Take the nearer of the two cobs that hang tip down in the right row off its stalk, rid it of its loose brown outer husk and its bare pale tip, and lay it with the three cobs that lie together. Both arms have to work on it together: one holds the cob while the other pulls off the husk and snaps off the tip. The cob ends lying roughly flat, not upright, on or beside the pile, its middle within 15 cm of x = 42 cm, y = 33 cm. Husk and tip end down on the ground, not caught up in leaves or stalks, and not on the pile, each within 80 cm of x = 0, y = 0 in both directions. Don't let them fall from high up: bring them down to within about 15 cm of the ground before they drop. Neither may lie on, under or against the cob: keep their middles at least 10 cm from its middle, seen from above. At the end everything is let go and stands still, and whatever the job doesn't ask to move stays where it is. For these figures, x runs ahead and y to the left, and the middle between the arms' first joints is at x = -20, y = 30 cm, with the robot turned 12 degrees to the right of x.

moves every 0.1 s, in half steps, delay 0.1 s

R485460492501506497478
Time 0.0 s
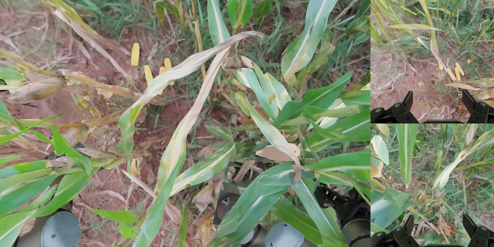C583 R588705216510587548598499481088 L319706304510587548598500478087

R468422483502514495478
R443388483501522497478
R422368483498528501490
R401366490496534509493
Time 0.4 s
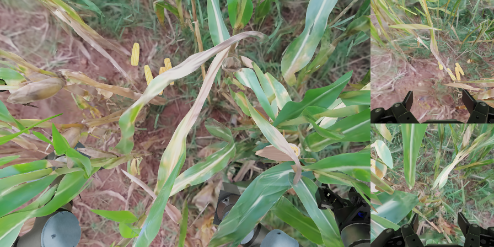C583 R584698215514587547597497477069 L319706304510587548598500478087

R387368497491536516500
R398396501491532516500
R417422502490526515500
R435446501492520511500
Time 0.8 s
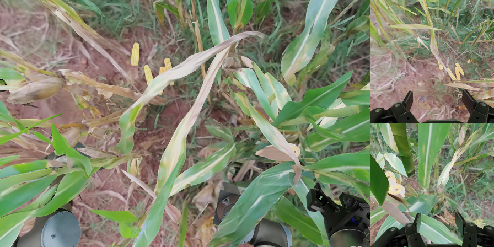C583 R572683215515589542593502463065 L319706304510587548598500478087

R446460502491516509500
R452468503493514508500
R454472504492514507500
R457476505492512507500
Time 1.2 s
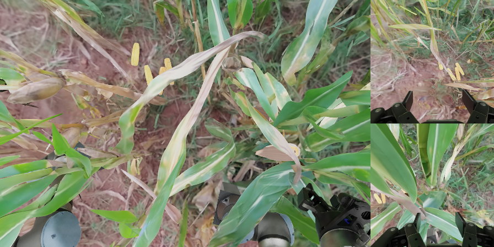C583 R565677215514591538590504456065 L319706304510587548598500478087

R464478506494512506500
R468480504493510504500
R471482505495510503500
R471484505494510501500
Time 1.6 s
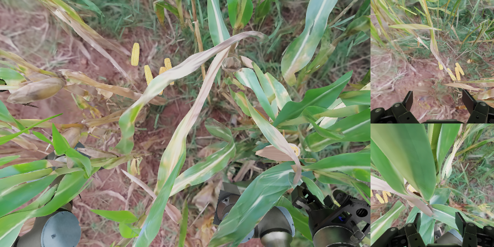C583 R560674216514593534587505452065 L319706304510587548598500478087

R473484505496508500500
R475486504496508500500
R478488505496506500500
R480488504497506499500
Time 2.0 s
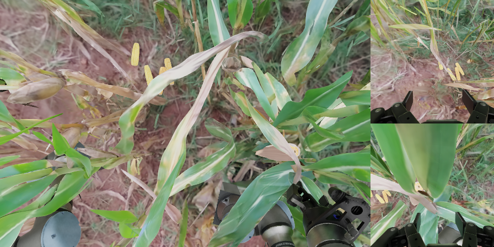C583 R557673216514594532586505448065 L319706304510587548598500478087

R482490505497506499500
R484490504497506499500
R486492503
R486492503
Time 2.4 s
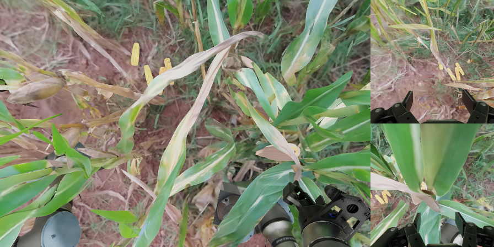C583 R555671216515594530584504446065 L319706304510587548598500478087

R488492502498504501500
R488492502
R490494503
R490494503498504501500
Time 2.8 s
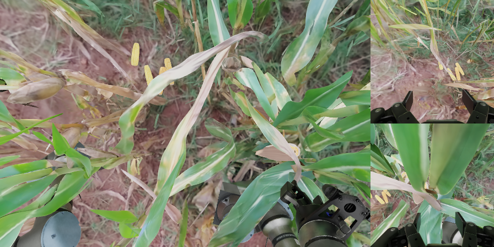C583 R553671217515594529583504445065 L319706304510587548598500478087

R492494502
R492496502
R492496502
R492496502497502499500
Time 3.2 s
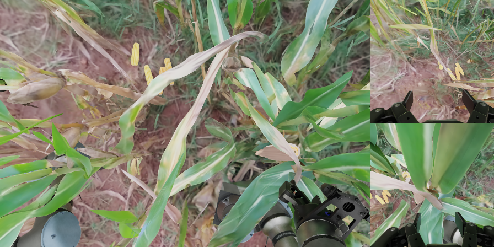C583 R552670217515595529583503444065 L319706304510587548598500478087

R492496502
R492494502
R492494502497504499500
R492494502
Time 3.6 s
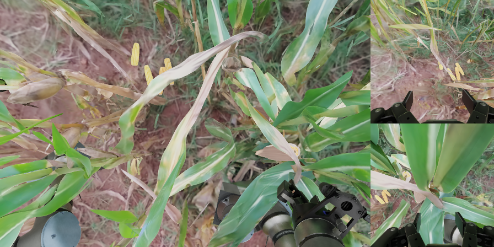C583 R551670217516595528582503443065 L319706304510587548598500478087

R492496502
R495496503
R496498502
hold
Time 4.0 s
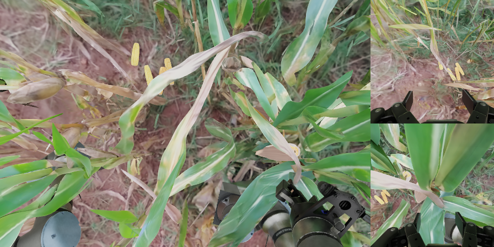C583 R550669217516595527582502442065 L319706304510587548598500478087

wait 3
R499502503
R498508505497506499500
R495518512494512497500
R492530518490518494500
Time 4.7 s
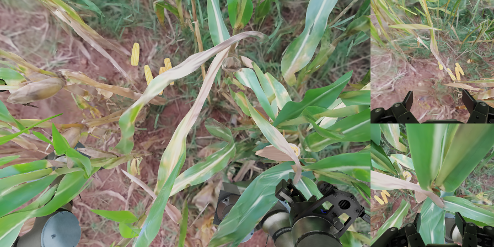C583 R550669217517595526581502441065 L319706304510587548598500478087

R487544525486526491500
R483556532483534486500
R479568536482540483500
R476576540480546476500
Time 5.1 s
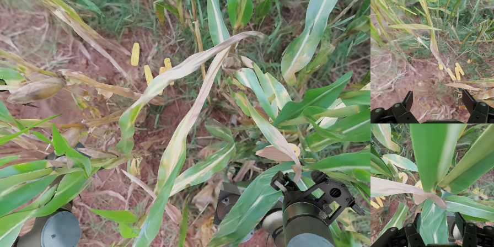C583 R549674220522596520575496434065 L319706304510587548598500478087

R474580541482550471500
R474584541485552465500
R472584540487554459500
R473584538493554454500
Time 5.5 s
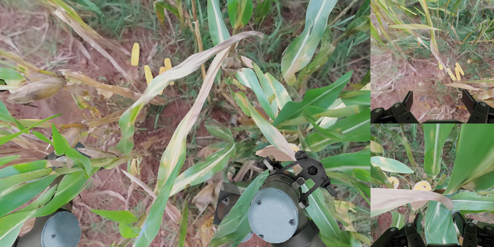C583 R546683225535593506559483421065 L319706304510587548598500478087

R472580536497554449500
R471576534502552444500
R471570531507548442500
R471564530512544439500
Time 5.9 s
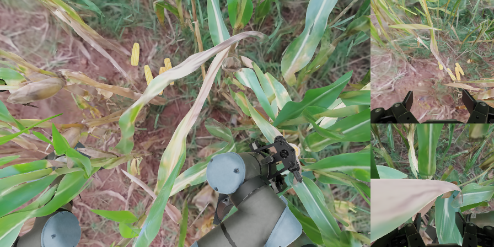C583 R542693230553584494535472411065 L319706304510587548598500478087

R472556529517538439500
R471550527521534438500
R473544526523528442500
R474536523525522445500
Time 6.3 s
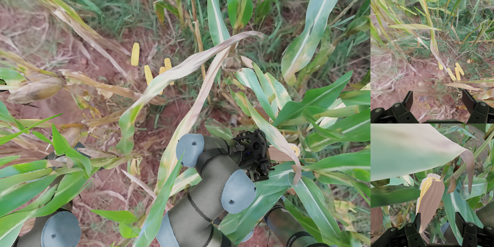C583 R539700234572569488511472405065 L319706304510587548598500478087

R475530521525516450500
R478526519525512454500
R481520515522508461500
R484516513520506469500
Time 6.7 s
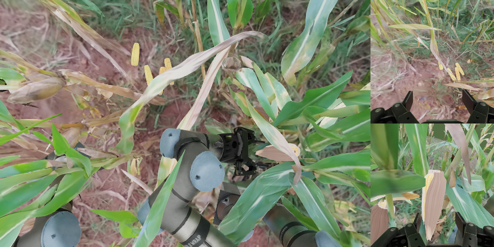C583 R535704236584553488498481402065 L319706304510587548598500478087

R489512508513504477500
R494508506509502486500
R496504502505502493500
hold
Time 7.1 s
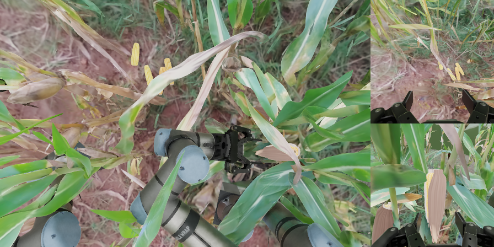C583 R534705238589545490495488401065 L319706304510587548598500478087

hold
hold
hold
hold
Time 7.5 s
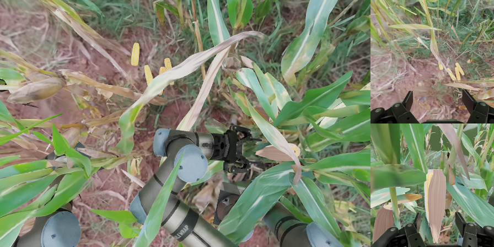C583 R534705238589544490494489401065 L319706304510587548598500478087

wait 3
R509508500498502496500 L507500501497504499500
R520516498497504495500 L514498501497510499500
R529522498495506491500 L522498502495514498500
R534526500494508489500 L524496503495518498500
R536528499494508489500 L527496504495518498500
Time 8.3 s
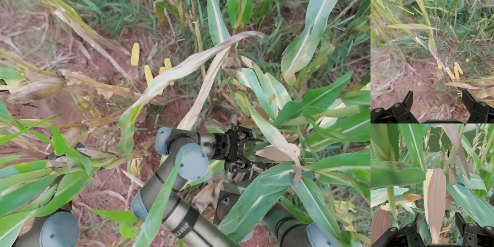C583 R535707237590542488493488401065 L321706304512588546597500475087

R536528499496508488500 L527496504495518498500
R529522498497506490500 L522498502496514500500
R529518498499504494500 L522498502495516498500
R529514498 L520498503495516498500
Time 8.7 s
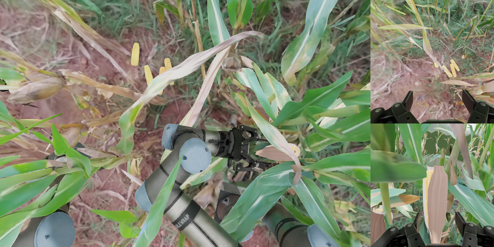C583 R539710237591538484489486402065 L324706304516589543595498468087

R528512496 L521496505495516498500
R528510496 L522496504495516498500
R528510496 L521496505496516500500
R525510496 L520496503497514499500
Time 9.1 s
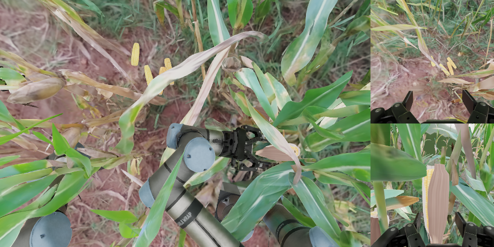C583 R543712237592537483488486402065 L326706304519590540593497462087

R523508497 L518498504497514499500
R521508498 L517498502497512499500
R517506498 L513498502497510499500
R515504499 L513498502497510499500
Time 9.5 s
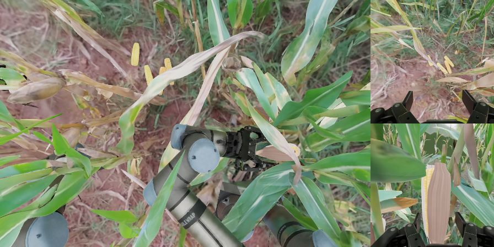C583 R545713236592537483488486402065 L328706305522590538590496457087

R511502499 L513498502497510499500
R509502500 L514498504497510499500
R508502498 L514498504497510499500
R506502499 L512498505499510498500
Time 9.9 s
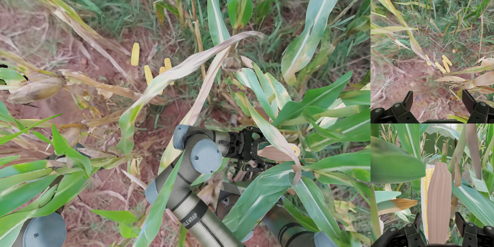C583 R547713236592537483488486402065 L330706305523590536589495454087

R506502499 L511498503499508498500
R506502499 L509498504499508498500
R506502499 L509498504499508498500
R506500499 L509498504497508499500
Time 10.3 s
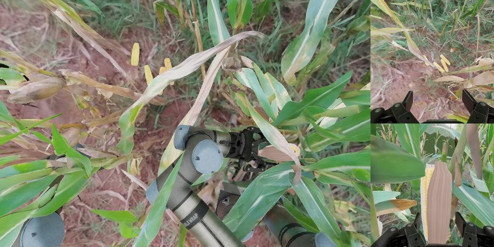C583 R547713236592537483488486402065 L331705305525591534587495451087

R506500499 L508498502497506499500
R504500500 L508498502498506501500
R504500500 L508498502500506500500
R505502502 L508498502500506500500
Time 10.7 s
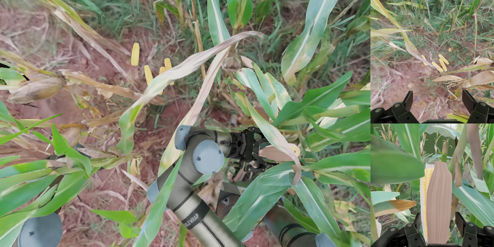C583 R548714236592537483488486402065 L332705306526591533585494448087

R505502502 L508498502500506500500
R504502500 L508498502499508498500
R504502500 L508498502499508498500
R504500500 L508498502499506498500
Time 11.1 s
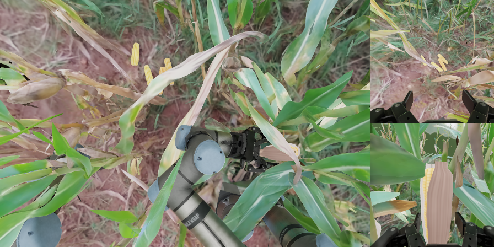C583 R548714236592537483488486402065 L333705306527591532584494446087

L505498502
L503498501
hold
hold
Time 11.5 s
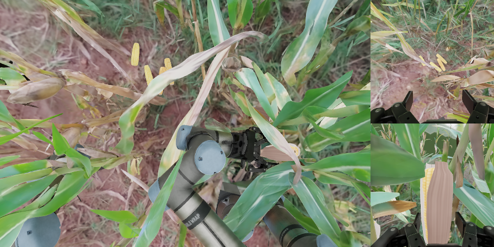C583 R549714236592537484488486402065 L334705306529591531583493444087

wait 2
R500500500500500500460
R500500500500500500460
R500500500500500500460
hold
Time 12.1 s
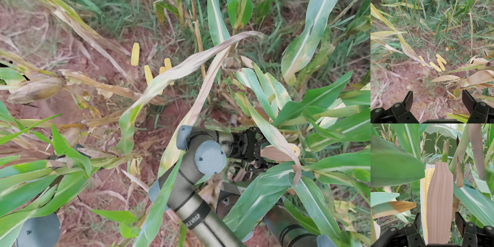C583 R549714236592537484488486402058 L334705306529591531583493444087

R500500500500500500460
R499500498500502500460
R499500498500502500460
R499500498500502500460
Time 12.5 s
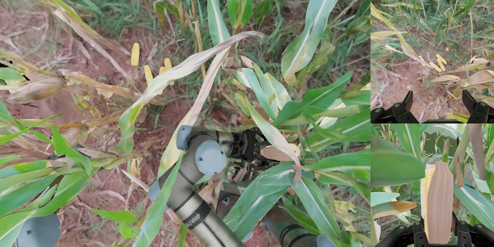C583 R549714236592537484488486402047 L334705306529591531583493444087

hold
hold
hold
hold
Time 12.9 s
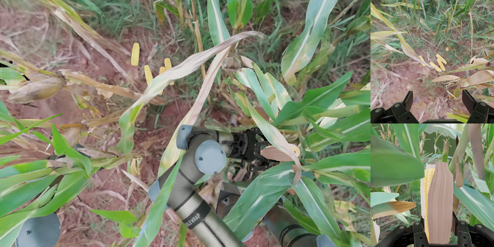C583 R549714236591537483487486402047 L334705306529591531583493444087

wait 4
R500502500 L512500505498508501491
L524498510497518499491
R498504501 L533496514495526498491
R498504501 L533496514496524497490
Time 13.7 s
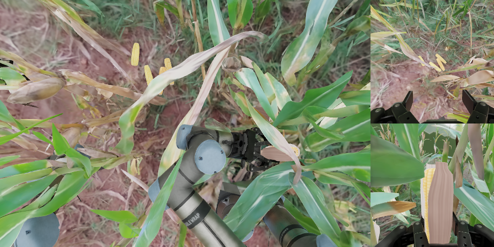C583 R549714235591537483487486402047 L335705307529591530581493442084

R498508501 L536496517495528496500
R496510500 L537498518495530496500
R496512500 L539498522495534496500
R496512500 L532498517495528496500
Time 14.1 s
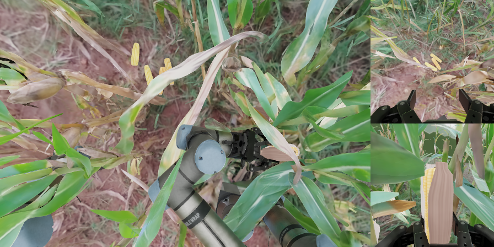C583 R549714235591537483487486402047 L339705309534591524574490433078

R488518499 L526500515497524495500
R483526498498498501490 L521500514498520496500
R477532499499498503490 L518500513498518496500
R474536498 L518502513498516496500
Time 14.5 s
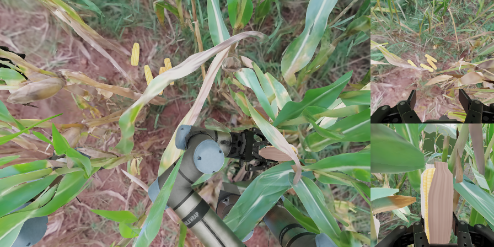C583 R548716235591537483487486402047 L342705311538591519566488426078

R471538497500500504490 L518502513498516496500
R471540497 L518502513498516496500
R470542498500500504490 L516502512498516496500
R474538498 L515500510498514496500
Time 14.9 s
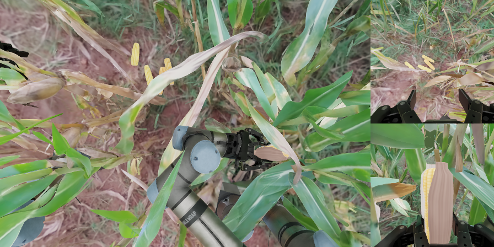C583 R544721235591538483488486402047 L344705312540590516561487422078

R473538501500498509490 L516502512499514494500
R471538502500496513490 L517502514499516494500
R470538503501496518490 L518504516499518494500
R470540503502494520490 L518504517499518494500
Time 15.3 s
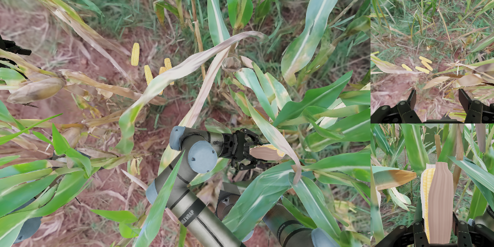C583 R541725235590541484489486402047 L346706314543590513556485419078

R470540503502494521490 L519504519499520494500
R471538502502496520490 L517504518499518494500
R471538505501494522490 L519506519498520492500
R469538505501494522490 L519508519500520491500
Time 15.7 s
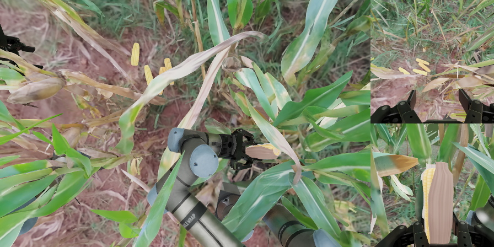C583 R537730235586549486492486401047 L348706316546589509549483415078

R467538506502492524490 L521508518500522491500
R465538507502492524490 L522510520499522489500
R465536507502492524490 L521508518499522489500
R467538506500492525490 L523510517499522489500
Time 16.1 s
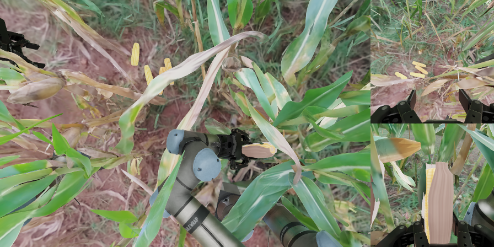C583 R534735236581557488496485401047 L350707318549587504541481411078

R466538505500494525490 L522510515499520489500
R466538505500494525490 L524510514501520488500
R465538503502494524490 L524510514501520488500
R465538503502494524490 L524510514501520488500
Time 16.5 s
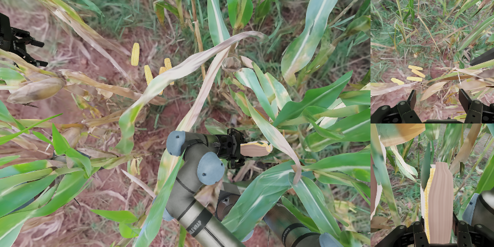C583 R530739237575565490500485401047 L353709320553585499532479408078

R471532502502494520490 L518508513500518491500
R470532503502494520490 L520508512500518491500
R470532503502494520490 L519508510501518490500
R468534504501494522490 L522510511501518488500
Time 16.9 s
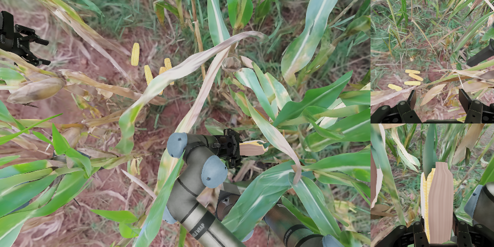C583 R526743237569572492503486401047 L355710321557582495524478406078

R465536503502492524490 L522510511501518488500
R465536503502492524490 L522510511501518488500
R471528502502494520490 L519508510501516490500
R470528503502494520490 L518510508501516490500
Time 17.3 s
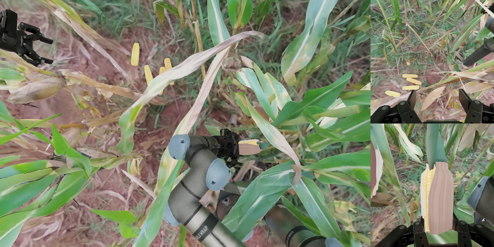C583 R522748238562578495507487401047 L358711322560580491516477404078

R468528504502494520490 L520512507501516490500
R466530505502492521490 L523514508501518488500
R464532506502492521490 L524516507502518487500
R462534505502492524490 L525518509502518487500
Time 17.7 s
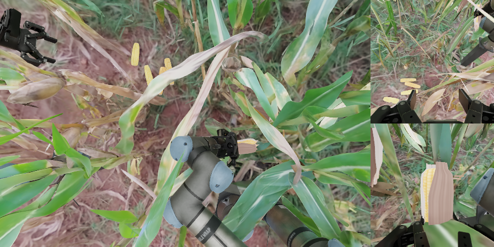C583 R518751238556583497511489401047 L360713323562577487509477403078

R468528504502494520490 L522514506501516490500
R468528504502494520490 L523516506501516488500
R468528504502494521490 L525516505501516488500
R466530505503492523490 L527518504501518488500
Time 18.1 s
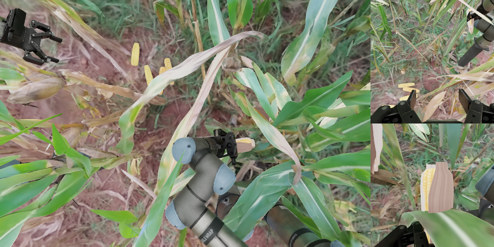C583 R514755239548588499514491401047 L363715324565574483501477403078

R464532506503492526490 L530520504502520487500
R464530506502492524490 L530520502502520487500
R464530508502492524490 L530522502502520487500
R464530508503492523490 L530522502502520487500
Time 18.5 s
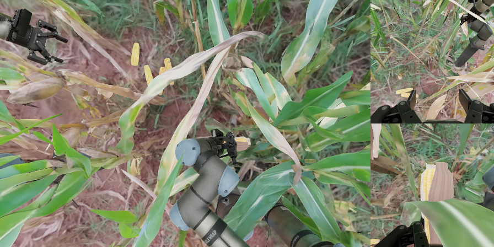C583 R510758239539592501518493402047 L366717324567571478492478403078

R462530509503492523490 L532522501502518487500
R462532509503492523490 L532522501502518487500
R462532509503492523490 L532522501504518486500
R468526508502494520490 L528518501503516489500
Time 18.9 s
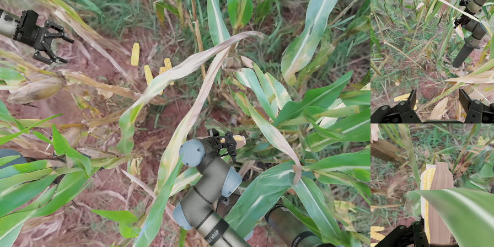C583 R505762240530595503522496403047 L370720324569568474483480404078

R469526510502494520490 L530520500503516489500
R467526511504492520490 L531522499504518491500
R466528514505492522490 L533524498506518490500
R465530515505492522490 L535524497505520488500
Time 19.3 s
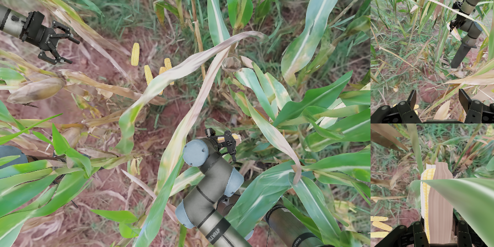C583 R501765241522597505525499403047 L373722324570565470476482405078

R463530516504492525490 L537526496505520488500
R472524511503494519490 L529520498504516491500
R473522513503494519490 L529520495504516491500
R473520513505494518490 L531520495504516491500
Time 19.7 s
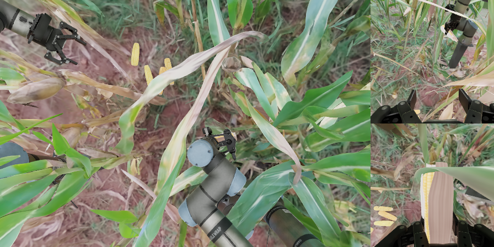C583 R497769243512599507528504404047 L377725324570563466468485407078

R469520514506492519490 L535522493506518490500
R467520515507492521490 L538524491505518488500
R466520516506492524490 L540524490505520488500
R475514513505494518490 L532520492504514491500
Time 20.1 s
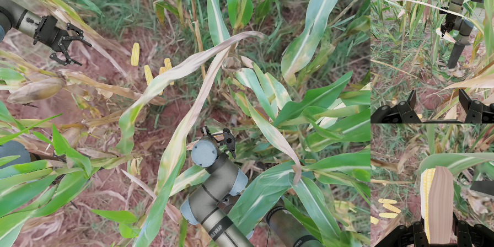C583 R493771245504599510530508405047 L381728323570561462461489409078

R474516514505492518490 L531520490504514491500
R473516513505492518490 L533522489506514490500
R469520514506492519490 L535524488506516490500
R466522514505492522490 L539526488508518489500
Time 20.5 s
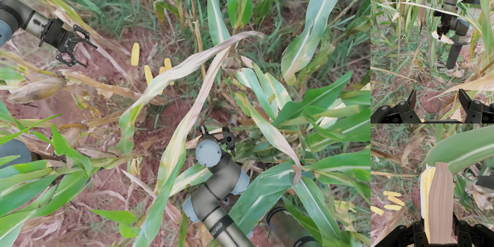C583 R490773246496599512532513406047 L385730322570559459455492411078

R465522515505490522490 L541528487508520489500
R470518512505492518490 L533522489507516492500
R470516512505492518490 L533524489507516492500
R470514512505492518490 L533524489507514492500
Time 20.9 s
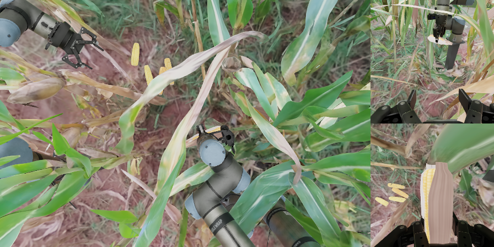C583 R486775248487598514534518408047 L389733320569558456448497415078

R468512513506492519490 L535526488507516492500
R466512514506492519490 L536528487509516491500
R465512515506490519490 L536530487509516491500
R469510514505492518490 L532526487509514491500
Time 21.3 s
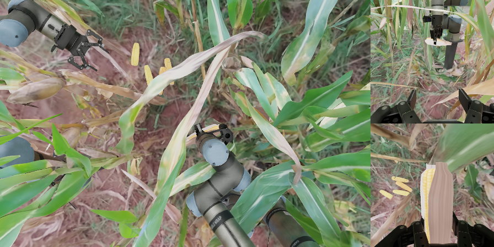C583 R482777249479596515535522409047 L393736319568557453443501418078

R468510513505492518490 L534528486509514491500
R468510513505492518490 L533528485509514491500
R467510511506490519490 L534530484509516491500
R465510512506490519490 L536530483509516491500
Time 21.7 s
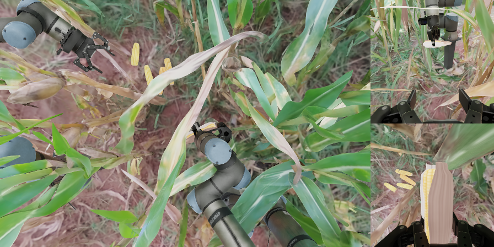C583 R478778251471594517537527411047 L397739317567556451438507422078

R465508512507490521490 L536530483508516489500
R469508510505490518490 L533528485509514491500
R467504511506492519490 L533528485509514491500
R466500514508492519490 L533530485510514490500
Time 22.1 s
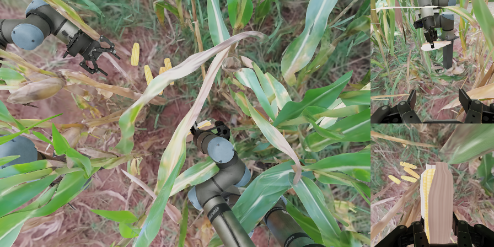C583 R474779252462591518538532413047 L401743315566555449433512426078

R463496516508492519490 L533530485510514490500
R461492516508492519490 L534532484510516490500
R461492516506490519490 L533532482510516490500
R465492515505492518490 L532530483509514491500
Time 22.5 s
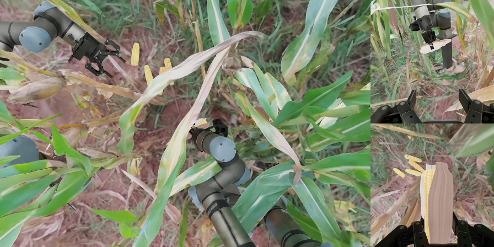C583 R469778254455587519538538416047 L405746314565555448430518431078

R465494515505490518490 L532530483510514490500
R465494515506492519490 L532532483509512488500
R465494515506490519490 L532532483509514488500
R462496514506490519490 L533534482509514488500
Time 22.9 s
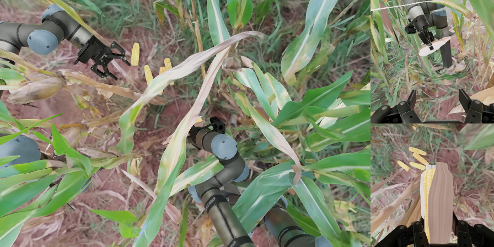C583 R465778256448583519538543418047 L409750312564555446427523436078

R464498513506490519490 L533534482509514488500
R465498510505490518490 L532532483510512490500
R465498512503490519490 L532532483509512488500
R464496513503490519490 L532534483509512488500
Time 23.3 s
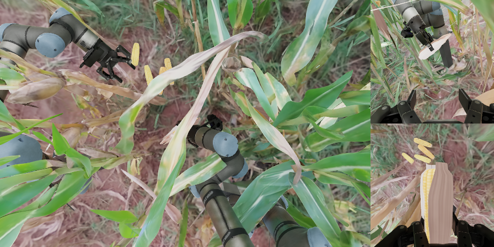C583 R460777258440578518538547420047 L412754309564554445424530442078

R463496516504490520490 L531534481509512488500
R462494518504490520490 L532534480511512487500
R462494518504490520490 L532534480511512487500
R464494517504492520490 L531534481511512487500
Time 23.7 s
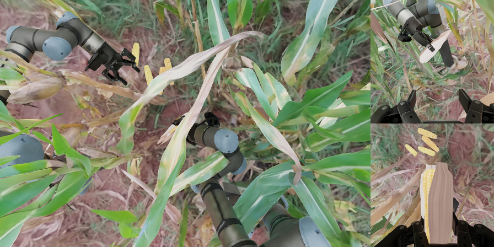C583 R456777259433573517537551423047 L416757307564553444423536447078

R465494519503492519490 L532534483509510488500
R466494521503492519490 L532534483509510488500
R465494524505492518490 L533534482509510488500
R466494525505492518490 L532534480509510488500
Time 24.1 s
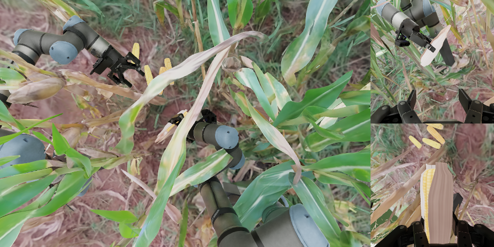C583 R452776261427567515535555425047 L420761305564552444423542452078

R467494527505492518490 L532534480509510486500
R465492528505492518490 L532534480509510486500
R470494525504492516490 L529530482508510489500
R471496527504492516490 L530530484508508489500
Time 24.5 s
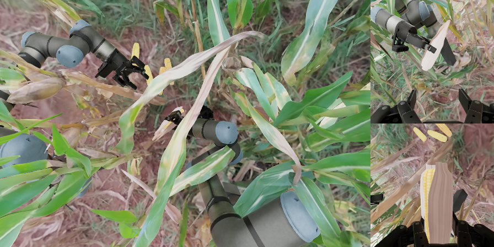C583 R448776264422561514534559427047 L424765303564551443423548457078

R474498528504492516490 L531530481508508489500
R474500532502492517490 L531532481508508489500
R475502534503494519490 L532532480508508489500
R475502534503494519490 L532532480508508489500
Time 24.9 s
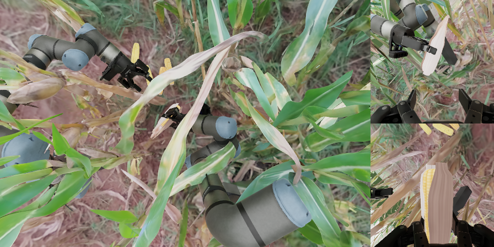C583 R444775267418556512532562429047 L427769301564550442424552461078

R475502534505494518490 L532532480508508489500
R477502533504494516490 L531530481506508490500
R482502526502494512490 L525524484505508493500
R487504525502494512490 L522522486505506493500
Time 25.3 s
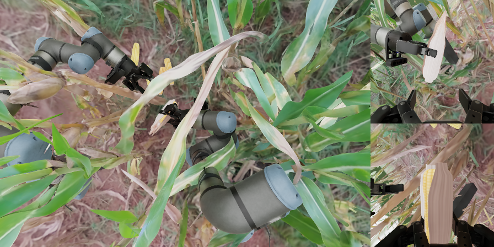C583 R441776271414549510529566430047 L431772299565550442425557465078

R488506525503494510490 L520522487503506494500
R490506524503496510490 L520520487503504494500
R490508524503496510490 L520520487503504494500
R492508523503496510490 L518518488503504494500
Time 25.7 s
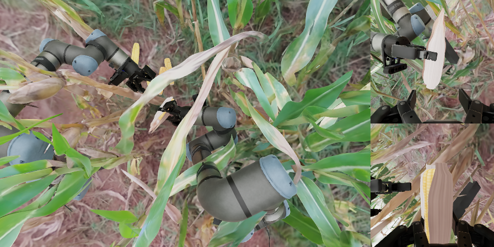C583 R440776274411545509528567431047 L433775297564549441426559468078

R492508523503496510490 L517518489503504494500
R493506520504496507490 L515516490502504495500
R493506517504498507490 L513514491503504496500
R495504516503498505490 L513512491
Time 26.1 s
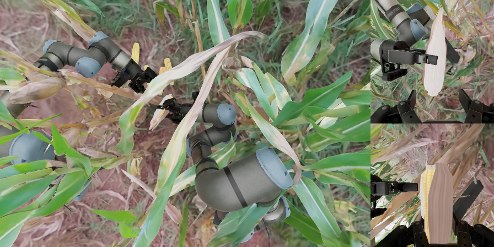C583 R439777277410542508526569433047 L435777296565548441427562470078

R494504515503498505490 L511512492503502496500
R496504514 L511510494
R496504514500498504490 L511510494
R497504511 L509510495501502497500
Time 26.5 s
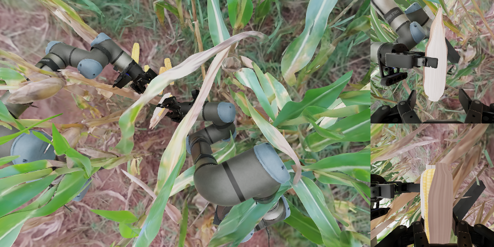C583 R438778278409540507525570434047 L437778295565548441427563472078

R497504511502498504490 L508508493
R498502508 L506508494
R498502508502498504490 L506508494501502497500
R498502508 L507506496
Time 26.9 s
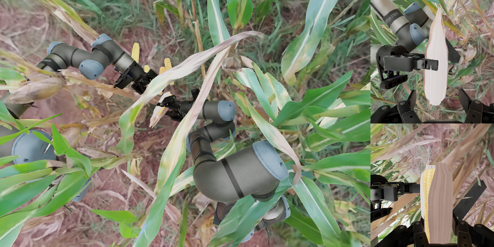C583 R438778279408539507525571434047 L437779294565548441428563472078

R498502508 L507506496
R498502508502498504490 L507506496501502497500
R498502508 L507506496
R498502508 L506508494
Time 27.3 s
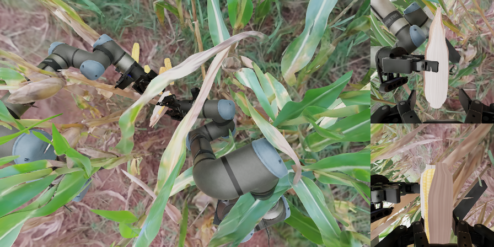C583 R437779280408538506525571434047 L438780294565547440428564473078

R498502508502498504490 L506508494501502497500
R498502508 L506506494
R498502508 L504506495
R498502505 L505504497
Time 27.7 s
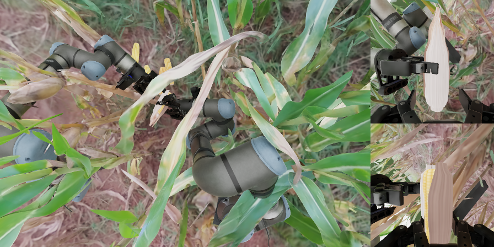C583 R437779281407536506524572435047 L439780293565547440428565474078

R500502504 L504504498
hold
hold
hold
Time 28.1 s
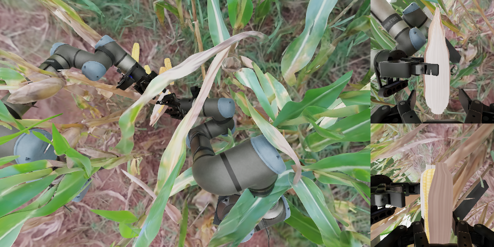C583 R437779282407536506524572435047 L439781293565547440429565474078

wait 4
L501500497502500499489
L503502496502500499489
L506504494502500499489
L506504494
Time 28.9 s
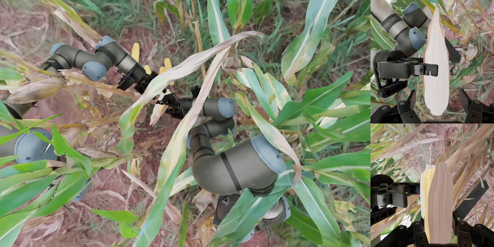C583 R437779282407536506524572435047 L439781293565547440429565474073

L508504493
L506504494
L506504494
L506504494
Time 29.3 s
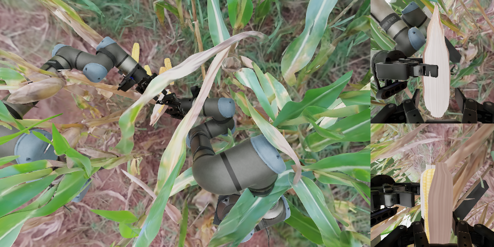C583 R437779282407536506524572435047 L440782292565547440429566475066

L504504495
L504504495
L504504495
L504504495
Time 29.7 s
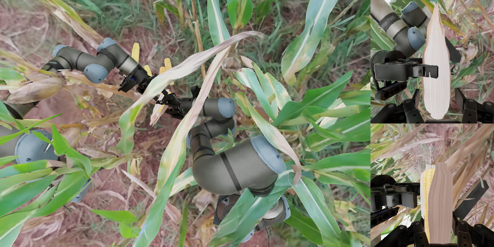C583 R437779282407536506524572435047 L441782292565547440429566475066

L506504494
L506504494
L506504494
L504504495
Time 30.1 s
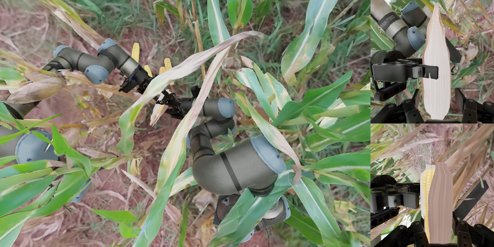C583 R437779282407536506524572435047 L441783291565547440429566475066

L503504496
hold
hold
hold
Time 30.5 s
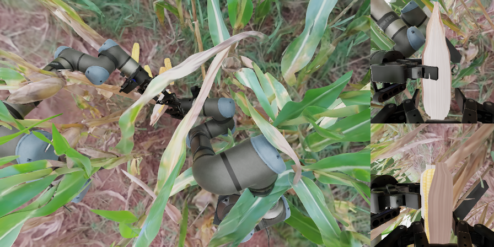C583 R437779282407536506524572435047 L442783290565547440429566475066

hold
hold
L500500500498500501460
L500500500498500501460
L500498500500500500460
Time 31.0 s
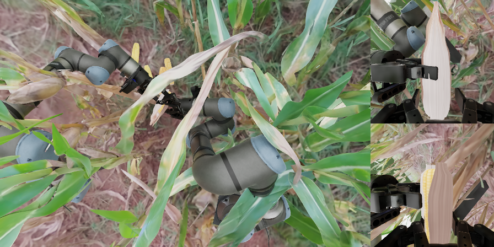C583 R437779282407536506524572435046 L442783290565547440429566474066

hold
L501498502500500500460
L501498502500500500460
L500498500500500500460
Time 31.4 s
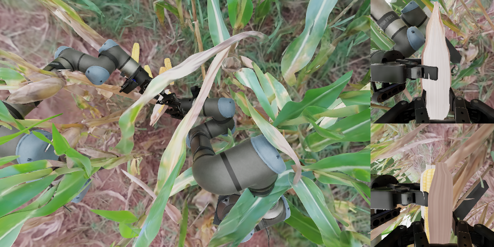C583 R437779282407536506524572435046 L442783290565547440429565474040

L500498500500500500460
hold
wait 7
R500500500501500502533
R500500500501500502533
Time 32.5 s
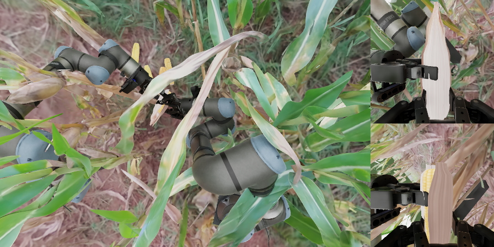C583 R437779282407536506524572435047 L442783290565547440429565474040

R500500500500500500533
R500502500498500501533
R500502500498500501526
R500502500498500501512
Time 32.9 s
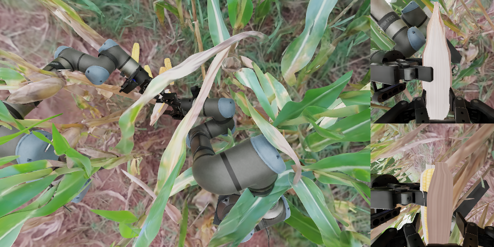C583 R437779282407535506524573435074 L442783290565547440429565474040

hold
hold
hold
hold
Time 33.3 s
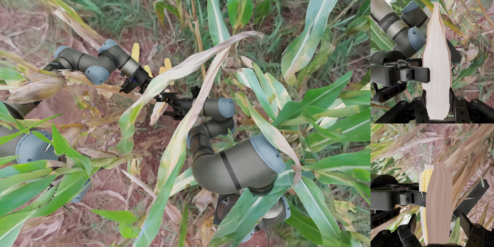C583 R437779282407535506523572435080 L442783290565547440429565474040

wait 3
R502492508503504501500 L501496511499496503490
R504482516504508503500 L502492521497490504490
R506474524505512504500 L504486532497486506490
R507468530506514506500 L504480541497482506490
R509462534507516508500 L506476545497482506490
R507466530506514506500 L505476543497484506490
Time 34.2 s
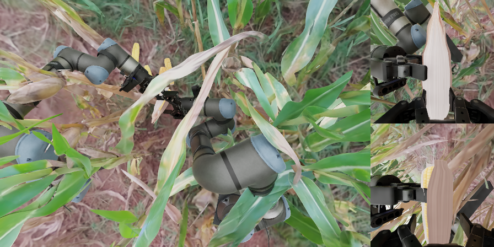C583 R437777284406534510520574435080 L442782293567548442429563470040

R510466531504516507500 L505476543497482506490
R510464531504516507500 L505476543498482508490
R511464533502518508500 L506476545498480508490
R514462534503520510500 L505476547498480508490
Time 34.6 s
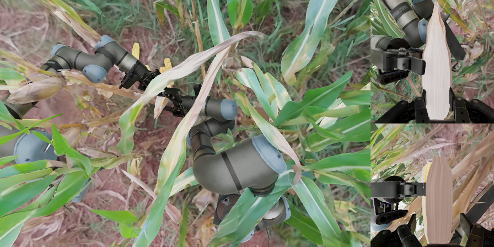C583 R439773288406531517513575435080 L443780298569549447429560464040

R514462534503518510500 L504476546498480508490
R515464535501520511500 L504476546496480509490
R515464535499520510500 L504478546496478509490
R516464537497522511500 L503478548496478509490
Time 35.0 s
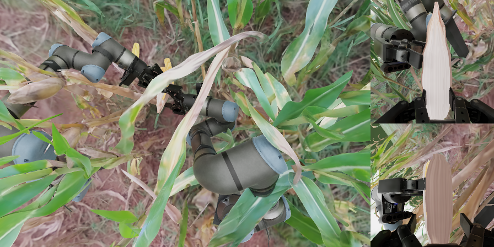C583 R440769292407527524505576435080 L443778303571551452430557457040

R517466536495522512500 L503478548496478509490
R513470529497518511500 L503482539498482508490
R516470530495518512500 L501482540498482508490
R517472532492520511500 L501484540498480508490
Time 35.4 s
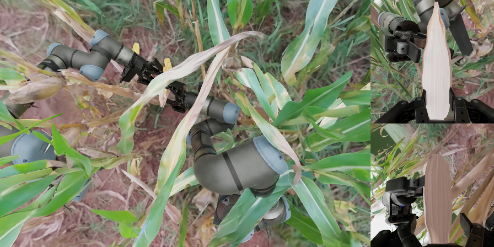C583 R442765296408523532496575434080 L444776308573553457432553450040

R518472533491522512500 L501484545499478510490
R518474533491520512500 L500484543499478510490
R519474535489522513500 L500488543497478511490
R521474534487522514500 L498490542497478511490
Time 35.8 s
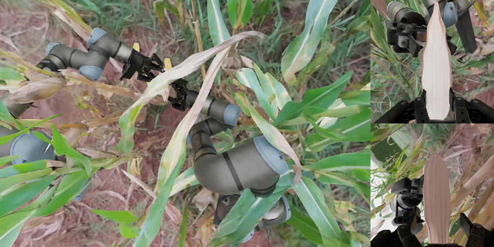C583 R444763300410520539487572432080 L444774313574555463434550444040

R521476534485522515500 L498492542497478511490
R519480531487520514500 L498492538499480510490
R518482529485520515500 L498494535499480510490
R517486527485518515500 L497496533499482510490
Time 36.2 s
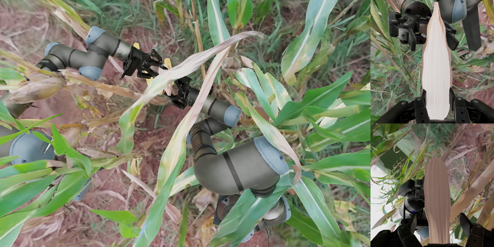C583 R446760304413518545477567429080 L444774318575558468437546437040

R517490527483518514500 L496496530499482510490
R516492525483516514500 L496498527499482510490
R513496520485514510500 L496498522499486507490
R512498518485512510500 L495500521499486507490
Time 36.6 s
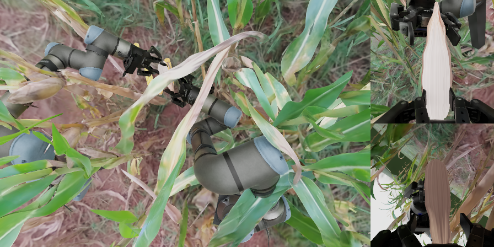C583 R448759307415516551468561427080 L444774321574561473440543432040

R511500517485512510500 L496502518499488507490
R511502517485510510500 L496502518499488507490
R510502515485510510500 L495502516499488507490
R510504515487510509500 L497502515499490507490
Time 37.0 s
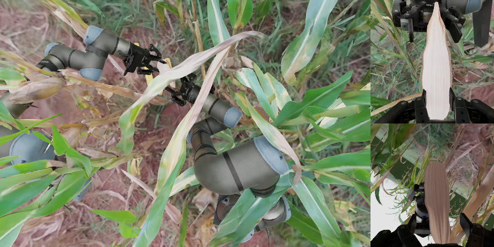C583 R450758309417515554462555425080 L443774324574563477443541429040

R509502513489510508500 L496502514499490507490
R508502511490508507500 L497502511501492506490
R507504510490508507500 L497502511501492506490
R507506508490506507500 L498502508500494504490
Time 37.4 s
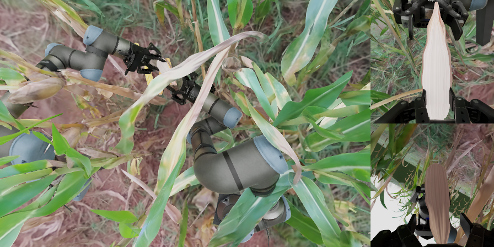C583 R451759310419515556457549424080 L443775326573566480445539426040

R506506506490506507500 L497502506500494504490
R506506506490504507500 L498502505500494504490
R506506506492504507500 L498502505500494504490
R506506506491504505500 L498502505500496504490
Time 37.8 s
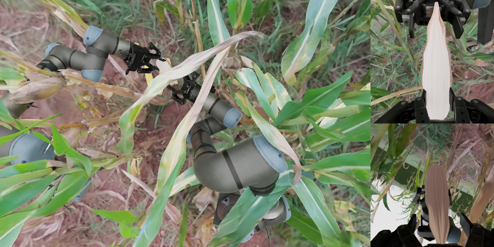C583 R452759311419515557454545424080 L442776326572567482446538425040

R504506507491504505500 L498502505500496504490
R504506507491504505500 L497502506
R504506507491504505500 L497502506502496504490
R504506507492504507500 L497502506502494504490
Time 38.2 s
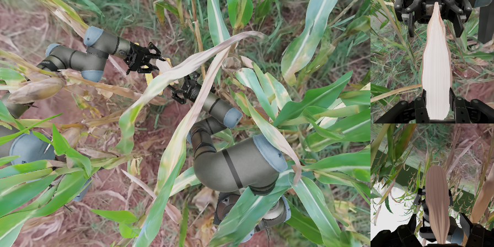C583 R452760312420515558452541423080 L442776327571568483446536424040

R506506506492504507500 L498502508502494504490
R506506506492504507500 L498504505500494504490
R505504504493504504500 L497502504
R502504504495504503500
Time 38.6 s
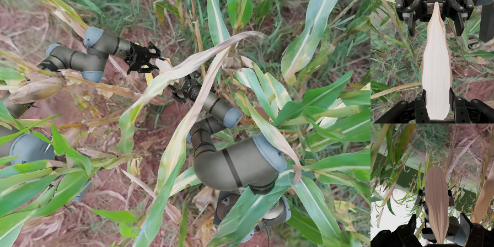C583 R453760313420515559450538422080 L442777328570570485448536423040

hold
hold
hold
hold
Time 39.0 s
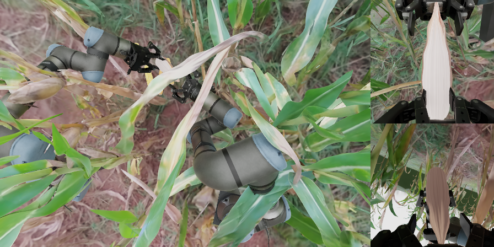C583 R453761313421515560448536422080 L441777328570570485448535422040

hold
hold
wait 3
R500498500502500499460
R500498500502500499460
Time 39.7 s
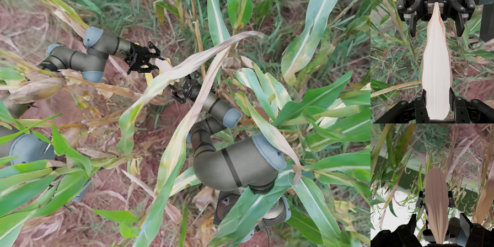C583 R453761313421515560448535422080 L441777328570570486448535422040

R500498500502500499460
hold
R500498500500500500460
R500498500500500500460
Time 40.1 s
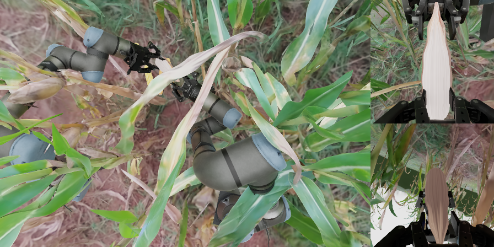C583 R453761313421515560448536423047 L441777328570570486448535422040

R500500500500500500460
R500500500500500500460
R500500500500500500460
hold
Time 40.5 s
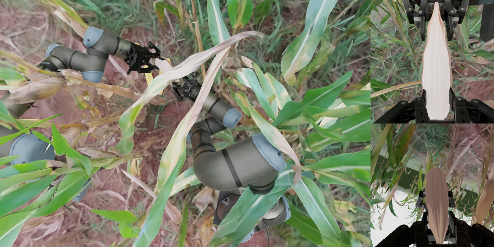C583 R453761313421515560448536423043 L441777328570570485448536422040

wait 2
R502502499 L498498501
L496496502
R504504498 L492492502
R504504498 L488488504
R504504500 L488486504
R504504500 L487484505
R504506500 L487484505
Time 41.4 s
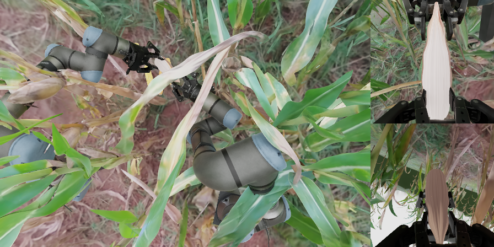C583 R453761313421515560448536423043 L440776328570570485448535422040

R504506500 L487484505
R503506501 L487486505
R503506501 L488486504
R503504501 L488486504
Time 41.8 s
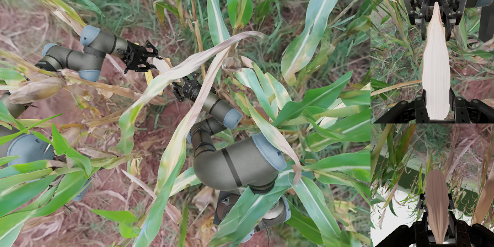C583 R454761313421515560448536423042 L439775328570570485448535422040

L490486503
L492488502
L493488504
L495490503
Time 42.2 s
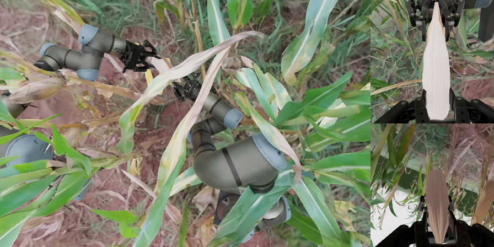C583 R454762313421515560448536423042 L438774329569570485448535422040

R500500500 L495490503
L495490503
L495488503
L495488503
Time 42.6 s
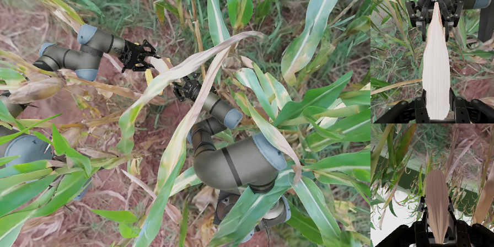C583 R454762313421515560448536423042 L437773329569570485448535422040

L493488504
L493488504
R500502500 L493490504
L495490503
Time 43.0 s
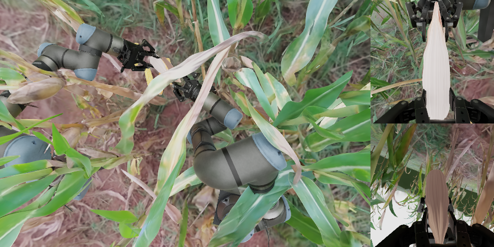C583 R454762313421515560448536423042 L436772329569570485448535422040

L495490503
L497492504
L499492503
L499494503
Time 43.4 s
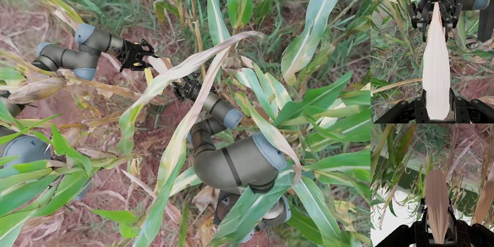C583 R454762313421515560448536423042 L436772329569570485448535422040

L501494502
L501494502
L501496502
hold
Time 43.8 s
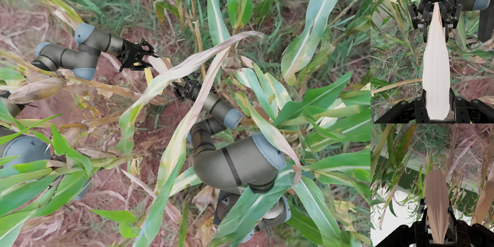C583 R454762313421515560448536423042 L436771329570570485448535422040

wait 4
R501506502
R503528510498500492490
R503562519494500481490
R507604530489500467490
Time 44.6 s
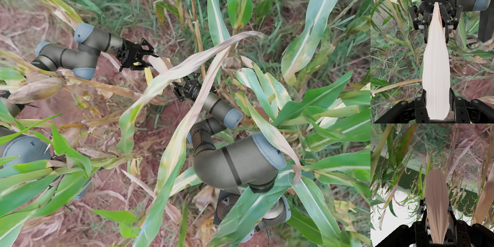C583 R454763313422516560448537423042 L436771329570570486448536422040

R511648537486498453490
R518690538482494442490
R528728530478488430490
R538758516473482421490
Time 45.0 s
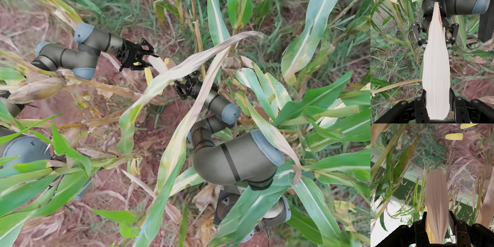C583 R455779317425533558456541420042 L436771329570570486448536422040

R535706506479484436490
R544720490475478434490
R556730470472470431490
R572752448467460427490
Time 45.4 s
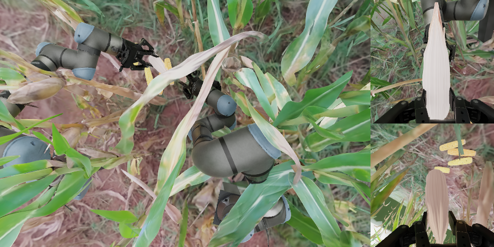C583 R459806319435559549474543413042 L436771329570570486448536422040

R560702452471466443490
R569704431469460442490
R576698413465456444490
R586700394461450444490
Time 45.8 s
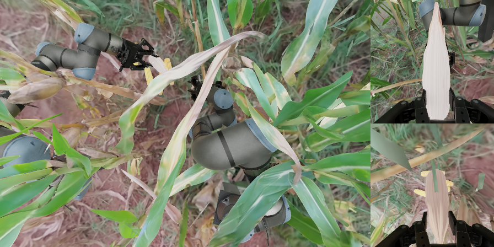C583 R467833313448580531498535406042 L436771329570570486448536422040

R591692383457446446490
R591672378456446453490
R585642384460450460490
R572610397465458469490
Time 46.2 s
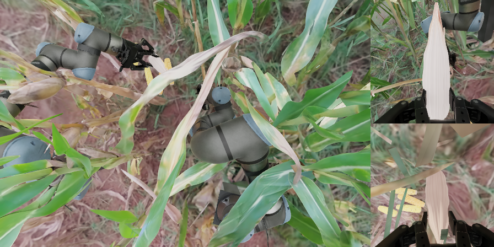C583 R477856300464593507525517405042 L436771329570570485448535422040

R554578423472468479490
R536548449482478487490
R521528471489488492490
R512514484495494496490
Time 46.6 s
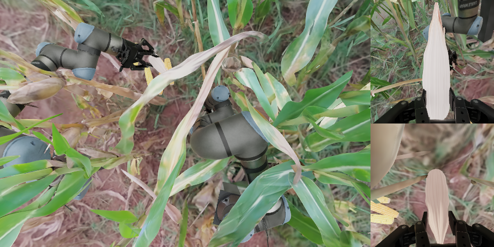C583 R484867290474596491540502408042 L436771329570570485448535422040

R507508492
R504504495
R503502496
R501502497
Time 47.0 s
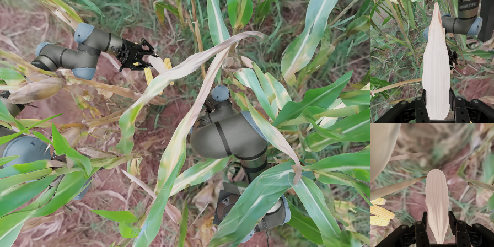C583 R485868289475596489541500409042 L436771329570570485448535422040

hold
hold
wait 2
R498500501500500500532
R500500500500500500532
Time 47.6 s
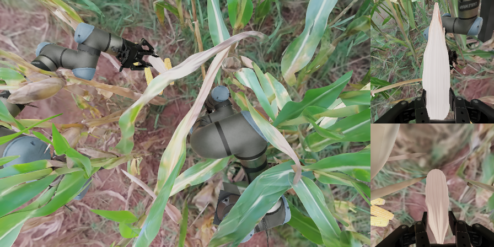C583 R485868288475596489541500409042 L436771329570570485448535422040

R500500500500500500532
R500500500500500500532
R500500500500500500525
R500500500500500500510
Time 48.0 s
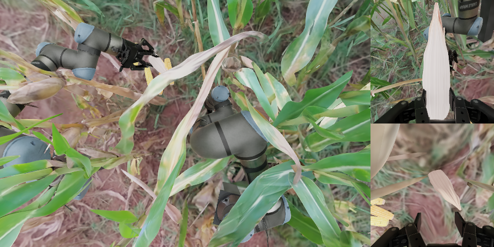C583 R485868288475596489541500409069 L436771329570570485448535422040

hold
hold
hold
hold
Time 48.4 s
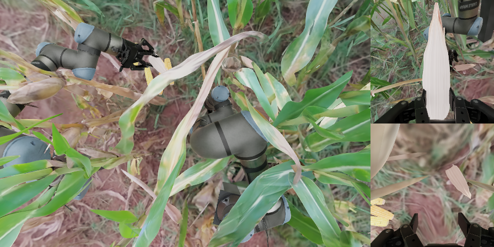C583 R485868288475596489541500409074 L436771329570570485448535422040

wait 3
R489458517506508503500
R480416534515516508500
R467374545522522511500
R458346552525526513500
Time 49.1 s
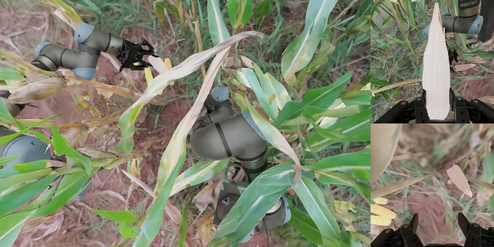C583 R484865290474596491539502408074 L436771329570570485448535422040

R451332549526528515500
R461368537520522512500
R459364534519524515500
R454360529521524518500
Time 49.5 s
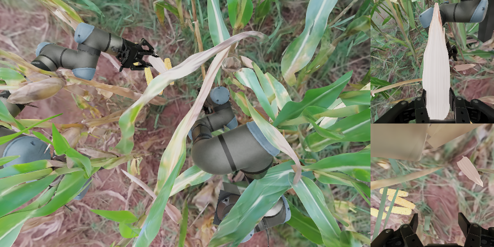C583 R479847296469595504528514405074 L436771329570570485448535422040

R446346531523528522500
R438334529524532528500
R450368520520524524500
R446366518520526528500
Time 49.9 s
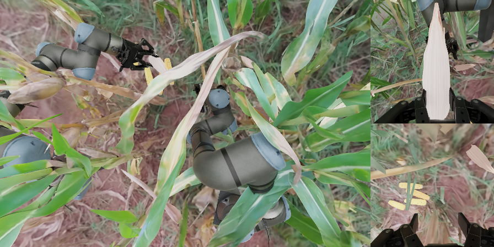C583 R473830299462591517516524404074 L436771329570570485448535422040

R444362519520526532500
R442348522521530539500
R438338524522530545500
R439334526522528549500
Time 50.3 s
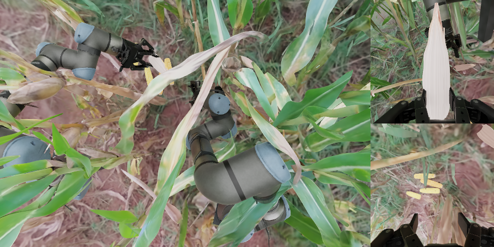C583 R467814302454584529501533406074 L436771329570570485448535422040

R441336525521526555500
R443340524520524558500
R446342522520520558500
R450342520521518559500
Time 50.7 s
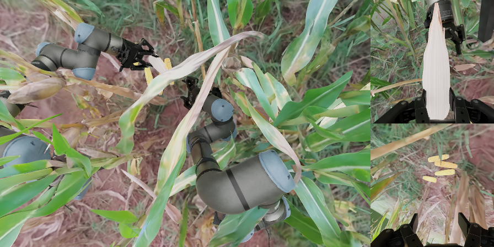C583 R460795305441569542483540410074 L436771329570570485448535422040

R458344518521516559500
R465346519521514559500
R473348517521512559500
R481352515521512559500
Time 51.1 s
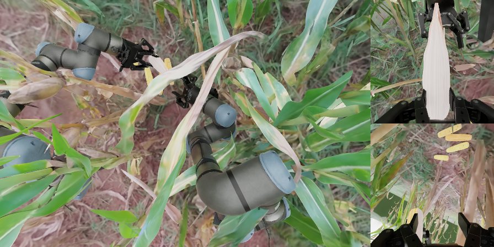C583 R454776308430549551466541415074 L436771329570570485448535422040

R488364511521510555500
R491376505518506550500
R494398501516504542500
R497416499514502534500
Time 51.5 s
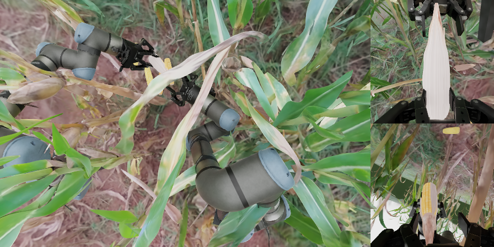C583 R452760309423528558454538420074 L436771329570570485448535422040

R499442498508502523500
R500462500506502515500
R500478500502500508500
R501488502
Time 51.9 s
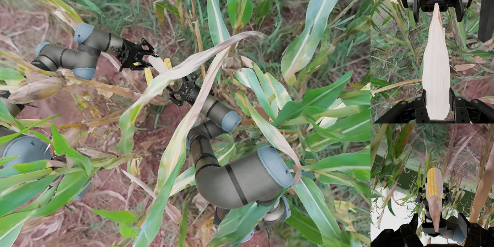C583 R451752309421516559449536422074 L436771329570570485448535422040

R501494502
hold
hold
hold
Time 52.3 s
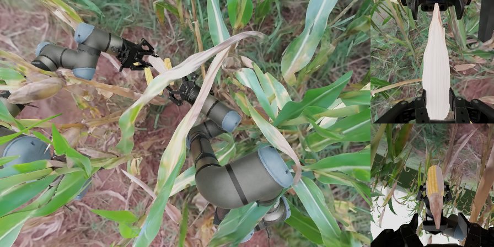C583 R451751309421515559448536422074 L436771329570570485448535422040

hold
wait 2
R500502500502500499460
R500500500502500499460
R500500500502500499460
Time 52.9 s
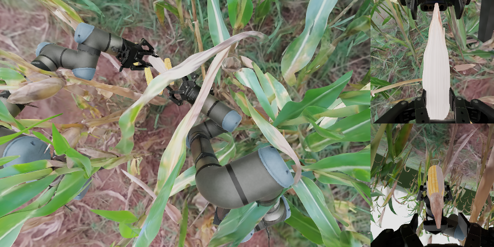C583 R451750309421515559448536422074 L436771329570570485448535422040

hold
R500500500500500500460
R500500500500500500460
R500500500500500500466
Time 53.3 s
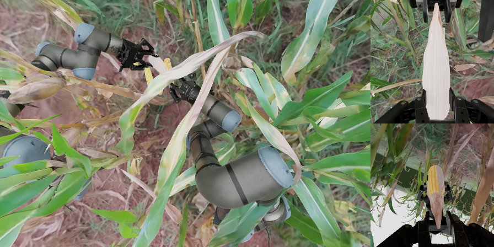C583 R451750309421515559449536422034 L436771329570570485448535422040

R500500500500500500466
R500500500500500500479
R500500500500500500484
R500500500500500500484
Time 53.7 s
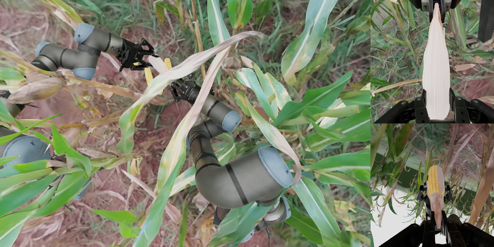C583 R452750309421515559449536422016 L436771329570570485448535422040

R500500500500500500484
R500500500506500494490
R500500500515498490490
R500500500526496481490 L498502501
R500500500534494475490 L496504502
R501500502538494473490 L489504506
R503500501536494474490 L487504509
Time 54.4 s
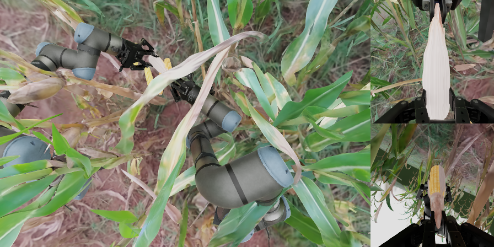C583 R451751309421515559453546425016 L435771330570570486448536422040

R503500501532494476490 L483504511
R503500501526496481490 L482502510
R503500501519498485490 L484500509
R501500502513498491490 L486496508
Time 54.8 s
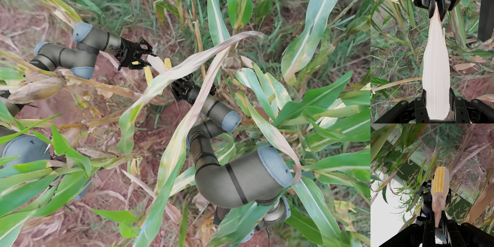C583 R451750309421515559460561432015 L434771330570570485448535422040

R501500502510498493490 L486494508
R500500500506498494490 L486492508
R500500500504498495490 L488490507
R500500500504498495490 L489490506
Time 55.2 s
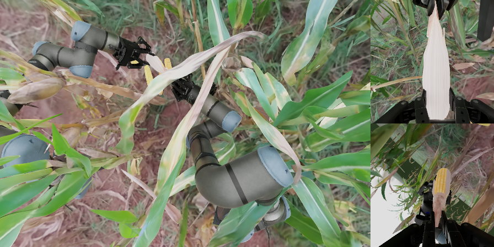C583 R452751309421515560463565434015 L432771331570570485448535422040

L489490506
L490490503
R500496500504500498490 L490492503
L490492503
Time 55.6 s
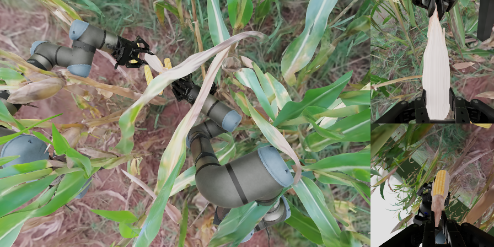C583 R452751309421516559464567435015 L431770332570570485448535422040

L493492504
R500498500504500498490 L493494504
L493494504
L493492504
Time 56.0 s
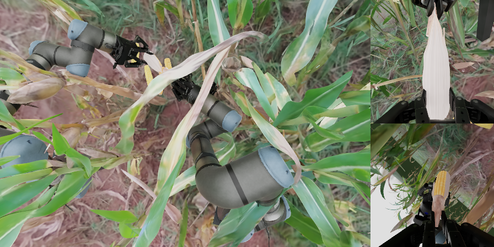C583 R452750310421515560465568436015 L430769332570570485448535422040

L493492504
R499502498504500498490 L493492504
L493492504
L493494504
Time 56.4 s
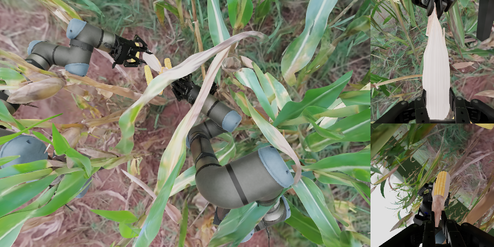C583 R452750309421515560465569437015 L429769332570570485448535422040

L495494503
R500504500 L496496502
R500504500 L498496501
L498496501
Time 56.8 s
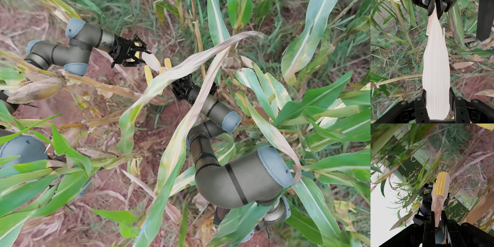C583 R452750309421515560466570438015 L428768333570570485448535422040

hold
hold
hold
hold
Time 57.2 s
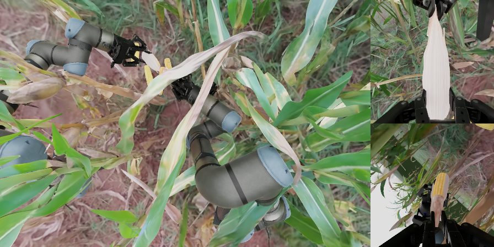C583 R452751309421515560466570437015 L428768333570570485448535422040

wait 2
R502506504499500498490
R503528514496502493490
R508560527490504485490
R515602544484508475490
R526646556476512463490
R539690563469514451490
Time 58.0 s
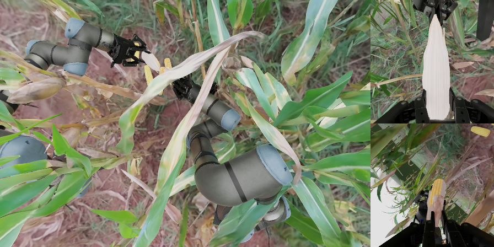C583 R452757312423521560468569435015 L428768333570570485448535422040

R554732562463514440490
R571768551456512431490
R560714536465508444490
R574734519460504440490
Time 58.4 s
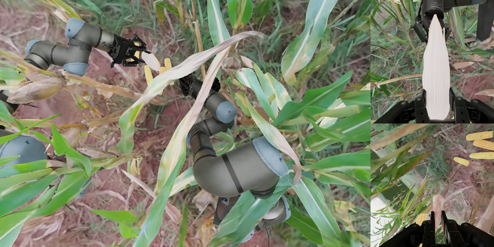C583 R457783319434547559480565427015 L428768333570570485448535422040

R590750499455500433490
R576702493464498447490
R595726474458494439490
R614738450452490433490
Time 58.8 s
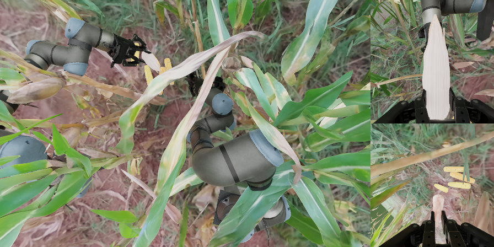C583 R466811320450571550494555417015 L428768333570570486448536422040

R595690453462490446490
R615704431453486439490
R630706409447480435490
R606662422456484449490
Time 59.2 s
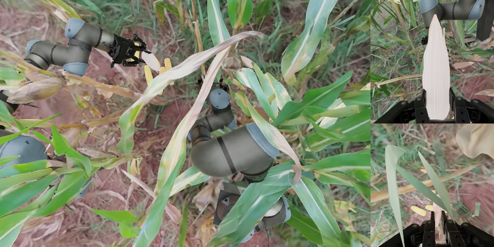C583 R479836314468589534510538408015 L428768333570570486448536422040

R620664403450480445490
R630656387447476444490
R642652371442472443490
R645640360438468445490
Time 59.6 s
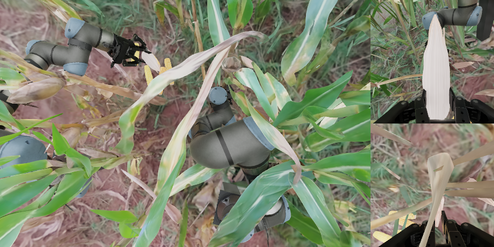C583 R493857303489599512524514404015 L428768333570570486448536422040

R638618364441468450490
R621592375446470459490
R599568397455476467490
R573544424467482477490
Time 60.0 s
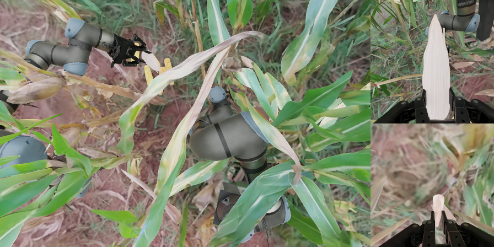C583 R509872287511599487536484408015 L428768333570570485448535422040

R547526452479488486490
R529514473487494493490
R516508487494496497490
R509504495
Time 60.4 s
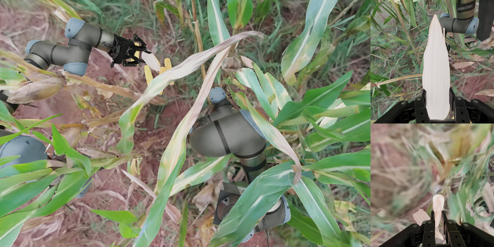C583 R516876279519596478540472413015 L428768333570570485448535422040

R504502498
hold
hold
hold
R501500502500500500535
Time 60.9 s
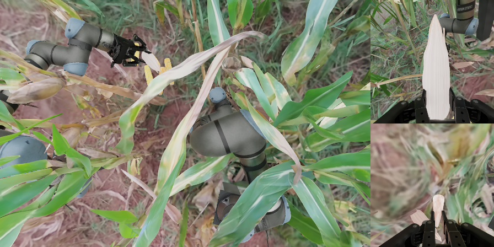C583 R517877279519595477540471413015 L428768333570570485448535422040

R501500502500500500535
R500500500500500500535
R500500500500500500535
R500500500500500500524
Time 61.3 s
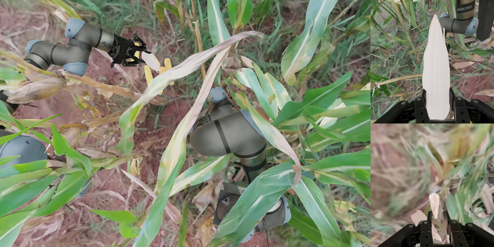C583 R517877279519595477540471413033 L428768333570570485448535422040

R500500500500500500510
hold
hold
hold
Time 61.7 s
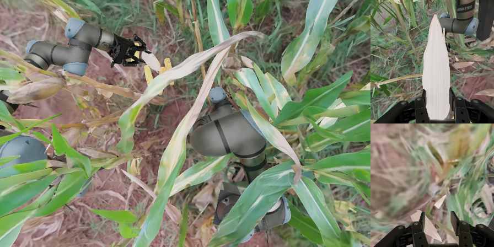C583 R517877279519595477540471413050 L428768333570570485448535422040

hold
hold
hold
hold
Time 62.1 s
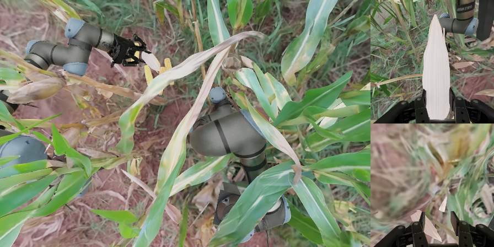C583 R517877279519595477540471413050 L428768333570570485448535422040

R476470497500504509500
R450440495500506516500
R426412490500508525500
R412390489500508530500
R428410489500506525500
R448436492501504518500
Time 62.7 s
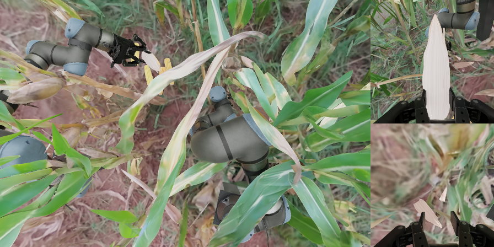C583 R510868278511597476540474412050 L428768333570570485448535422040

R469462494499502510500
R483480498
R490490499
R495494498
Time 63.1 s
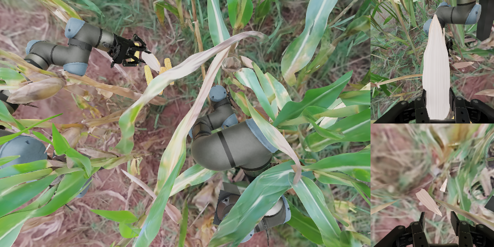C583 R505863277505597476540476412050 L428768333570570485448535422040

R496496500
R496498502
hold
hold
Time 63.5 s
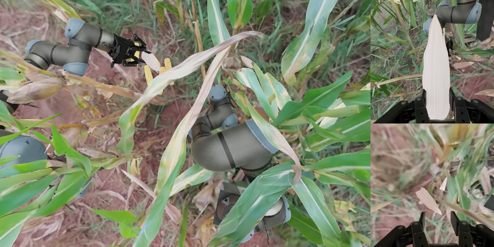C583 R505862277504597475540476412050 L428768333570570485448535422040

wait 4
L481514506495494498490
L429550520479476500490
L354598536458450498490
L276646539432420496490
L303626531441430496490
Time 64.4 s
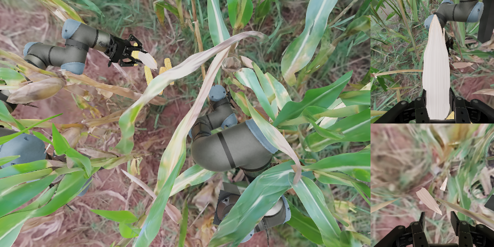C583 R504862277505597476540476412050 L420773335571569486455529415040

L261648513425412491490
L322608503443432492490
L290624482429416486490
L275626458419404480490
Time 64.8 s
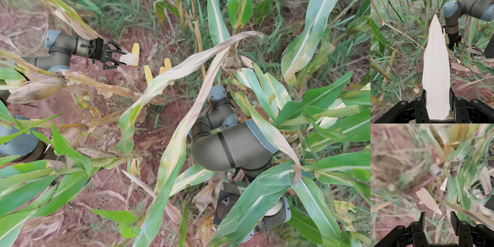C583 R505862277505597476540476412050 L394790338576564492487504401040

L319600459434420483490
L322596444431416478490
L349580439438422477490
L379562445447434478490
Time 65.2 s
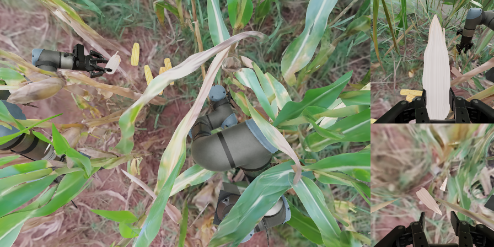C583 R505862277505597476540476412050 L370803333582558502521474406040

L416542459462452484490
L450524475476470490490
L475512487487484493490
L487506493494492497490
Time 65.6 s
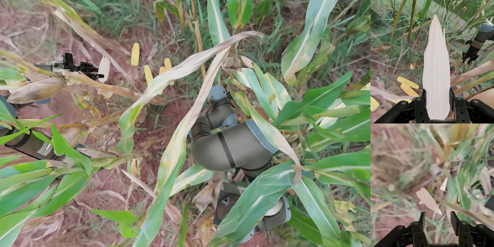C583 R505862277505597475540476412050 L359809328584553511538456419040

L495502498
hold
hold
hold
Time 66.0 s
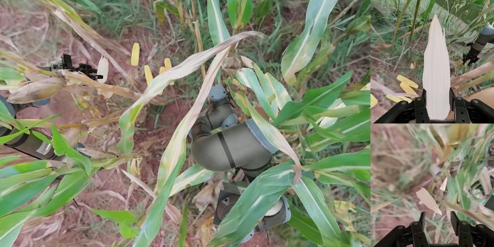C583 R505862277505597475540476412050 L357810327585552512540454421040

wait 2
L501502502
L502510504496500502490
L502524508491500505490
L502542512483498507490
L504562516478496510490
L504580520471492513490
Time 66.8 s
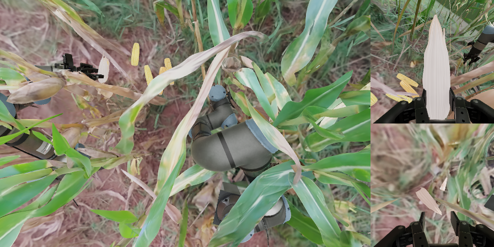C583 R505862277505597475540476412050 L358812328584554511541452422040

L507598526466490516490
L511616528461486521490
L513632532458482523490
L515648533455478527490
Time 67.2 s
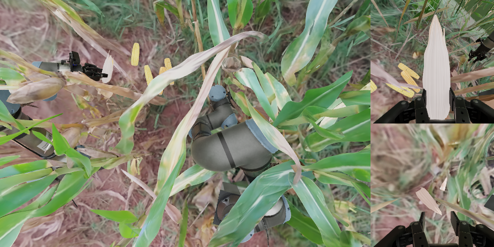C583 R505862277505597475540476412050 L359823331580560506547445431040

L518660533454474529490
L520672532455470531490
L523680531456468533490
L526688527459464534490
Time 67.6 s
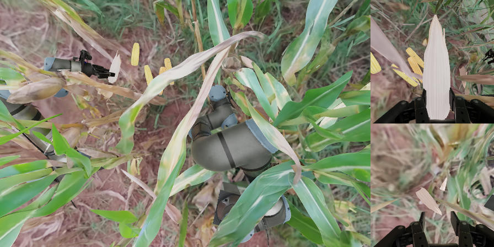C583 R505862277505597475540476412050 L361842335572569501560439448040

L528692523462460534490
L531694520464456535490
L531692515466454534490
L532688508471452534490
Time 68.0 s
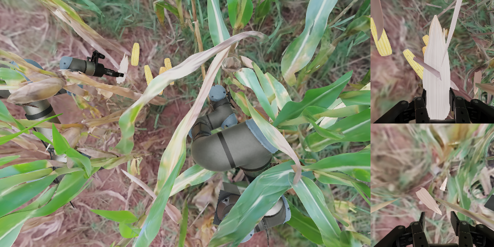C583 R505862277505597475540476412050 L364865338561579500575442468040

L531682503474452532490
L530674497479452529490
L528662494483452527490
L526648488486454524490
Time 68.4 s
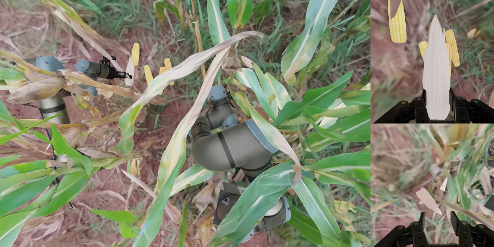C583 R505862277505597475540476412050 L368887339550587501586451490040

L525634487488458520490
L521616484492462518490
L516598484494468515490
L513578486497474511490
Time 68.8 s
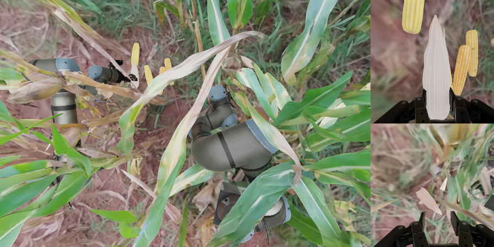C583 R505862277505597475540476412050 L371903337541591504591459509040

L509556488498480508490
L505534493498488505490
L503520496499492503490
L501510497
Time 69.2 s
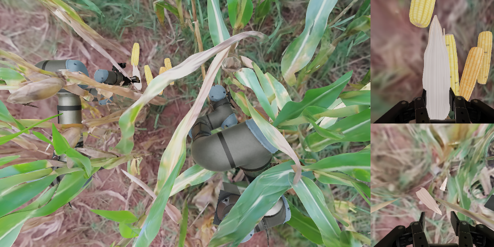C583 R505862277505597475540476412050 L373911336537593507591462517040

L499506498
hold
hold
hold
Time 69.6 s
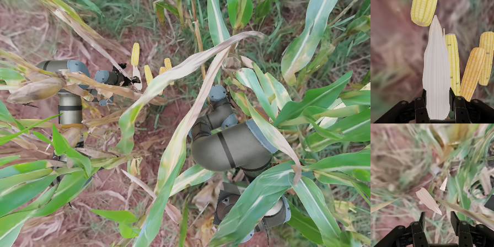C583 R505862277505597475540476412050 L373912336537593507591462519040

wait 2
L505508502
L510518501
L514526501
L516530500
L516532500
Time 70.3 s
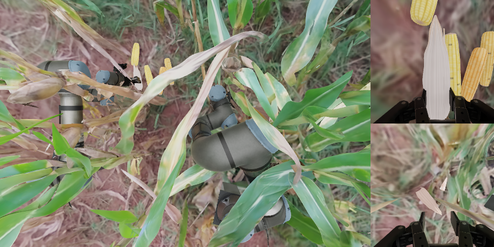C583 R505862277505597475540476412050 L374913336537593507591463519040

L515530499
L515528499
L513526500
L513524500
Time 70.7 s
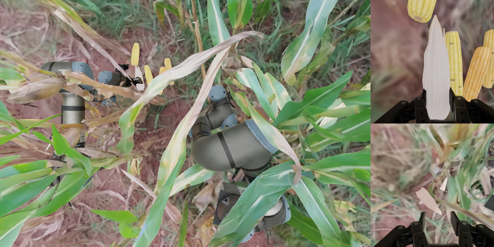C583 R505862277505597475540476412050 L375917336537593507591463519040

L512520501
L510518501
L509516500
L507512501
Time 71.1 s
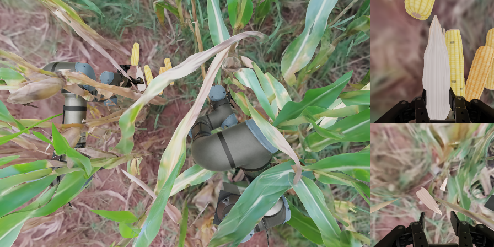C583 R505862277505597475540476412050 L377920336537593507591463519040

L506512499
L504512500
L504512500
L503510501
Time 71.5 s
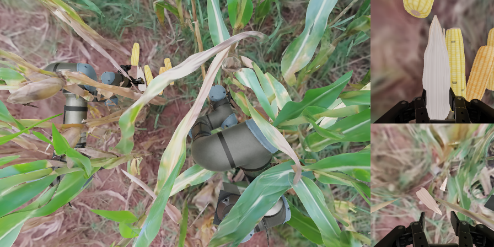C583 R505862277505597475540476412050 L377921336537593507591463519040

L503510501
L502508499
L502508499
L502508499
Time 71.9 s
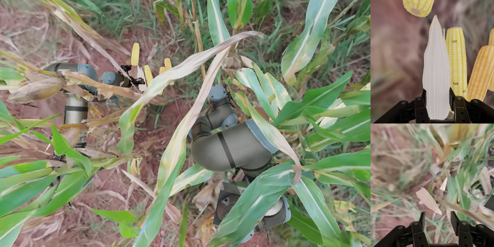C583 R505862277505597475540476412050 L378923336537593507591463519040

L503508501
L503508501
L503508501
L502508499
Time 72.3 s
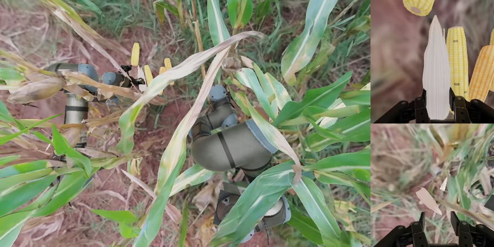C583 R505862277505597475540476412050 L378924336537593507591463519040

L502508499
L502508499
L503508501
L503506501
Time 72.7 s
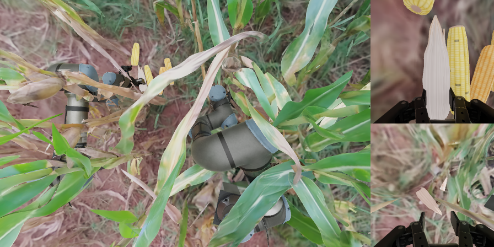C583 R505862277505597475540476412050 L378924336537593507591463519040

L503504501
hold
hold
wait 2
L499500498500498500514
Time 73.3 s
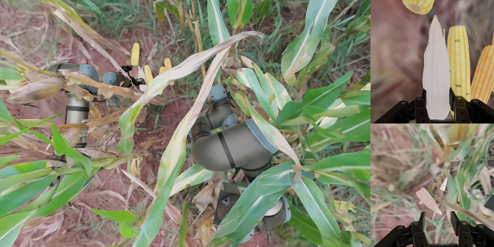C583 R505862277505597475540476412050 L378925336537593507591463519040

L499500498500498500509
L499500498500498500509
L500500500500498500509
L499500498500500500507
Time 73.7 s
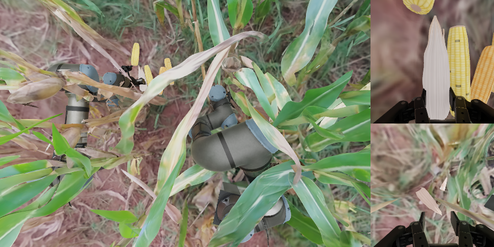C583 R505862277505597475540476412050 L378925336537593508591463519046

hold
hold
hold
hold
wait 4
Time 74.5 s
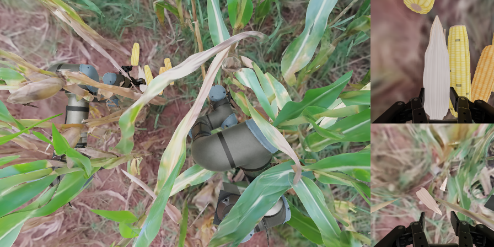C583 R505862277505597475540476412050 L378925336537593508591463519049

L498494501
L497488499
L490462499
L484436500
L480398502
L479366502
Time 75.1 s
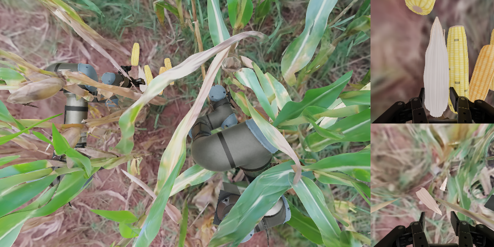C583 R505862277505597475540476412050 L377922335537593507591463519049

L478344501
L476330502
L480366502
L487406500
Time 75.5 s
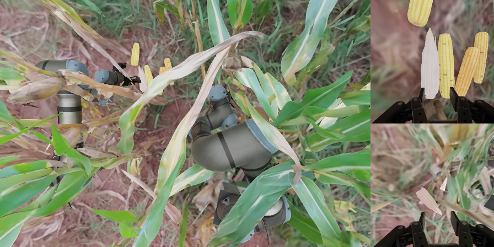C583 R505862277505597475540476412050 L374905335537593507591463519049

L491446500
L496472502
L499486503
L499492503
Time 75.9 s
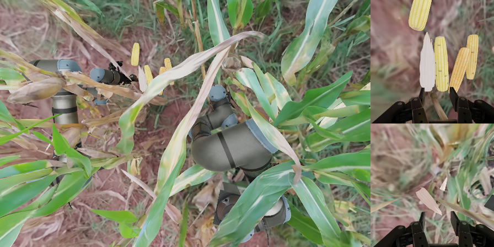C583 R505862277505597475540476412050 L373896335537593507591463519049

L501494502
hold
hold
hold
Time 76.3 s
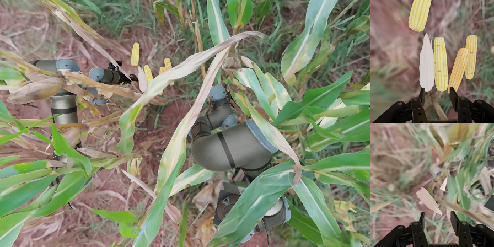C583 R505862277505597475540476412050 L373895335537593508591463519049

hold
hold
hold
hold
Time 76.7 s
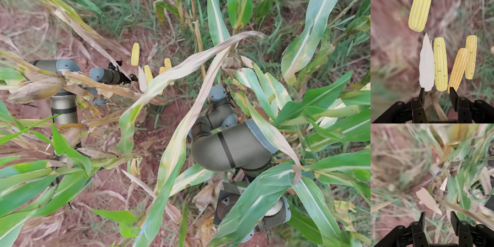C583 R505862277505597475540476412050 L373895335537593508591463519049

hold
hold
hold
hold
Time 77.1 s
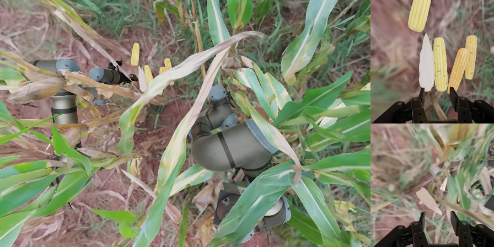C583 R505862277505597475540476412050 L373895335537593508591462519049

hold
hold
hold
hold
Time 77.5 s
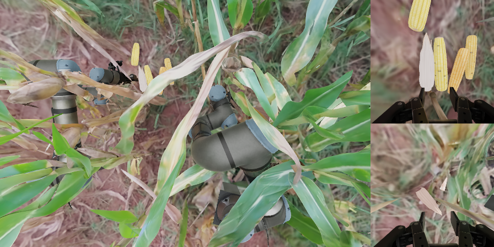C583 R505862277505597475540476412050 L373895335537593508591463519049

done
